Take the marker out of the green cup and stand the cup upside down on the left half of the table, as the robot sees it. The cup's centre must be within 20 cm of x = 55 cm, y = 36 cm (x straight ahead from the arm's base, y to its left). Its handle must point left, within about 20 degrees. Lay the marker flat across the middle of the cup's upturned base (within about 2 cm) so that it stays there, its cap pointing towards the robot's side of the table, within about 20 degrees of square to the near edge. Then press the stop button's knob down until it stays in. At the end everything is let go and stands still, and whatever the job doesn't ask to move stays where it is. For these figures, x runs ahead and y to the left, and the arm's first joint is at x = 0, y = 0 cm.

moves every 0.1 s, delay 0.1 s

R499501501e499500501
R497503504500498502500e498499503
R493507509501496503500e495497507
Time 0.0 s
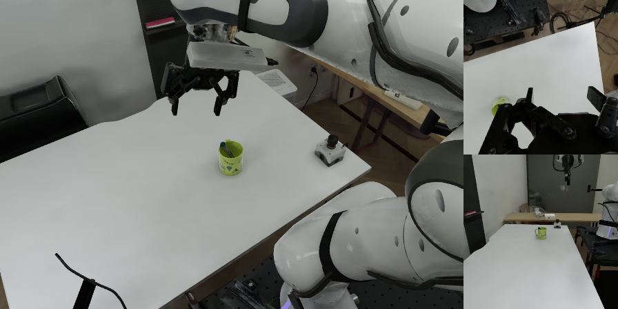C548 R483623385478595480408473471085e565558299

R488511516502493506500e491495512
R482516523502491508500e486492518
R479521530502489510500e482490523
R478526537503488511500e478489528
R478531543504487512500e475489533
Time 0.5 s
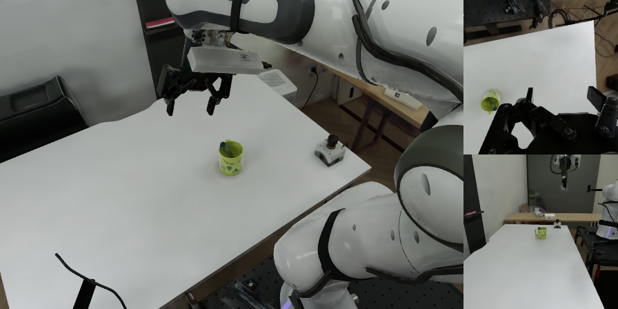C548 R478628391472594481414467460085e562557304

R480535548505486513500e474489536
R482540551507486513500e472491539
R485544555509486513500e472492541
R489548557511487512500e471494543
R494552559512487511500e471496546
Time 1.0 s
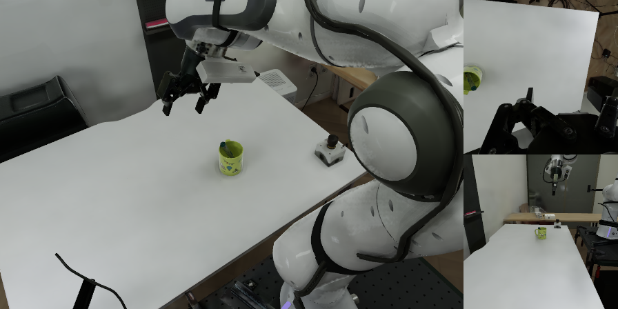C548 R471642409461591485428460443085e553554316

R500555559514487509500e472499547
R507559559515488507500e472501549
R513562558516489505500e473504549
R519564555516489503500e475506549
R525565551516490501500e476509549
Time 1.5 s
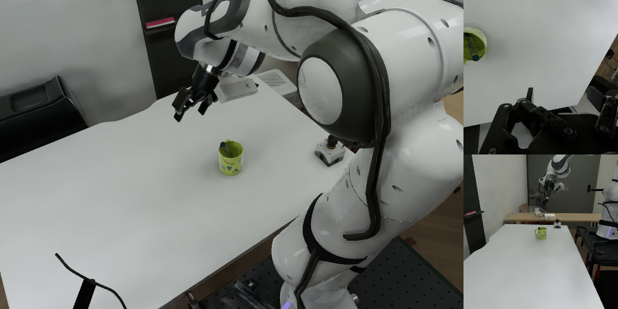C548 R474664428455589495441466427085e544554332

R531564547516490498500e478511548
R535563543515491496500e480512545
R538560538515491494500e482514543
R540557533514491493500e484514540
R540553527512492492500e487515536
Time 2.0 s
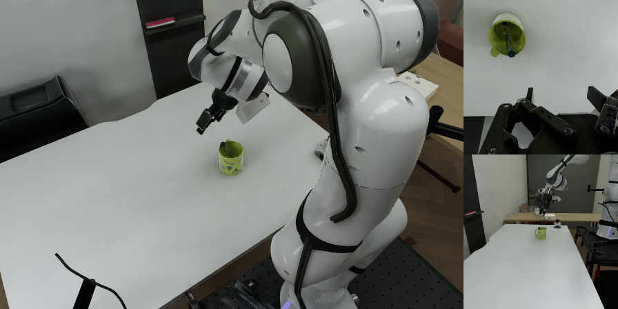C548 R487687442460591507448484416085e538558348

R539547522510493492500e489514532
R536540518509493493500e491513528
R531533514508494493500e493511523
R526525512506495494500e495509518
R518516509505497496500e497507512
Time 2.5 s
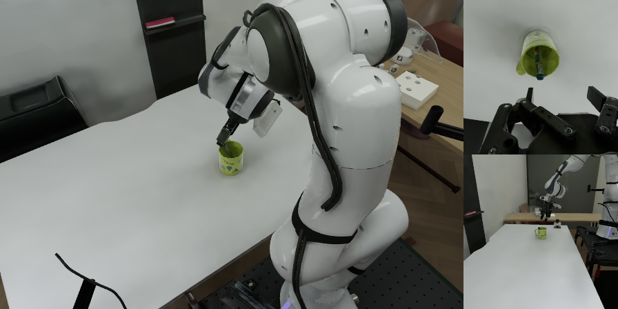C548 R499703447468594513454496411085e534562357

R511509507504498498500e498504507
R507503506503499499500
R505501506
R504500506
R504500505
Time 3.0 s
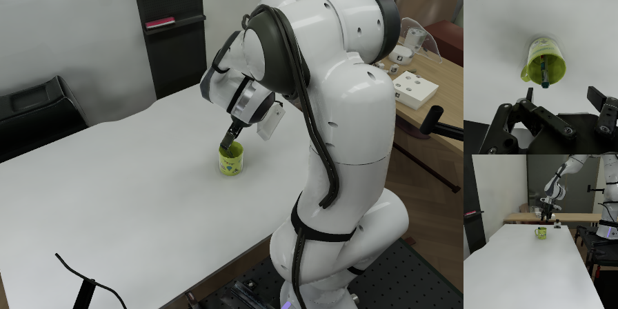C548 R501705447470594514455499411085e533563359

R504500505
R503500505
R502501503
R501501502
hold
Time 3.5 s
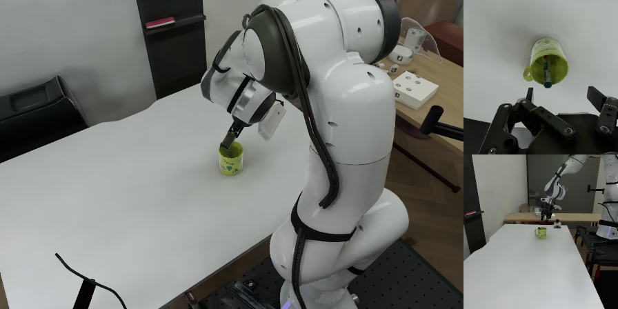C548 R502705448470594515455500411085e533563359

hold
hold
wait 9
R502505502500499501460
R504509504500499501460
R506518507500499500460
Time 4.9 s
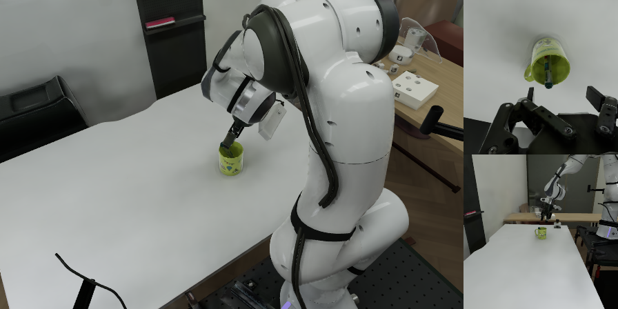C548 R502705449470594515455500410073e533564361

R506524509499499500460
R501530509500499500465
R495532509500499500475
R494524507500499500484
R493522507500499499493
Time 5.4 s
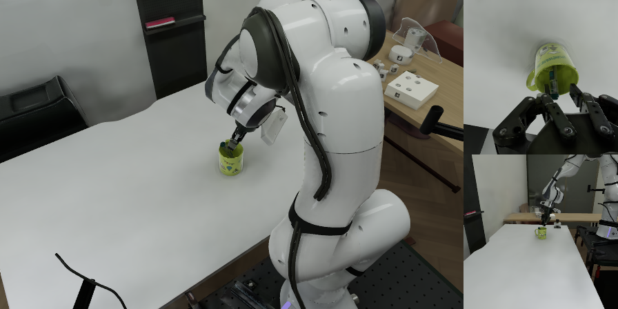C548 R503715451469594514456499410029e531568367

R493519507
R493517507
R495513505
R496511505
R497509505
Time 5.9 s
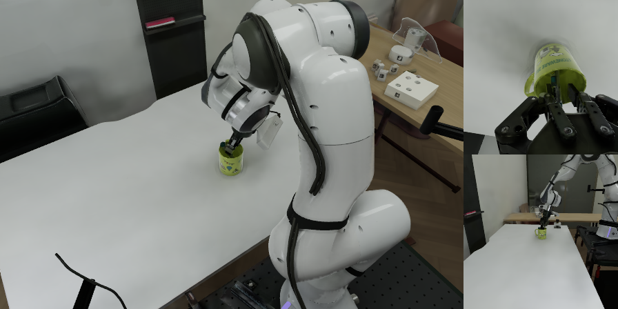C548 R501721452469594513457499410029e529573373

R497508504
R497509504
R497509504
R497509504
R498507504
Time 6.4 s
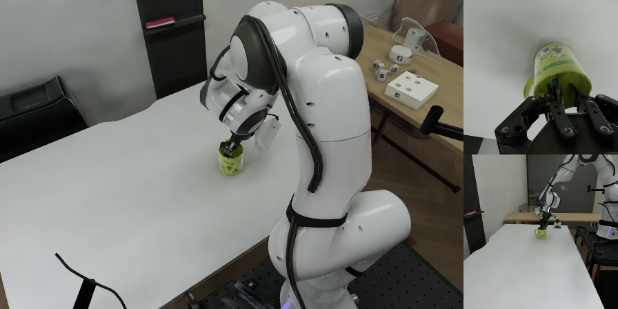C548 R500724453469594513457499410029e529575375

R499504503
R500501503
R500499502
R500498502
R500498502
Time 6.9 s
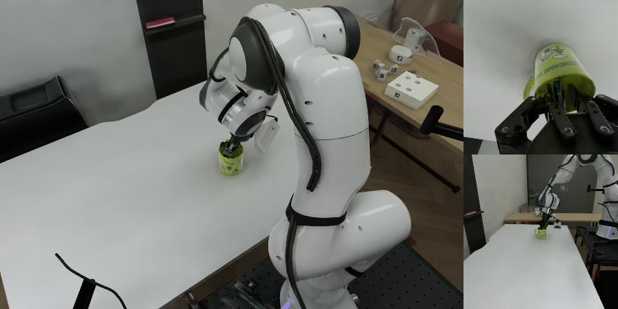C548 R500726453469594514457499410029e528576376

hold
hold
hold
hold
R500499499500500500472
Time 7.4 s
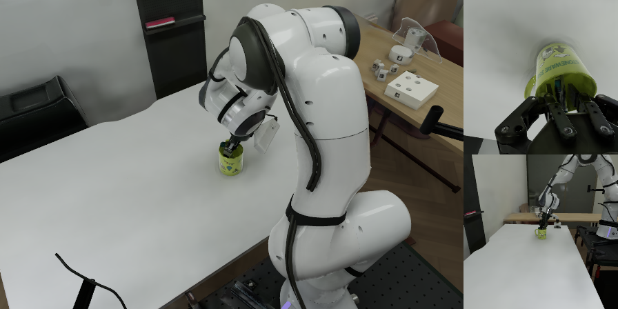C548 R500726454470594514457500410029e528576376

R500499499500500500472
R500499499500500500475
R500499499500500500483
R500499499500500500483
R500499499500500500483
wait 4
R500485500
R499470500
R498448500
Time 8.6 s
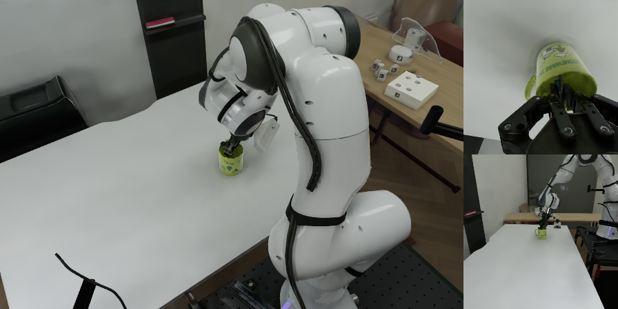C548 R499722455470594516457501410018e529573373

R498431496
R497423491494506498490
R499440486493507498490
R500440483489511495490
R500440480485515492490
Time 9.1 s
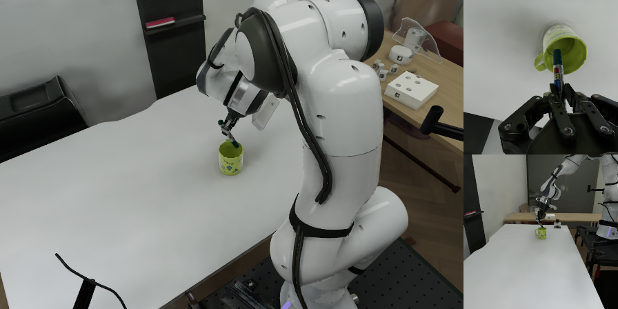C548 R498700458472595515454500411018e531565362

R500434481482518490490
R490449473484518490490
R483469466485517491490
R479490461486516491490
R478506458487515490490
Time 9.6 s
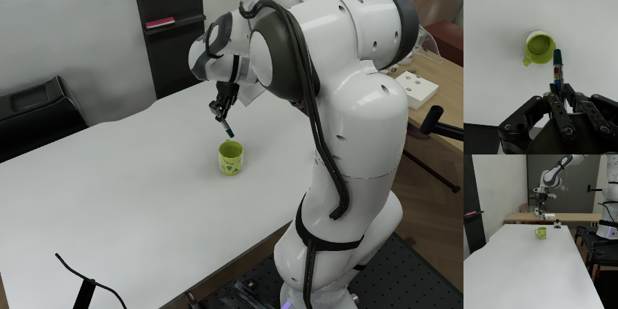C548 R490683448482598501437489423018e534559351

R479513459487515489490
R480515459488514489490
R488513469490511491490
R488514470491511491490
R488516468490512490490
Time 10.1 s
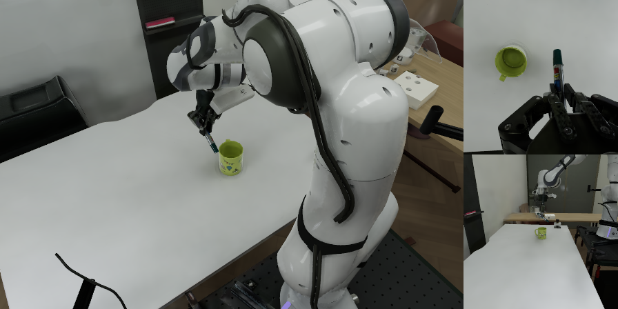C548 R481687436488599492426485434018e531559349

R483517463489513489490
R488514471491510490490
R486514471491510490490
R485514471490511489490
R481515467489513488490
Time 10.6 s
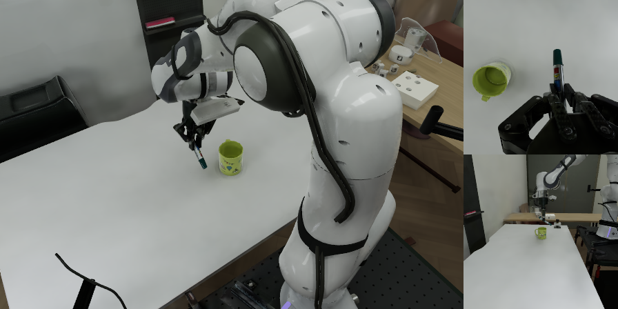C548 R473691423493598482418484444018e528560349

R485512476491511490490
R483513475491511490490
R481514473490512490490
R477515468489513490490
R482513475491511491490
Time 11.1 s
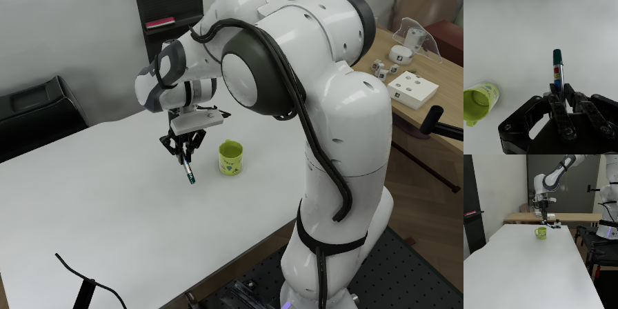C548 R465695412497596473412485455018e523562351

R481516474491511490490
R481519473490512490490
R478522469489514489490
R483519477491511490490
R484524479490511490490
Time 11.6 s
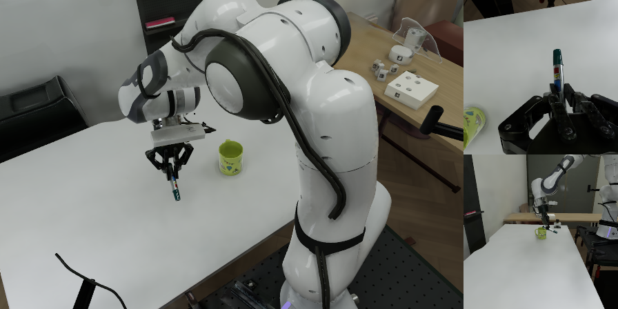C548 R457700403500593464407487466018e517565353

R485529480490512489490
R484535478489513489490
R488529483491510490490
R491534486490511489490
R492538488490512489490
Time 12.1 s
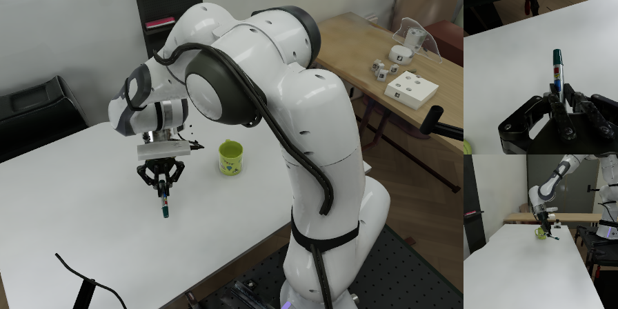C548 R451710395501589455403490478018e509572357

R492544489489513488490
R495536492491510490490
R497539495491509490490
R499541497492509491490
R500534499493508492490
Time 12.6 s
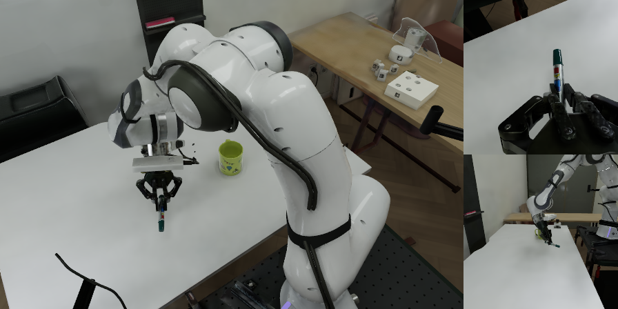C548 R449724392501585447401494489018e502581363

R501534500494505493490
R501532501496504494490
R501528501497503494490
R501525501498503495490
R501521502498502496490
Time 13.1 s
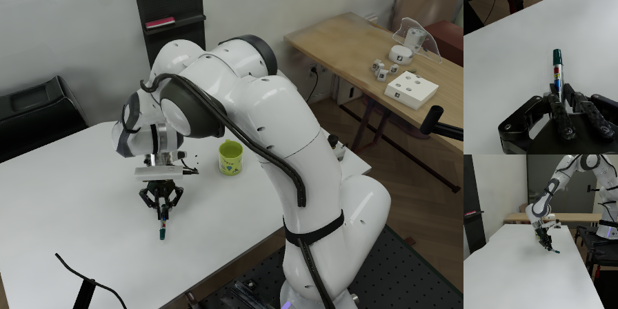C548 R449735392502583444400497492018e498589368

R501518502499502496490
R501515502499502496490
R501513502499502496490
R502511502499502497490
R502510502500502497490
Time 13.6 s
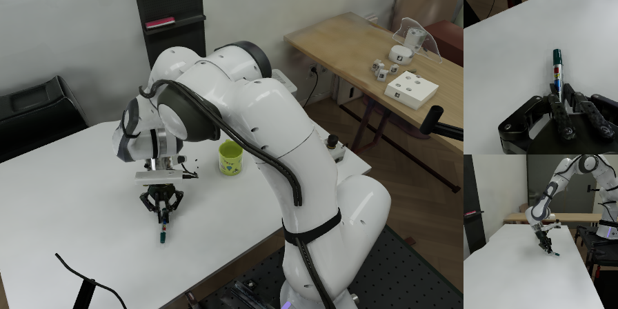C548 R449739392502582443400497493018e496592369

R503508502500502497490
R503507502500501497490
R503506502499501497515
R503506501499501497515
R503506501499501496515
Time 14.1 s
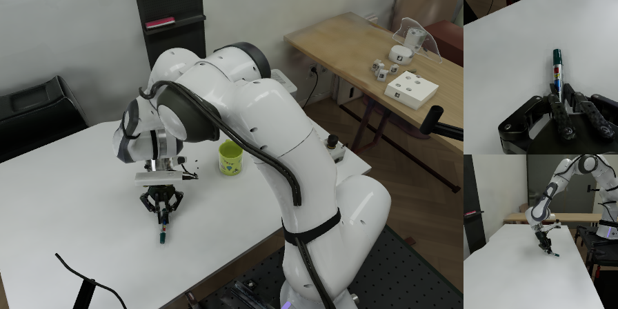C548 R449739392502582443400497493025e496593369

R503505501499501497507
R503503501499501497500
R503501501499501497500
R503498500
R502497500
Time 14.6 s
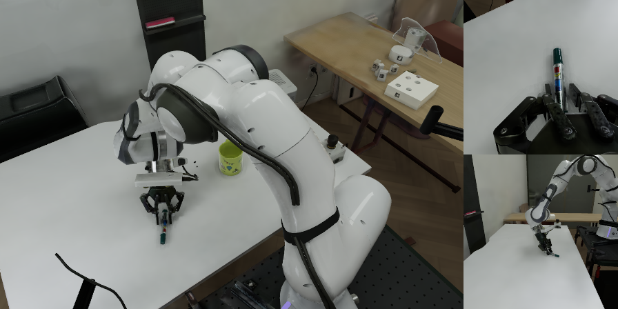C548 R449741392502582443400499495033e495594370

R503497500
R503498500
R503499500
R503487502501499500507
R503475503501499500507
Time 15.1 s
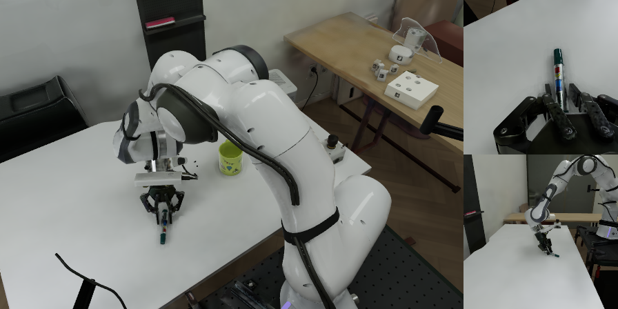C548 R449740393504582442400500494037e496593370

R508458511500500500512
R512444518500500500507
R518437525501500501512
R521435529501501501506
R523439530500501501511
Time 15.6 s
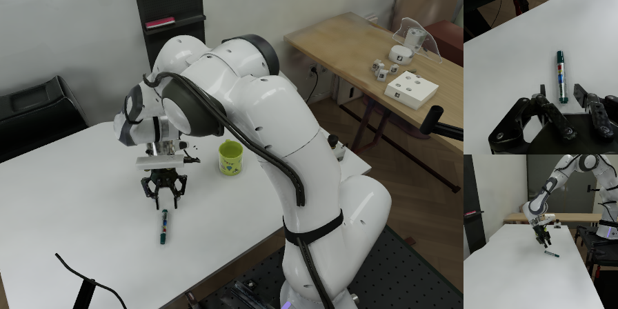C548 R453725401505582443400501494054e500587369

R524444529500501501507
R516462518500500501507
R507479507
R501492498
R498498494
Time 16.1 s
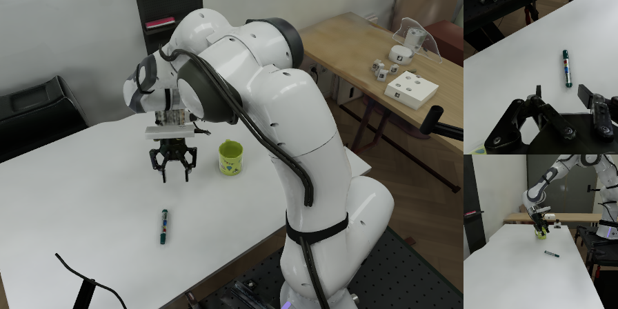C548 R460711409504582443400501495061e507580368

R498499494
R498500495
R499500496
R500499497
hold
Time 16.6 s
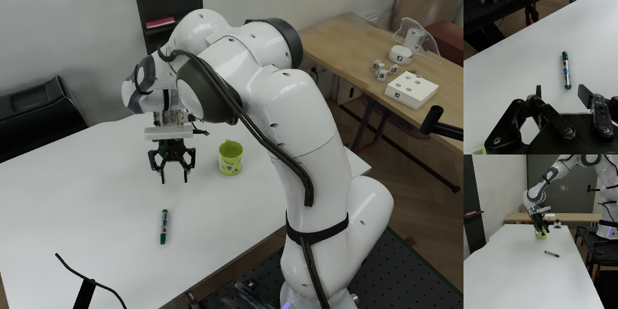C548 R459711408504582442400501494061e506580367

hold
hold
hold
hold
hold
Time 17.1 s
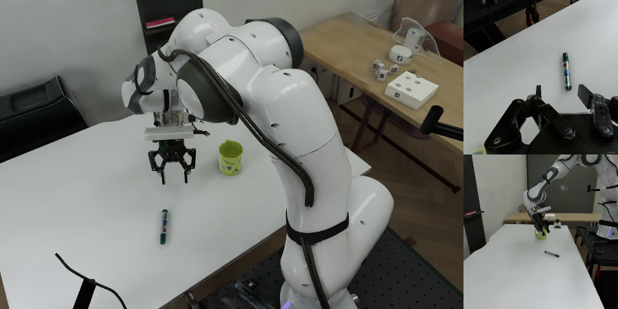C548 R460710408504582442400501494061e507580367

hold
R500502502
R499502501
R499502501
hold
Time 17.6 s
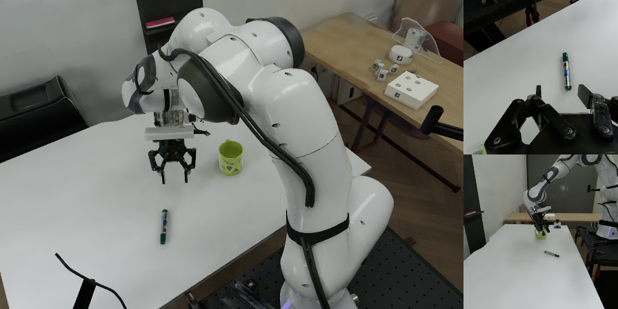C548 R460710408504582443400501494061e507580367

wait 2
R502501509501500501500e501503505
R510502533503498501500e505509515
R524502567505496502500e512518530
R542502602507494502500e521528547
R560503627509494502500e530539559
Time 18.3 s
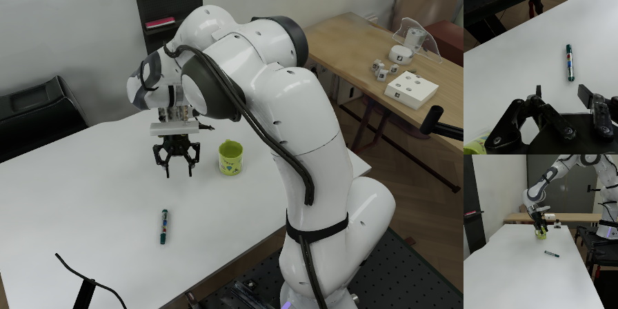C548 R468709426504586450401499490061e512582373

R547506597505495501500e522536549
R555507596504496500500e526541549
R560506592504495499500e529543547
R563505589505495498500e531543543
R553504570503497499500e526538535
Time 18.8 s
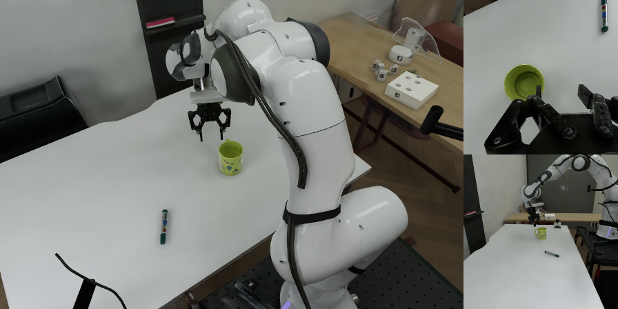C548 R494709462505591460401499486061e522590386

R531504543e515529524
R510504521
R497504508498498498500
R493503503498498497500
R496503502498498497500
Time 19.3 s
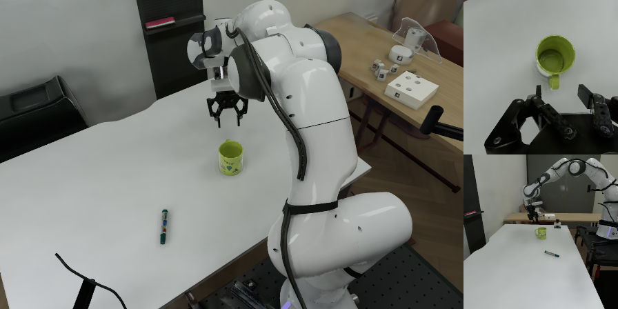C548 R500710468504592460401498485061e527595392

R498502505
R499501506
R500499506
R501498504
R501497502
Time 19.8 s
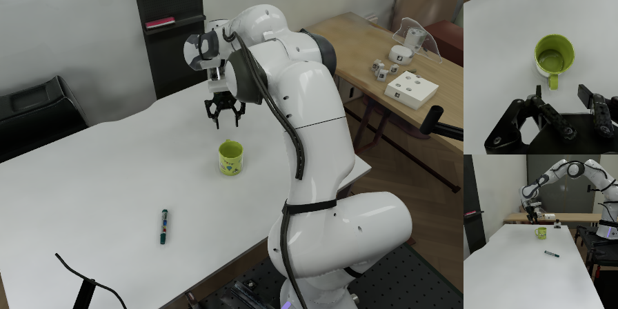C548 R499711470507591459401500484061e526598393

R501498500
hold
R501500498
R501500498
R501500498
R501500498
R501500498
R501500498
R501500498
R500500498
R500514496500500500494
R500528494500500500494
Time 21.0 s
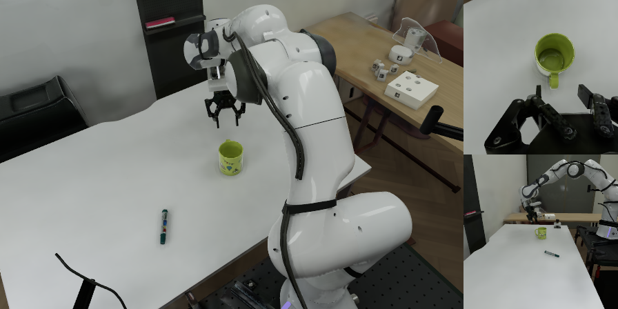C548 R499711470507591459401500484059e526598393

R500527496501500500495
R499532496501499501494
R499531496502499501494
R498530495502499501494
R498523497
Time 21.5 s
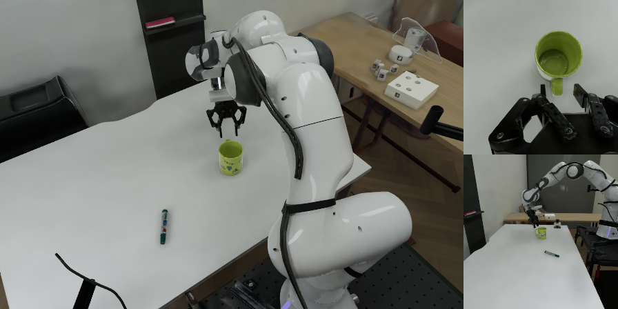C548 R500721466507591458401501484048e526600394

R498520497502499501494
R498516498502499501494
R498515499
R498514499
R498514500
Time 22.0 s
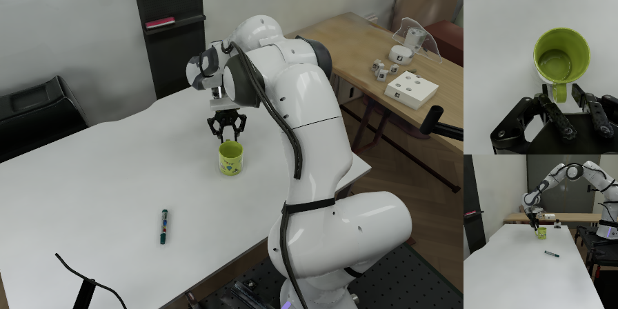C548 R501727464508591458401501484042e525601394

R498513500
R498513500
R498512500
R497509501
R497507502
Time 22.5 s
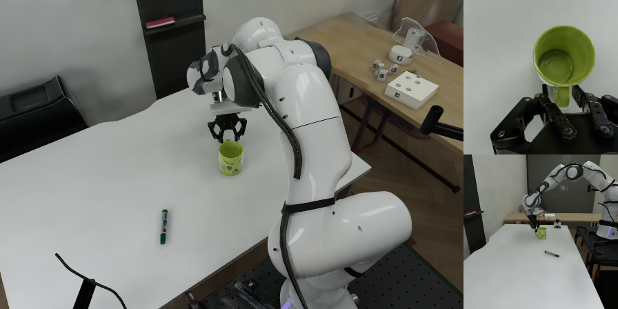C548 R501730463508591459401501484042e525602395

R497505502
R497505503
R497505503
R497505503
R498504502
R498503502
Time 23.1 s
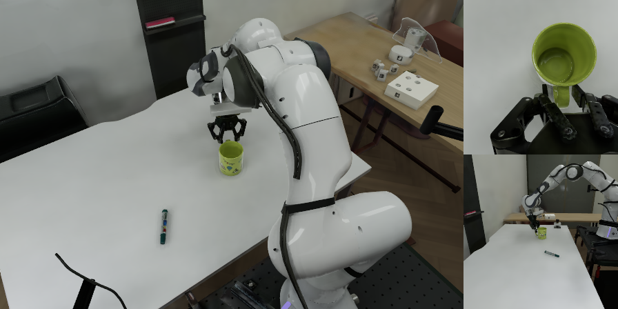C548 R500730463508591459401501484042e525602395

R499501501
hold
hold
hold
R499500500500500501460
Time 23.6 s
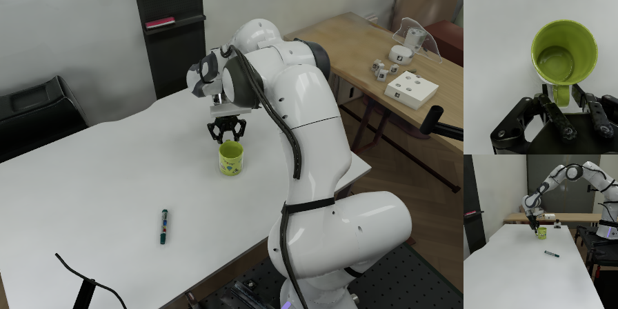C548 R500731463508591460401501483042e525602395

R499500500500500501460
R499500500500500501461
R500500499499500501471
R500499499499501501480
R500499499499501500484
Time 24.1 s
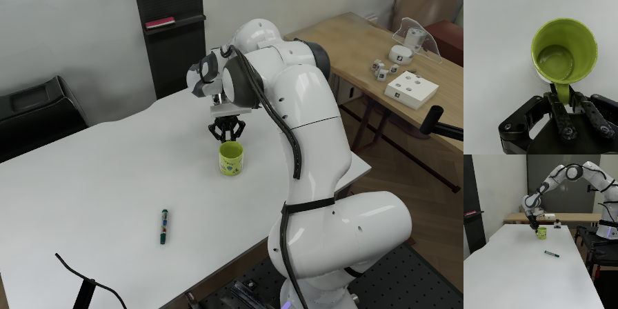C548 R500731464507591460401500483017e525602394

R500499499499501500484
R500499499499501500484
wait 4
R499492498500501500490
R498485498501501499490
R494475495506504497490
R491466491510506495490
R486459486516509493490
R485455481520511490490
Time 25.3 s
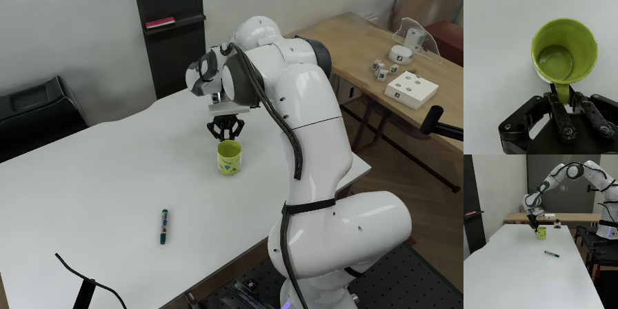C548 R497727463506593465401502489017e524597391

R487459476523512488490
R490464474524513488490
R492470473524513488490
R493473474524513489490
R493475476525513489490
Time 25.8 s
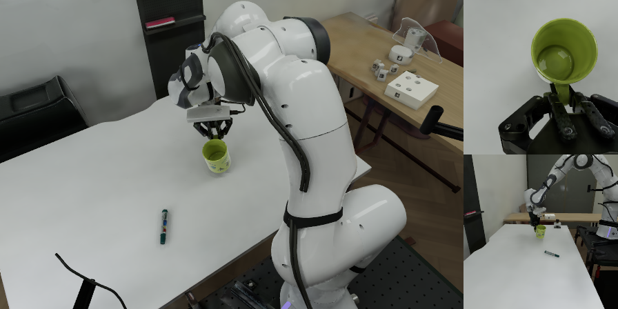C548 R489718457516598488402516507017e517583378

R492476478525512490490
R490476478525512490490
R488477479525512491490
R487478480525512492490
R486480482524512493490
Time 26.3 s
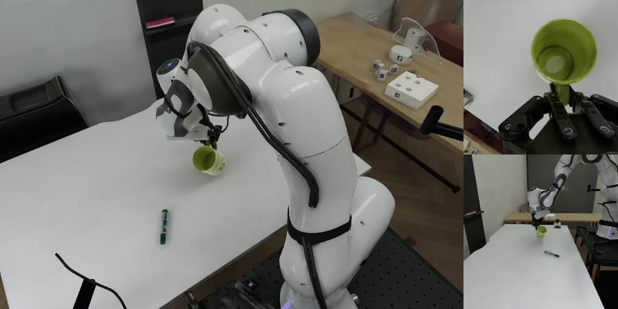C548 R484714450531594512408526529017e510576364

R485481483524512493490
R485483484524512493490
R485484484524511493490
R485485484524511492490
R485488486524512491490
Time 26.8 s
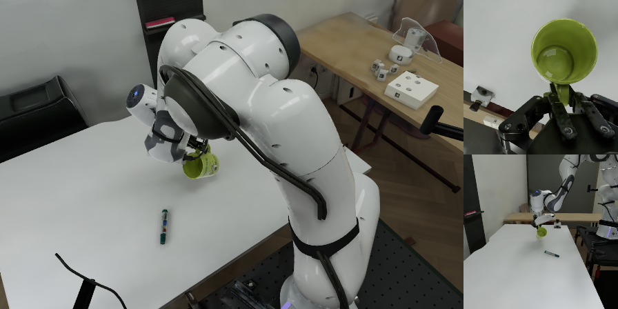C548 R477710441545583532419524553017e500576352

R484490488524512490490
R483492491525511490490
R480493495526511490490
R479494497526510489490
R478494498526510489490
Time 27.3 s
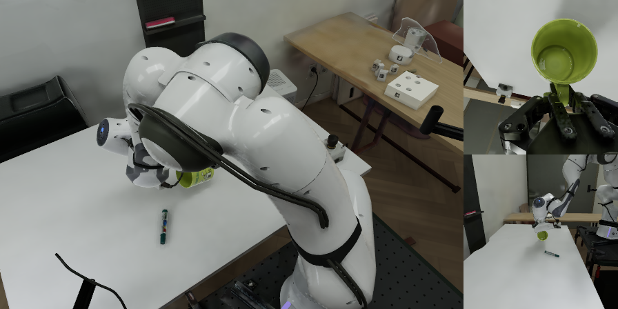C548 R473711432561567542432517571017e490582343

R478497500525509490490
R479499502522508491490
R481500504519507493490
R485498505515505495490
R487497506512504496490
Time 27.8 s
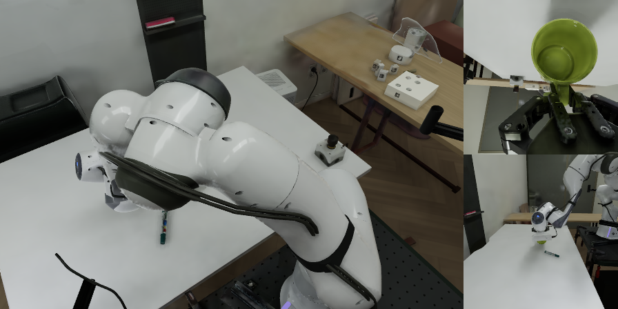C548 R468713429571552548440508580017e481592338

R488496505510503496490
R488496504509503497490
R488497503509503497490
R488498502509502497490
R489496503508501497490
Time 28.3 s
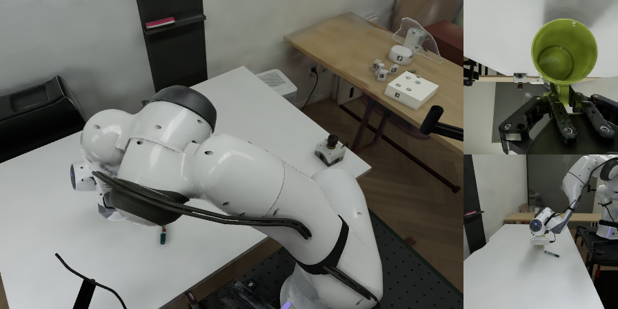C548 R467715428575546548445504583017e477599337

R490494504506500498490
R491492505505500499490
R493491505504500499490
R493490505504500499490
R494490505503500499490
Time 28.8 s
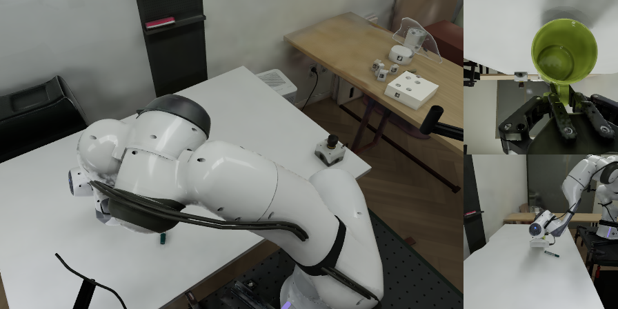C548 R465716428576543549445502584017e475602336

R494491505
R496494503
R498497502
hold
hold
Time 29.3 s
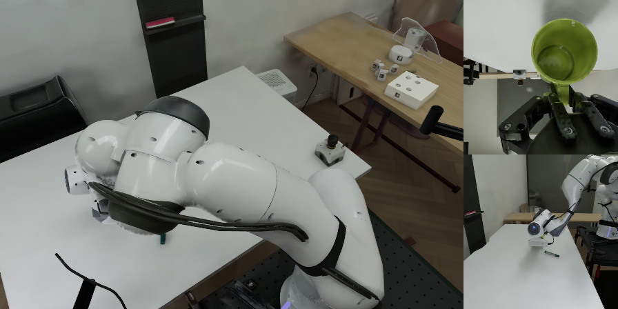C548 R464714429576542550445500584017e475602336

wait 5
R500504500
R500509500
R500513500501500500490
R500515500
R499515499
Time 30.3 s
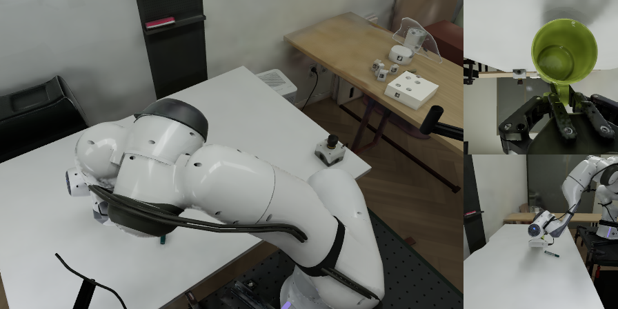C548 R465716430577540550445501584017e474604336

R498514499
R498513499
R497511498
R497509498
R498508498
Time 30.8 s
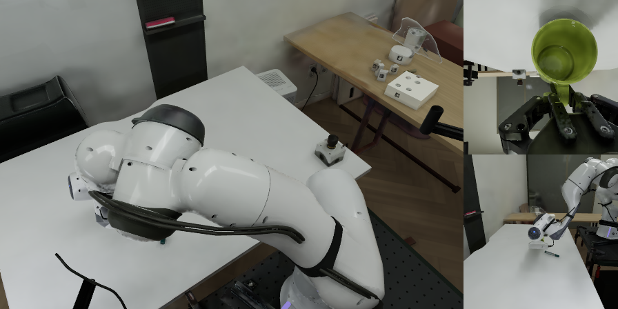C548 R465718430577539551445500583017e473606336

R498507498500500502518
R498507498500500502518
R498507498499500502518
R499506498499500502510
R499506498
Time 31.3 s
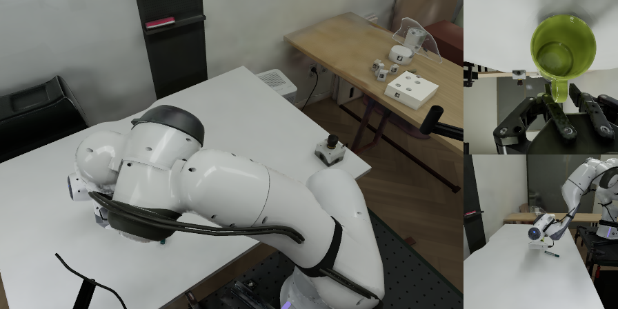C548 R464718430577539551445500584035e473607336

R500506499
R501505500
R502504500
R502502501
R502501500
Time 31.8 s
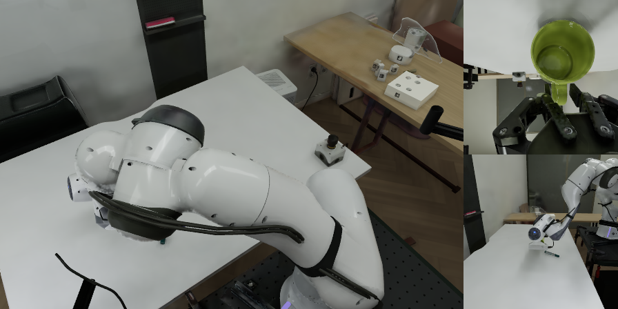C548 R464719430576541550445499584035e473607336

hold
hold
R501498499496500505500
R501497499493500510500
R502494499488500516500
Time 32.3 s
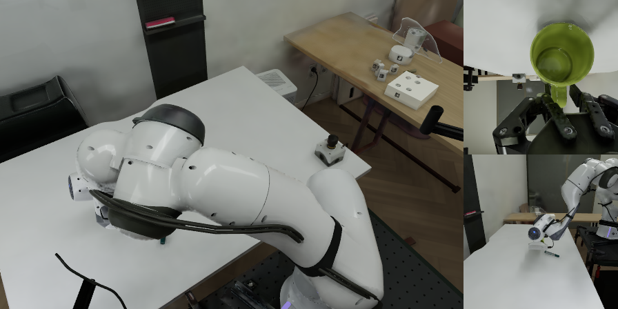C548 R464720430575543550445499584035e475604338

R503493499484500521500
R504494497482500524500
R506495494481499525500
R507495490480499524500
R507495488480498524500
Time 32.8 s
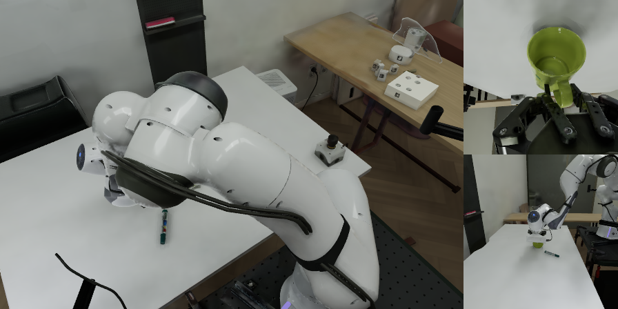C548 R463720433559570540446497584035e483592344

R506495487480498523500
R506494487481498523500
R506494487482498523500
R505494488482497523500
R505494488482497523500
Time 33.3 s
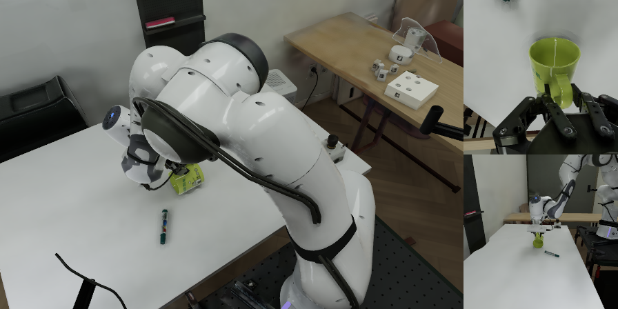C548 R463721432534591523448498585035e496580353

R505494488482496523500
R505495489483496523500
R505495489484496523500
R505495490484496523500
R504495490485496523500
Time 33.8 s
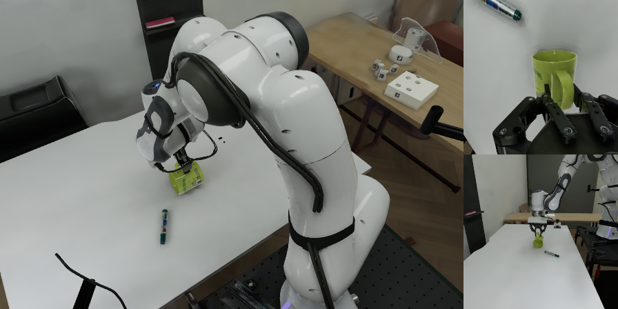C548 R463721432500600500448500585035e511574363

R504496490485496523500
R504496491485496523500
R503497490485496523500
R503498489485496523500
R501500489484496523500
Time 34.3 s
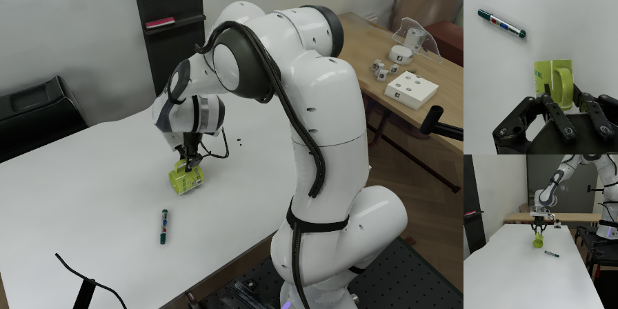C548 R465719432473595485448499586035e524574372

R499502490484495523500
R496503492483495524500
R494504494483496524500
R493504496483496525500
R493505497484497526500
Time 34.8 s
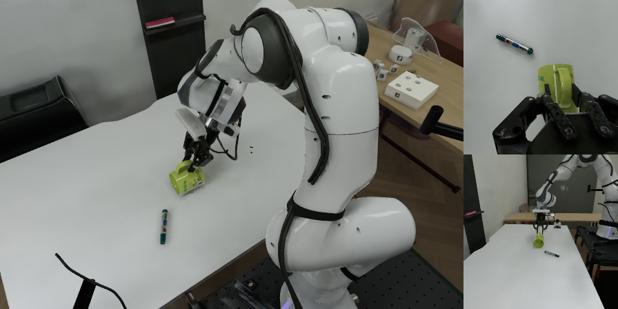C548 R466718430448579467447501585035e535578380

R492506497484497526500
R493507497484497526500
R492508498484497525500
R492509498485498524500
R492508498489498517500
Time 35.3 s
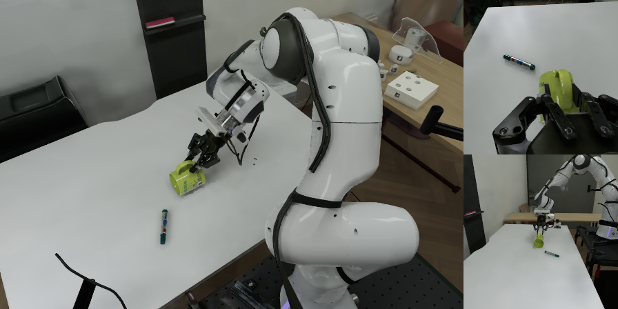C548 R467719430428552454447501585035e545589391

R492507497493498511500
R492503496496497507500
R491500495498497504500
R493499494499497503500
R496501494
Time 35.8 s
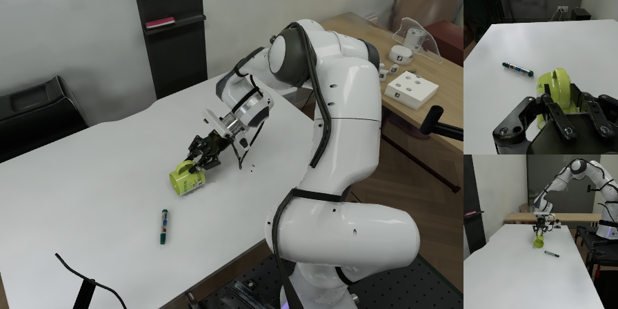C548 R465719431425545452446500584035e548596395

R499503495
R501504497
R501503498
R502502500
R502501500
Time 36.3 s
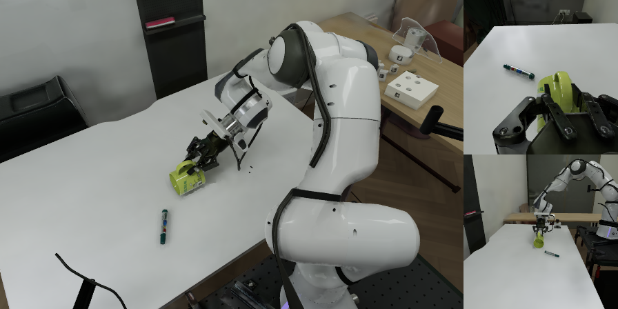C548 R464720429425543451445500584035e547596396

R502501500
hold
hold
hold
hold
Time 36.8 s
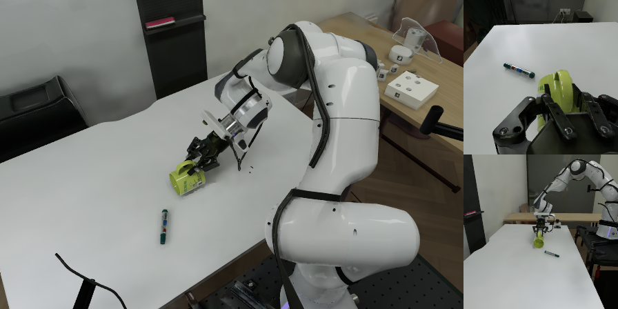C548 R464720429425544451445500583035e547596396

hold
R500499500500500500466
R500499500500500500466
R500499500500500500469
R501500499500500499478
R501501499500500499484
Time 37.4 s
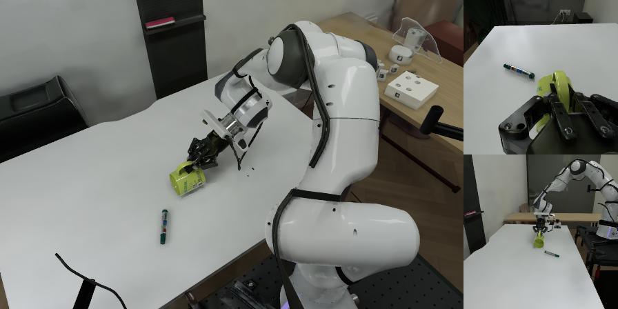C548 R464720430425543450445500583017e547596395

R501501499500500499484
R501501499500500499484
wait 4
R500493499501500498490
R498485498501500497490
R492477496504500493490
R485469494507501489490
R477464491510501483490
R471462487512501480490
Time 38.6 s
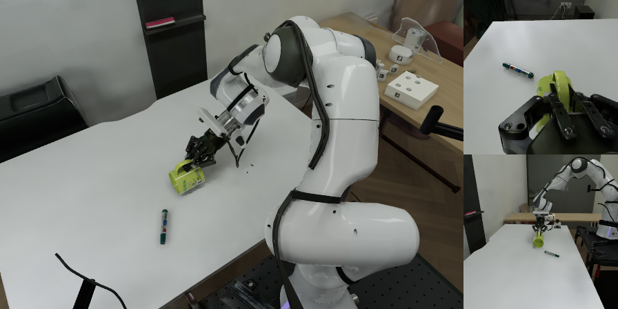C548 R460716430430555454445500583017e541589390

R468467484514501478490
R470475482515501477490
R473483482515501477490
R475489484514501477490
R477493487514501478490
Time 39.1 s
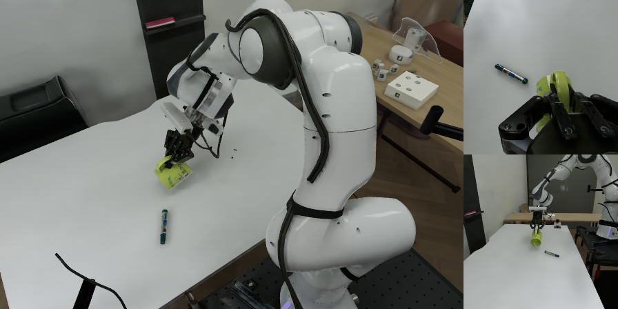C548 R448710425448578465444500583017e529577378

R477496490514501478490
R476498491515502478490
R475499492515502478490
R474500492515502479490
R472501493515502479490
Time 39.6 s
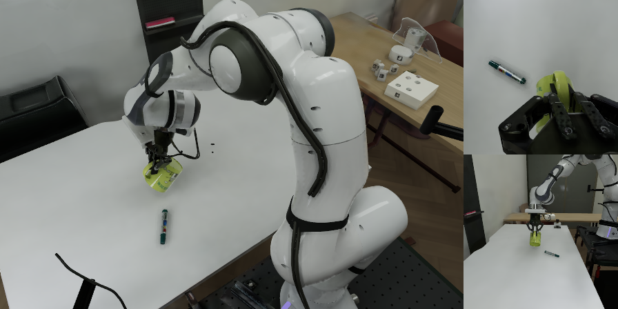C548 R437712419477596483444502583017e515574366

R470502496516502480490
R467504498516502480490
R466508499515501480490
R465514500514501479490
R465518501514501478490
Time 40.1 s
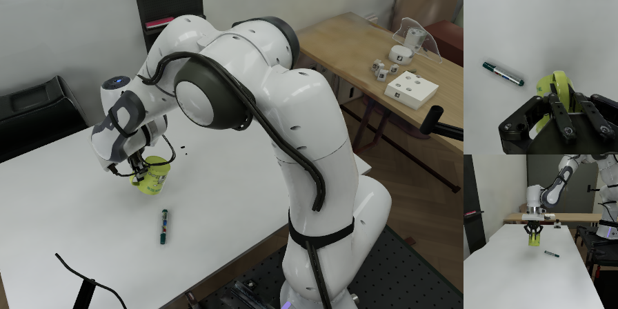C548 R428712415500600500444500583017e502577357

R465521503515502478490
R466522504514502479490
R469522506513501482490
R473520508511501484490
R480516510508501488490
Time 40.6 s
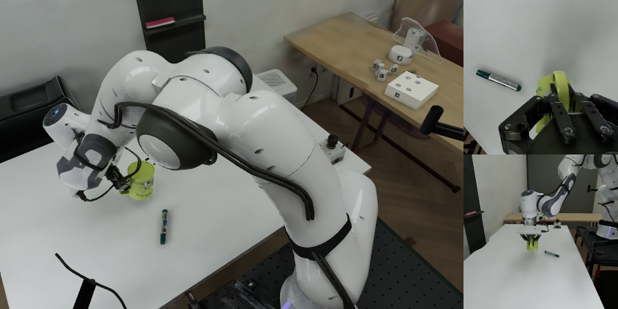C548 R417719411526595517444500583017e487589351

R484514511506501490490
R488512510505501492490
R489510509505501493490
R490510507504501494490
R490509505504500494490
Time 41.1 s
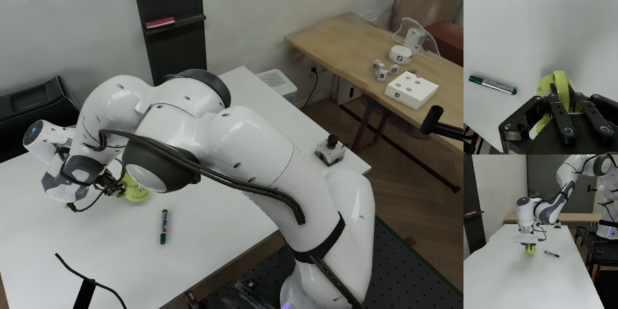C548 R414723412532592522445500583017e481597349

R491509505504500494490
R492508505503500494490
R494506505503501495490
R496504506502501496490
R497503507501501497490
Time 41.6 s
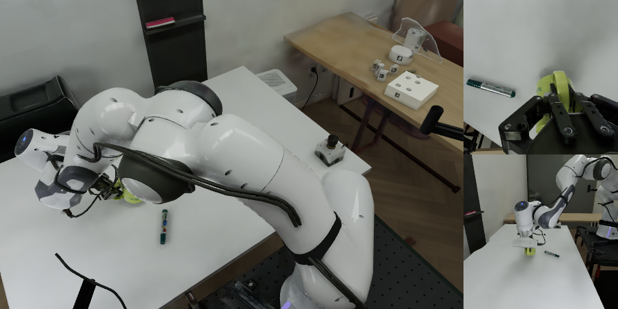C548 R412725412536590524445500583017e478602348

R498502507
R499501506
R498502505
R498502503
R499502502
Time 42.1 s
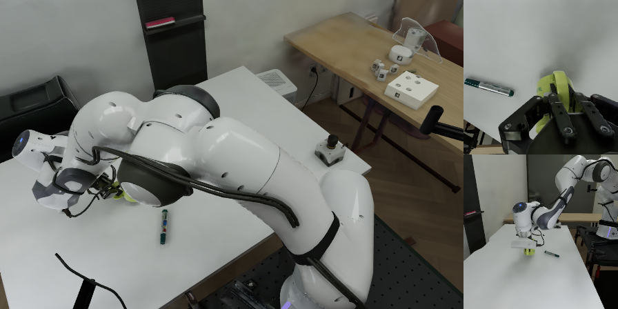C548 R412725413538589525445500584017e477604349

hold
hold
R500500497
R500499497
R500499498
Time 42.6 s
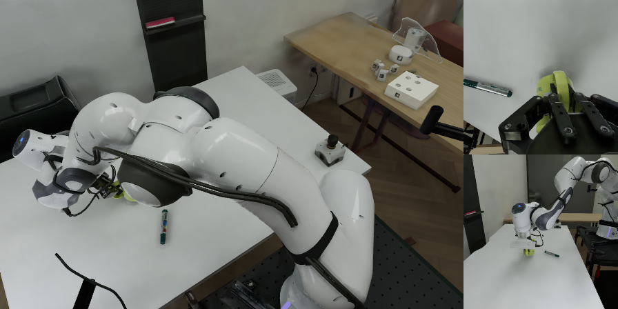C548 R412726414538589524445500584017e477605349

R501499498
R501498499
R501498499
R501498499
R501504499
R501509499501500499490
R501513500
R501517500
R500517501
R498516501
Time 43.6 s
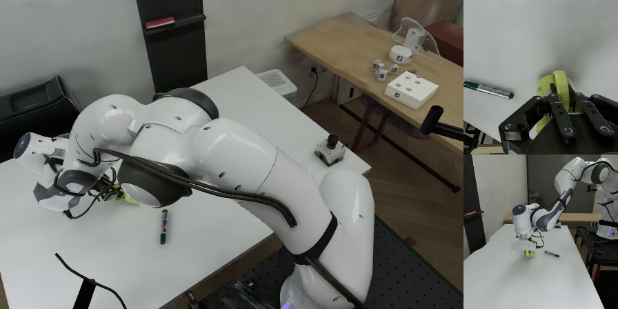C548 R413728413539589524446501584017e477606350

R496513502
R495511503
R495509503
R495507503
R494506503501499501524
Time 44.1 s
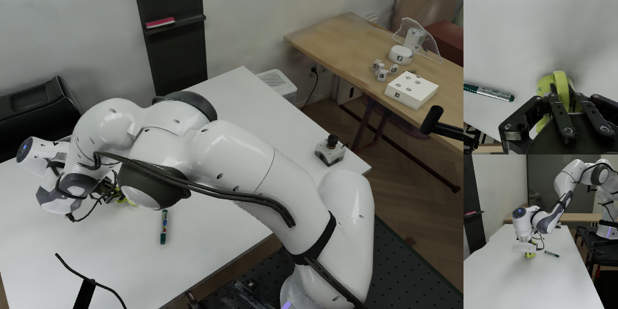C548 R413731412540588524446502584017e476607350

R494506503501499501524
R495506503501499501524
R496507502501499501515
R498508501501499500506
R499507501
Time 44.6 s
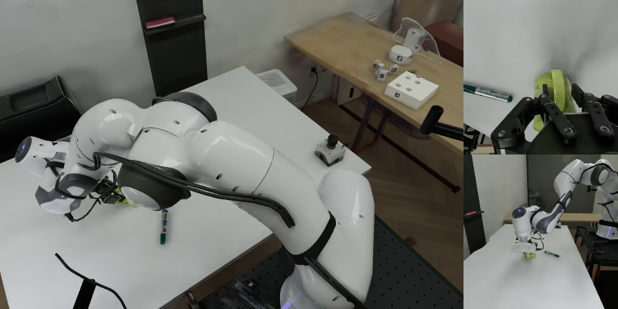C548 R412731413540588525445501584041e476608350

R499505501
R499502501
hold
R500497500
R500498500
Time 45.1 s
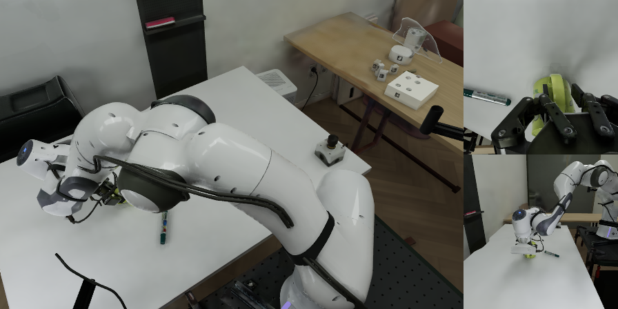C548 R412732413539588526445500583040e476610350

R500498499
R499488496
R498477493
R506459487499501500508
R515444481499501500508
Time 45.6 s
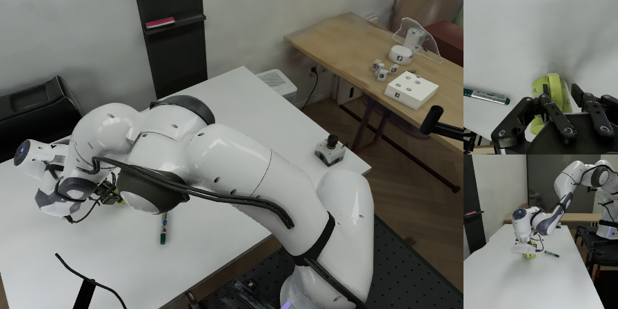C548 R409729413538588527444499583042e477606348

R530434475498501499509
R544430471498501498500
R542447474498501498506
R547451473498501498500
R550454473498501497500
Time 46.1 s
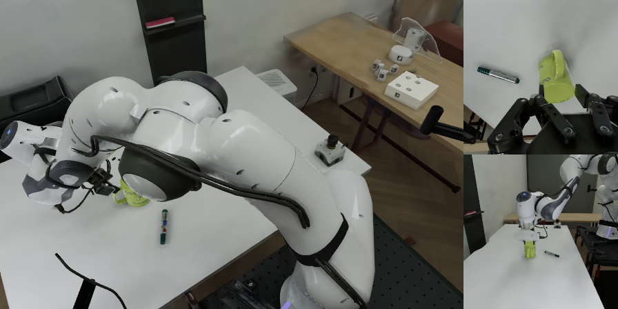C548 R416708408537589527445498583055e484590344

R542466478498501497500
R533476482
R525487486
R520494490
R517497491
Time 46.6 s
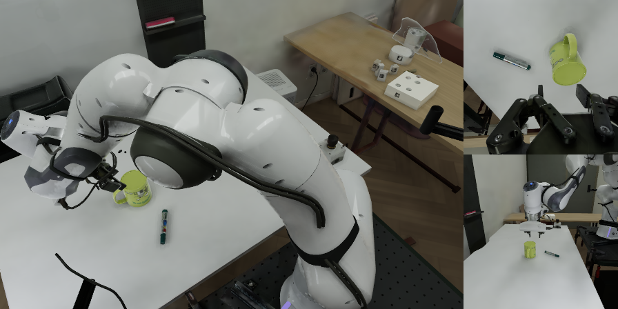C548 R421701404538589526445499584055e489582341

R514497492
R511496493
R507495495
R504495497
R502497499
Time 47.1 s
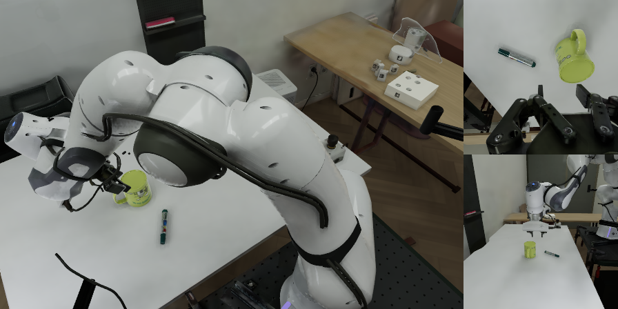C548 R425701402539588526445500584055e491580341

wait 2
R498502501
R498502501
R498502501
R498502501
R498502501
R498502501
R498502501
R499503501499499500500e499501501
R500506500497497501500e501500503
R503510500494493501500e503498505
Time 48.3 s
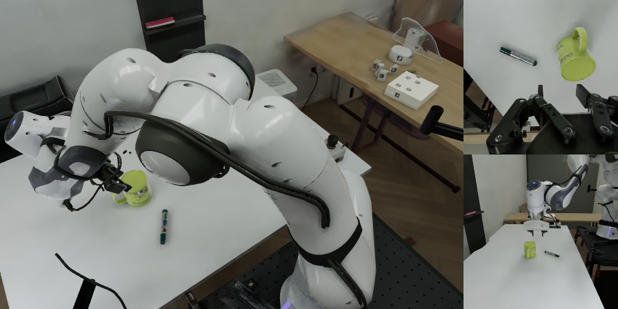C548 R425700402540588525445501584055e492579341

R506515499490489502500e506496508
R510519498487485503500e510493510
R514522495483482505500e514490512
R517523491481479506500e518487513
R519521488480477508500e522484512
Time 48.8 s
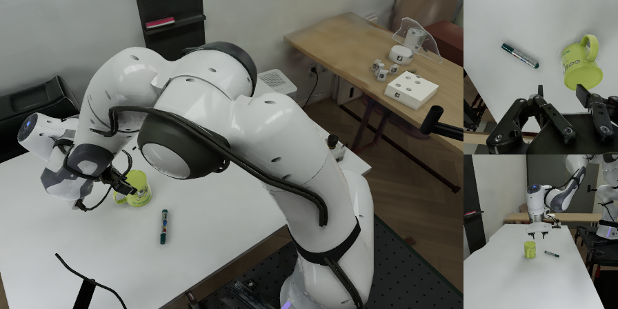C548 R429708402536591520432511572055e493579344

R521517486480475509500e526481511
R523514484480473510500e528479510
R525511483482472511500e530478509
R526509482484472512500e531477507
R527507483486473513500e532478506
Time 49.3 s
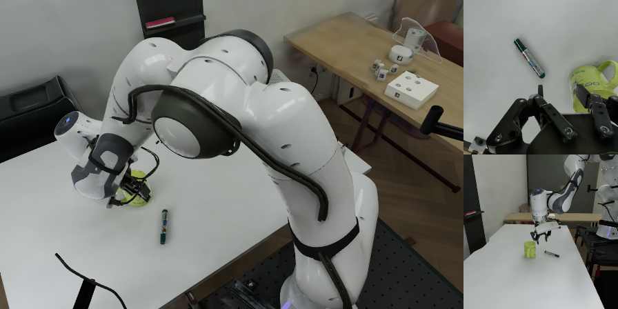C548 R435717399523597508411517543055e499575349

R527504483488473513500e531478504
R527501485490474513500e530479502
R527499487493476512500e529480501
R526497488495478511500e527482499
R524496490496481510500e525483498
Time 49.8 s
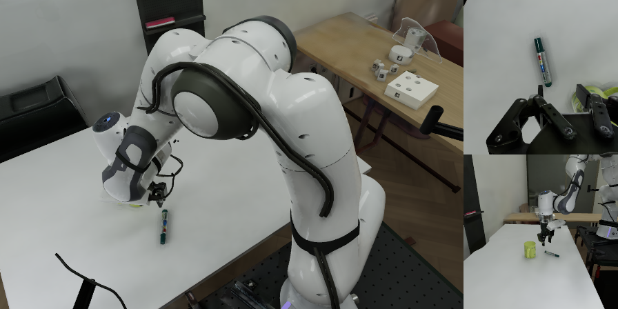C548 R443721395509600501401509511055e506571352

R521495491497484509500e522485497
R517494493499487508500e519487496
R513493495500491506500e515489496
R509493496500495505500e512491495
R507493497500497504500
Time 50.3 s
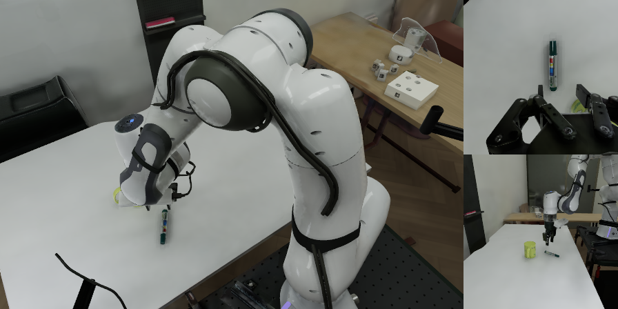C548 R448721393503600500400503495055e510569352

R505493498500499504500
R504494499500499503500
R504494500
R504494500
R504495500
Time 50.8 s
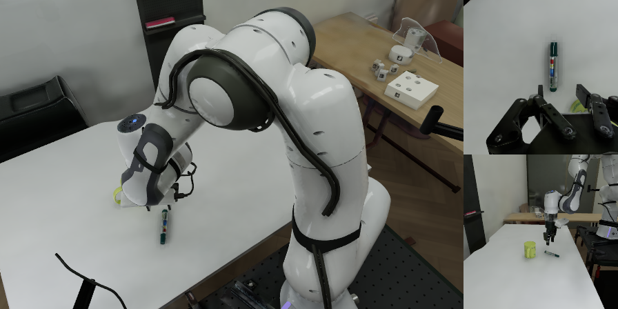C548 R448721393502600500400502494055e511568352

R504496500
R502498499
hold
hold
hold
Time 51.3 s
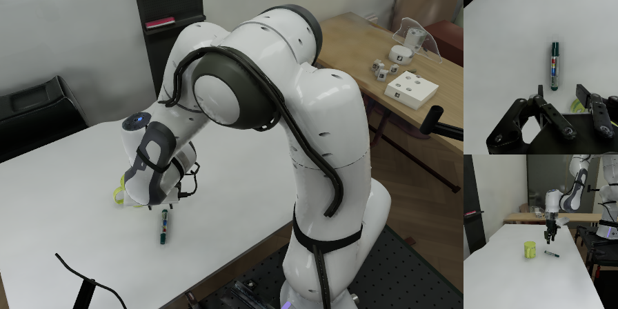C548 R449719393500600500400500494055e512567351

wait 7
R498515495500500500495
R498529489500500500495
R498531488
R498537489500501499495
R498537492500501499495
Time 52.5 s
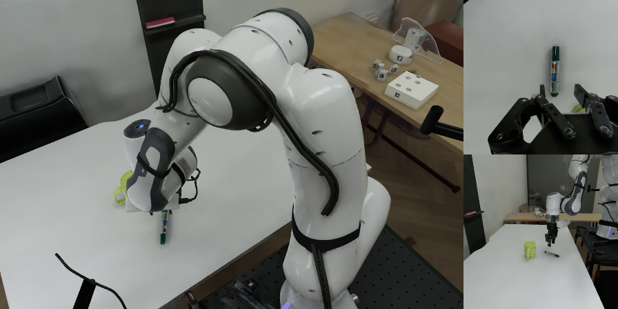C548 R449726390500600499400500493049e509570353

R498534496
R497529500
R496525503
R495521505
R495518505
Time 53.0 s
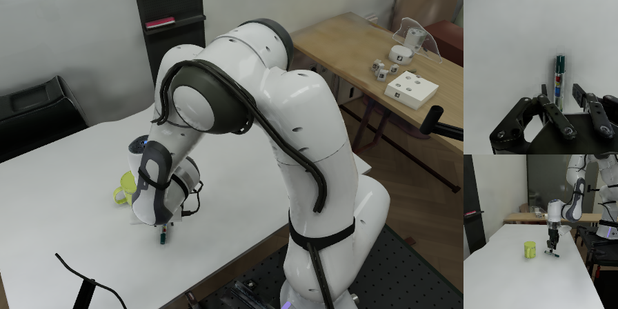C548 R450735388500600498400499493045e504575357

R495517505
R495515504
R496515504
R496515504
R496513505
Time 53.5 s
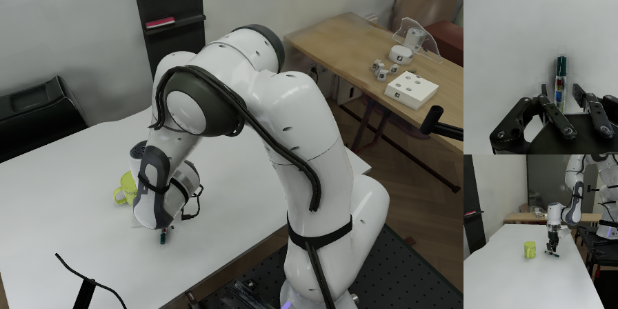C548 R450739387499600498400499493045e501578358

R496510505
R497507505
R497505505
R497504504
R497504503
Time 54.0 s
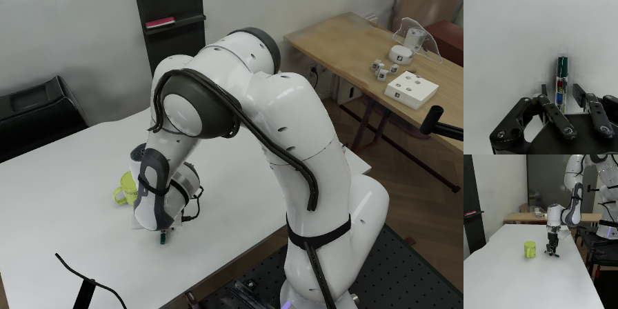C548 R449741388500600499400500494045e499580359

R498503502
R499502501
hold
hold
hold
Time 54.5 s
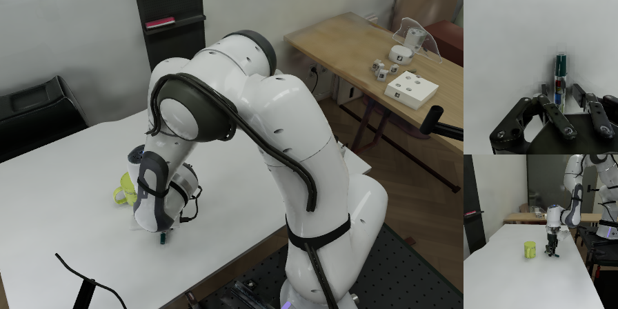C548 R449742389501600500400501494045e498581359

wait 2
R500499500500500500460
R500499500500500500460
R500499500500500500460
R500499500500500500468
R500499500500500500478
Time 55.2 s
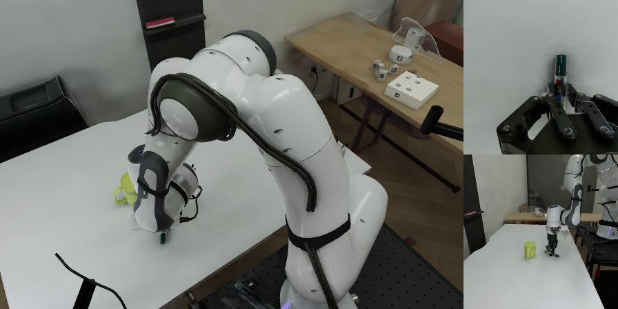C548 R449742389501600500400501494018e499580358

R500499500500500500483
R500499500500500500483
R500499500500500500483
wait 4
R499487501
R498474502500499500490
R497455504500493500490
R499439504500488499490
R499428505499483499490
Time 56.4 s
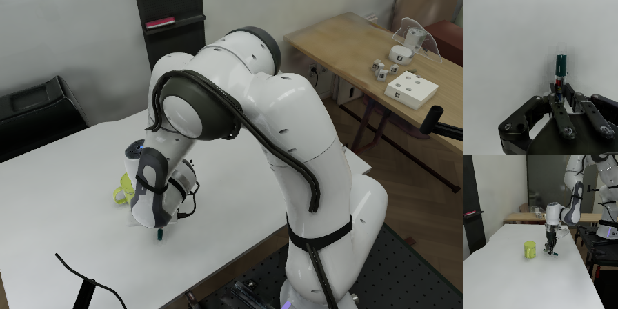C548 R445732391499600501401500488018e504575356

R501424506498481499490
R497428512498480499490
R492435519498480499490
R484455525498481499490
R477473528497483499490
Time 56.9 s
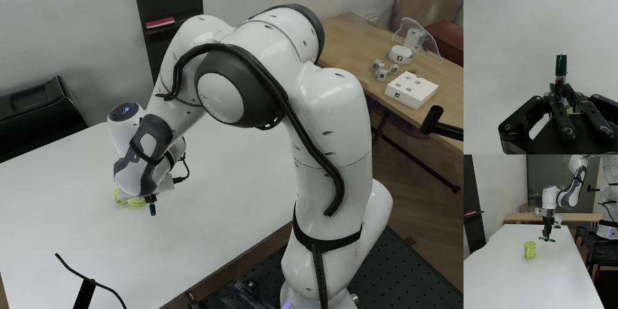C548 R441709399499600503405500469018e513567352

R474488527497485499490
R471503529496485499490
R470513528496486498490
R472518527496487498490
R476518522496489498490
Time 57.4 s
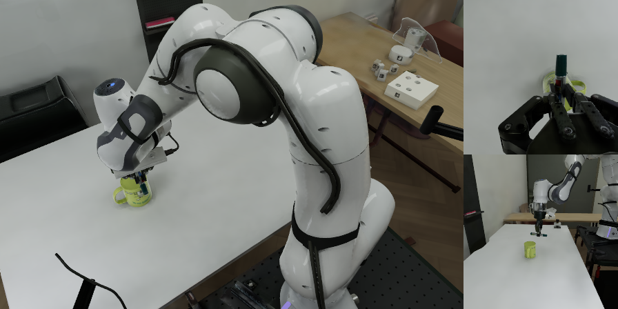C548 R432705410499600503411501454018e512569355

R479517519496490499490
R482514516497491499490
R485511513497492499490
R487509510497492499490
R489508508497493499490
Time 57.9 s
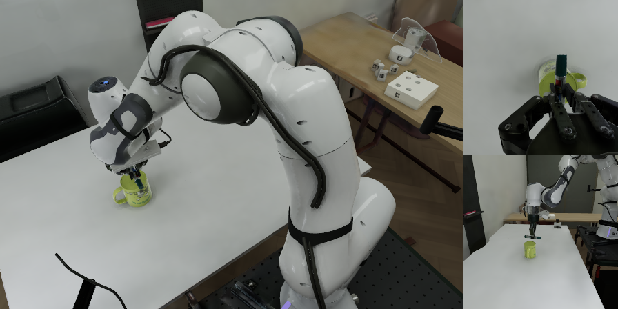C548 R427710416500600502415501447018e507575361

R490507507497494499490
R491507507497494499490
R491507506497494499490
R492507505497495499490
R494506503497495499490
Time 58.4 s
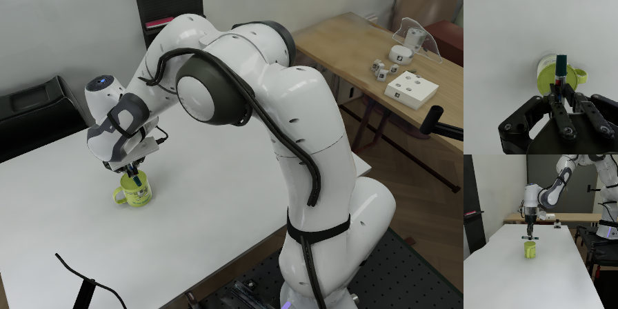C548 R424711419500600502417501444018e505578363

R495505501497496499490
R497504499497497500490
R498503498497497500490
R498503498497497500490
R498503498497497500490
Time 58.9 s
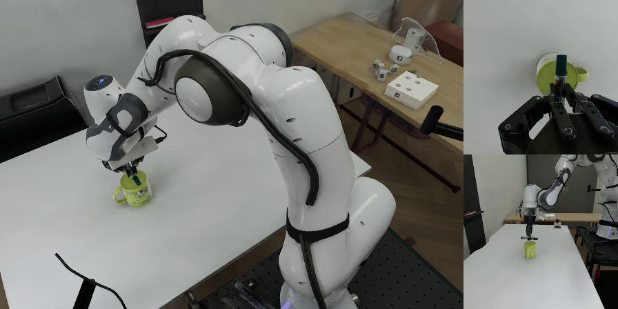C548 R424711420500600502418501443018e505579364

R498503498497498499490
R498502499
R498501499
hold
hold
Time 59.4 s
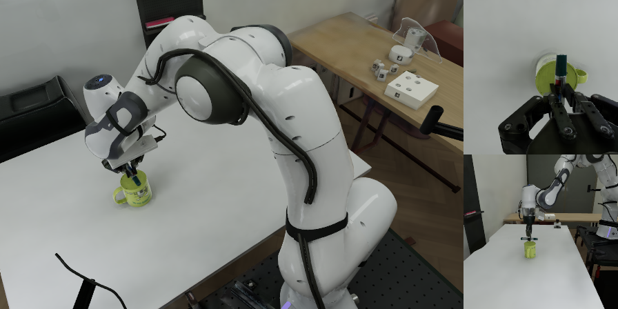C548 R423712420501600500419500441018e505580365

hold
hold
hold
R500505500
R500511501
R500514501
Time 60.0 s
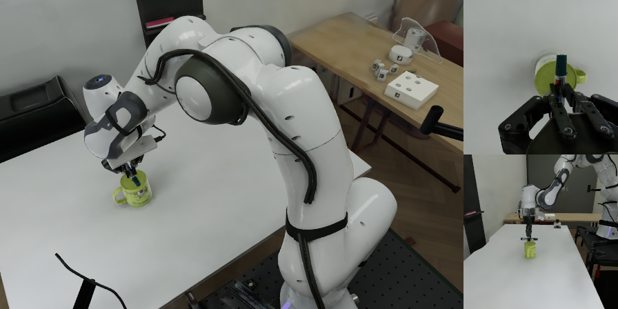C548 R423713419501600499419500442018e504581366

R499516502
R498514503
R497511504
R497508505502500502490
R497506505503499502490
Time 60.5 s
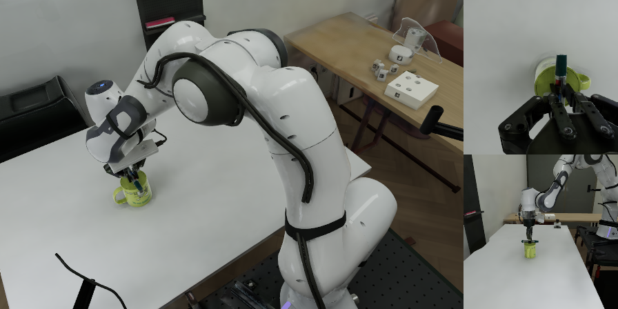C548 R424717419502600497419500442018e503582367

R498505505503499502490
R498503505503500502490
R499503505
R499502504
R499502504502500501516
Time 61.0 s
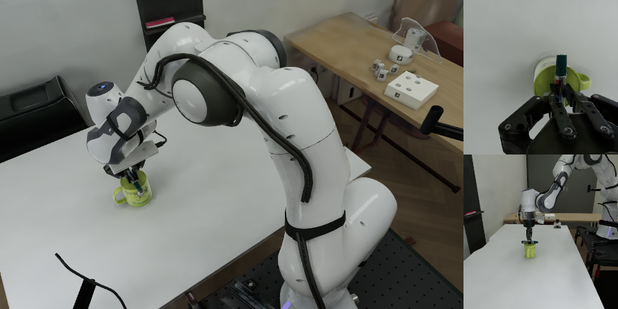C548 R423718419501600498419499442018e503583367

R501502503502500501516
R501502502502500500516
R502501501501499500508
R502500499
R502500498
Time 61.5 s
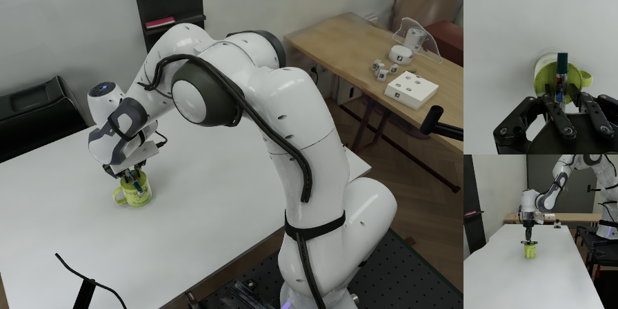C548 R423718420500600499419499442033e503583367

R501500499
R501499499
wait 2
R501498500
R501486500
R501474500
R507457501
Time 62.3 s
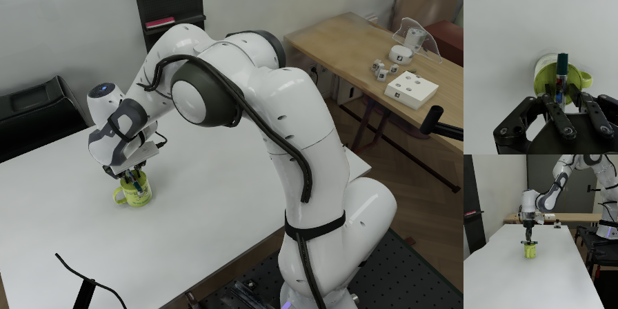C548 R422717420499600500419500441033e503582366

R515444501
R516454498
R515469495
R511486492497501499500
R507496490496501499500
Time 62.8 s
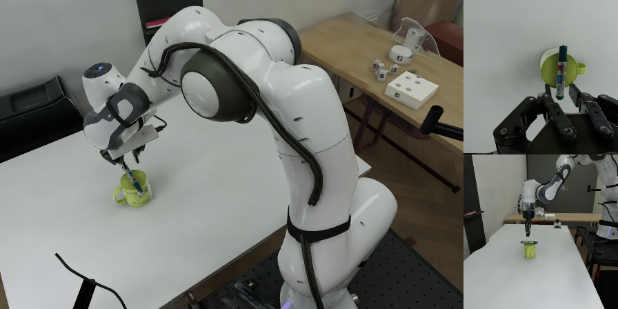C548 R425703423500600503420502441033e507576363

R505500491496501499500
R504499493496501500500
R502497494497501500500
R501496496
R501496498
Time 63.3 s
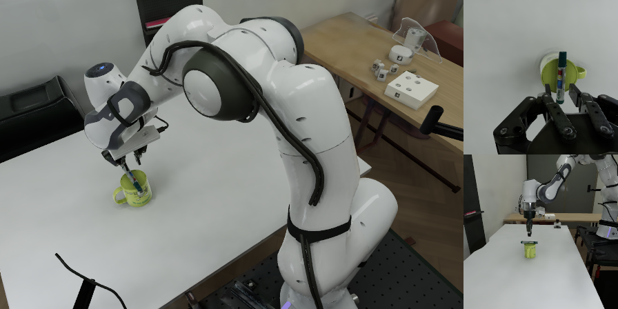C548 R426704421500600500419500441033e508575362

R500497499
hold
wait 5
R504501505e501500501
R515501517e505500505
R533502536e511499510
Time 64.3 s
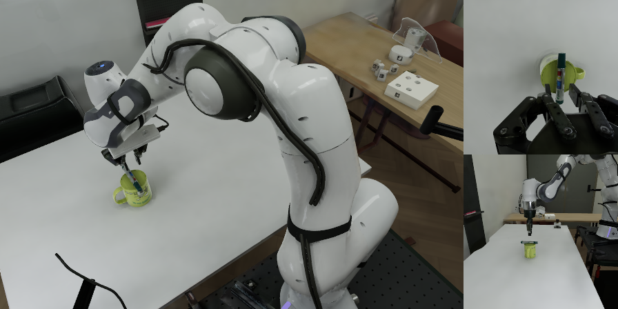C548 R427703421500600499419500441033e510575364

R555502556e519499515
R579503573e526498519
R601503583e533497521
R620503586501501500500e539496522
R587502559e528497514
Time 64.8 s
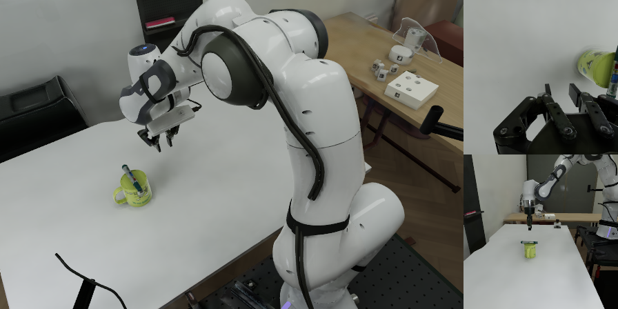C548 R463704450502600498418500442033e521574370

R596502555e531497513
R610502552e535497511
R639502553502500501500e544496511
R609501539e534497508
R619501532e537496506
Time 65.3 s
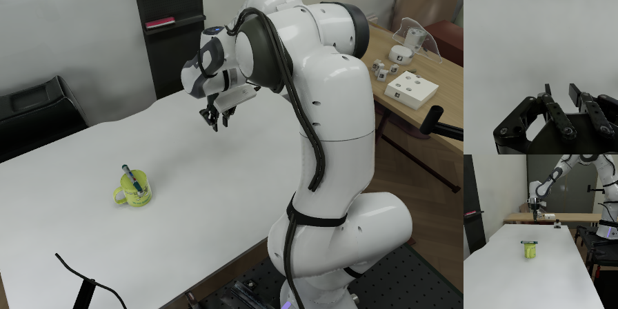C548 R509705468501600497418499443033e536573375

R624501521503500501500e538496502
R641501514503500501500e543496500
R606500508503501501500e532496499
R606500500503501501500e532497497
R600500493503500500500e530497495
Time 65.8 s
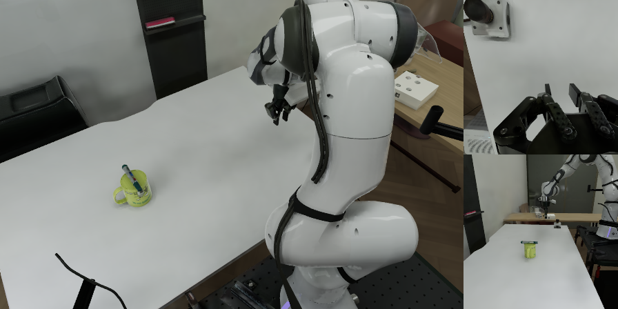C548 R553706471500600497417498445033e550572376

R602500488503500500500e530497493
R599500484503500499500e529497493
R580499485503500499500e523497493
R552499490503500499500e514498494
R523499498503500499500e505498497
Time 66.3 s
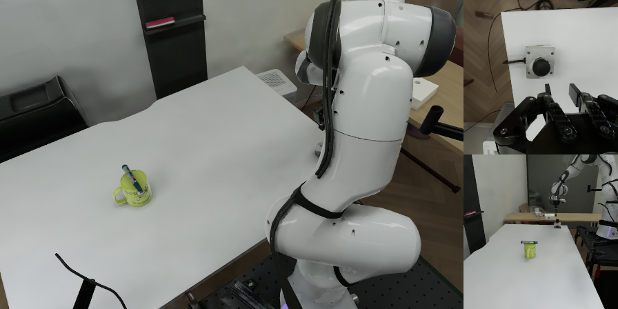C548 R589706464499600497416498446033e560571374

R506499503503499499500
R499499506503499499500
R499499506503499499500
R499499506503500499500
R500499506503500499500
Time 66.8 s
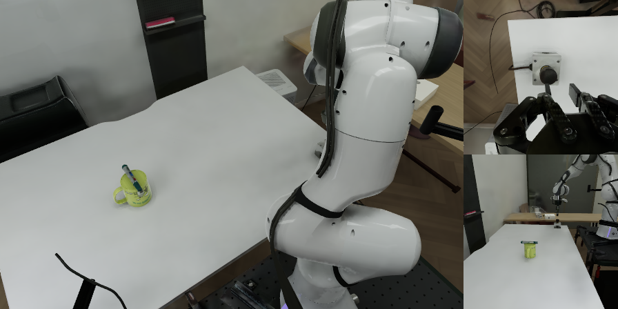C548 R590706464499600498416498445033e561571374

R500499504
R500499503
hold
hold
hold
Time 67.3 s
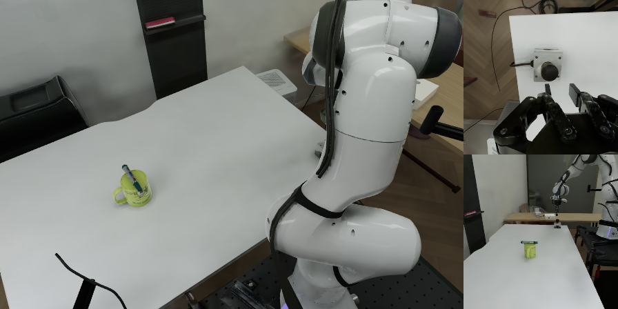C548 R589706465499600500417499445033e561571373

hold
hold
hold
hold
hold
R506509498500500500468
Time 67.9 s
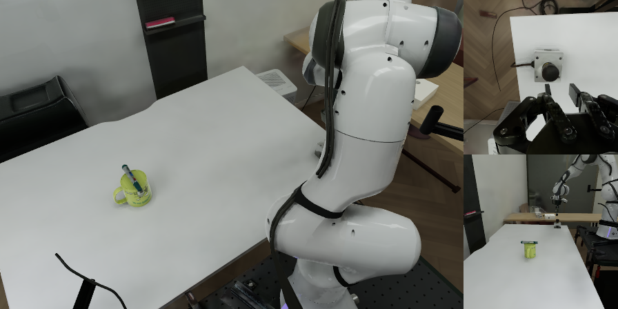C548 R590706465500600500416500445033e561571374

R510515497500500500468
R511517497500500500471
R510520499500500500480
R508522501500500500489
R506521502
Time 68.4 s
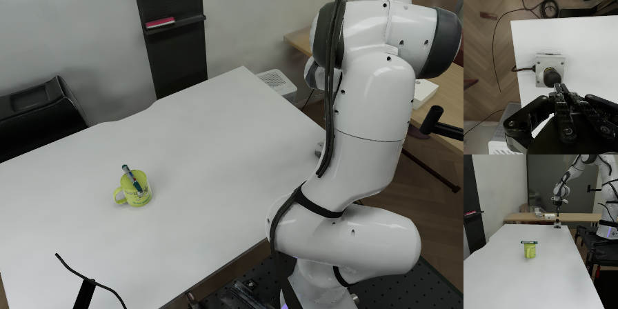C548 R592710463500600500416500445000e562572375

R505520503
R504518504
R504516504
R504514504
R504513505
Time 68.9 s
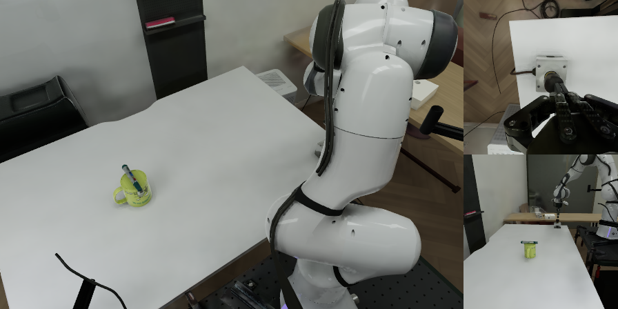C548 R592714462500600500416500445000e562574376

R503513505
R503513505
R503512505
R503510505
R503509505
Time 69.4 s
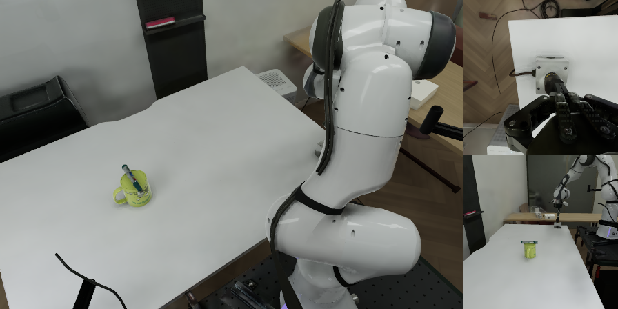C548 R592716462501600500416500445000e562575377

R503507506
R503506506
R501505506
R500503506
R499502504
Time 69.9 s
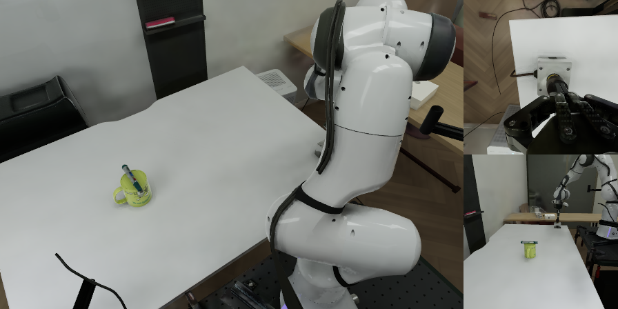C548 R593717463500600500416500445000e563576378

R499502502
R499502500
R499502498
R499502497
R499502497
R499502497
R499502497
R499502497
R499502497
R499502497
R499503497
R499505497
R499507497
R499509496
R499510496
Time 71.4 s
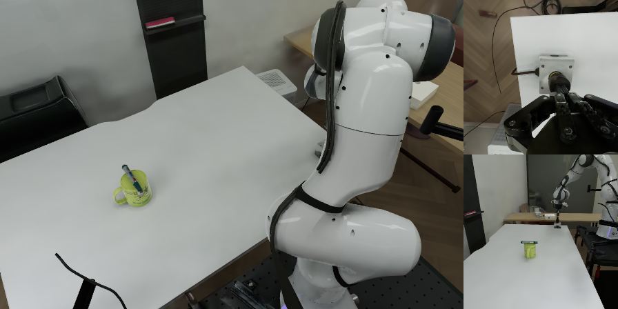C548 R593717464500600500416500445000e564577379

R499511496
R499508497
R500508497
R500508497
R500508497
R500508497
R500508497
R500508497
R500508497
R500508497
R500508497
R500508497
R500508497
R500508497
R499495498
R499482499
R492466501500500500540
R485451503500500500540
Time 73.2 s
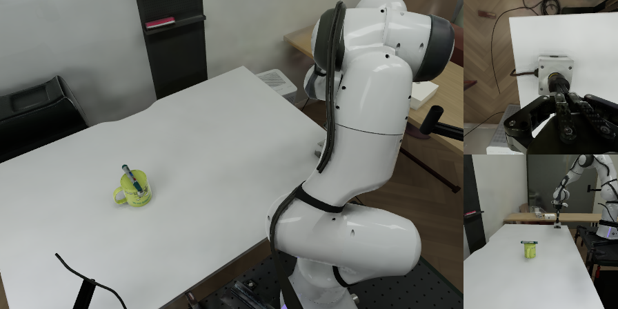C548 R593718464500600499416499445004e563576379

R487453504501500499540
R492460503501501499540
R497472500501502498540
R500481498501502498540
R501484498501502498540
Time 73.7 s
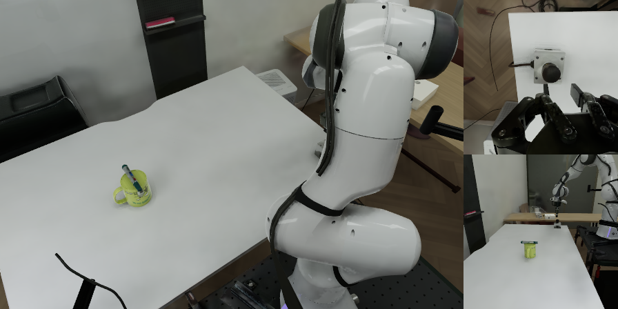C548 R589710465498600499418498443052e562573375

R501485498501502498538
R501485497501502498529
R501488496500501498520
R501492495500501499511
R501497496
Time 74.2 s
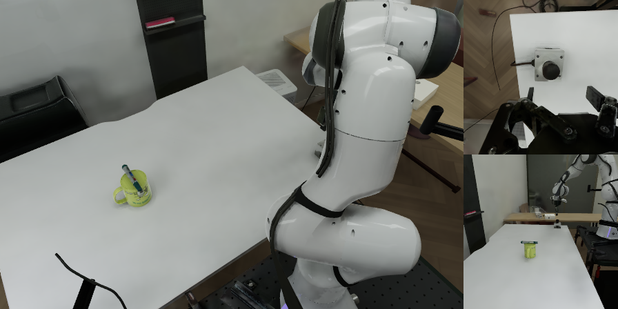C548 R589706465500600500416500445085e561572374

R501501497
R501503499
R501503501
R500502503
R500501503
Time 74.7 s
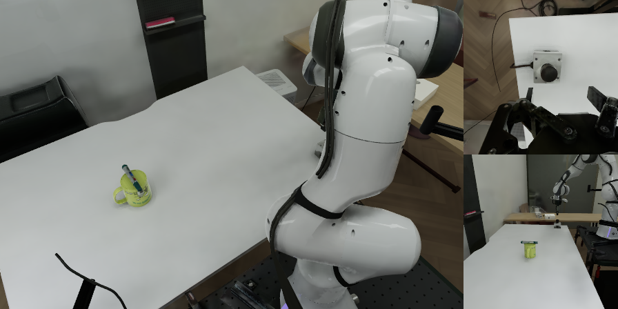C548 R589706464500600500416500445085e561571373

R501501503
R501501503
R501501503
R501501503
R501501503
R501501503
R501501503
R501501503
R501501503
R501501503
R501502502
R501502502
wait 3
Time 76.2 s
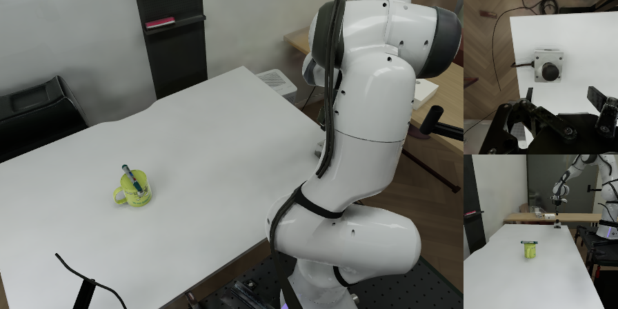C548 R590706465500600500416500445085e561571374

done
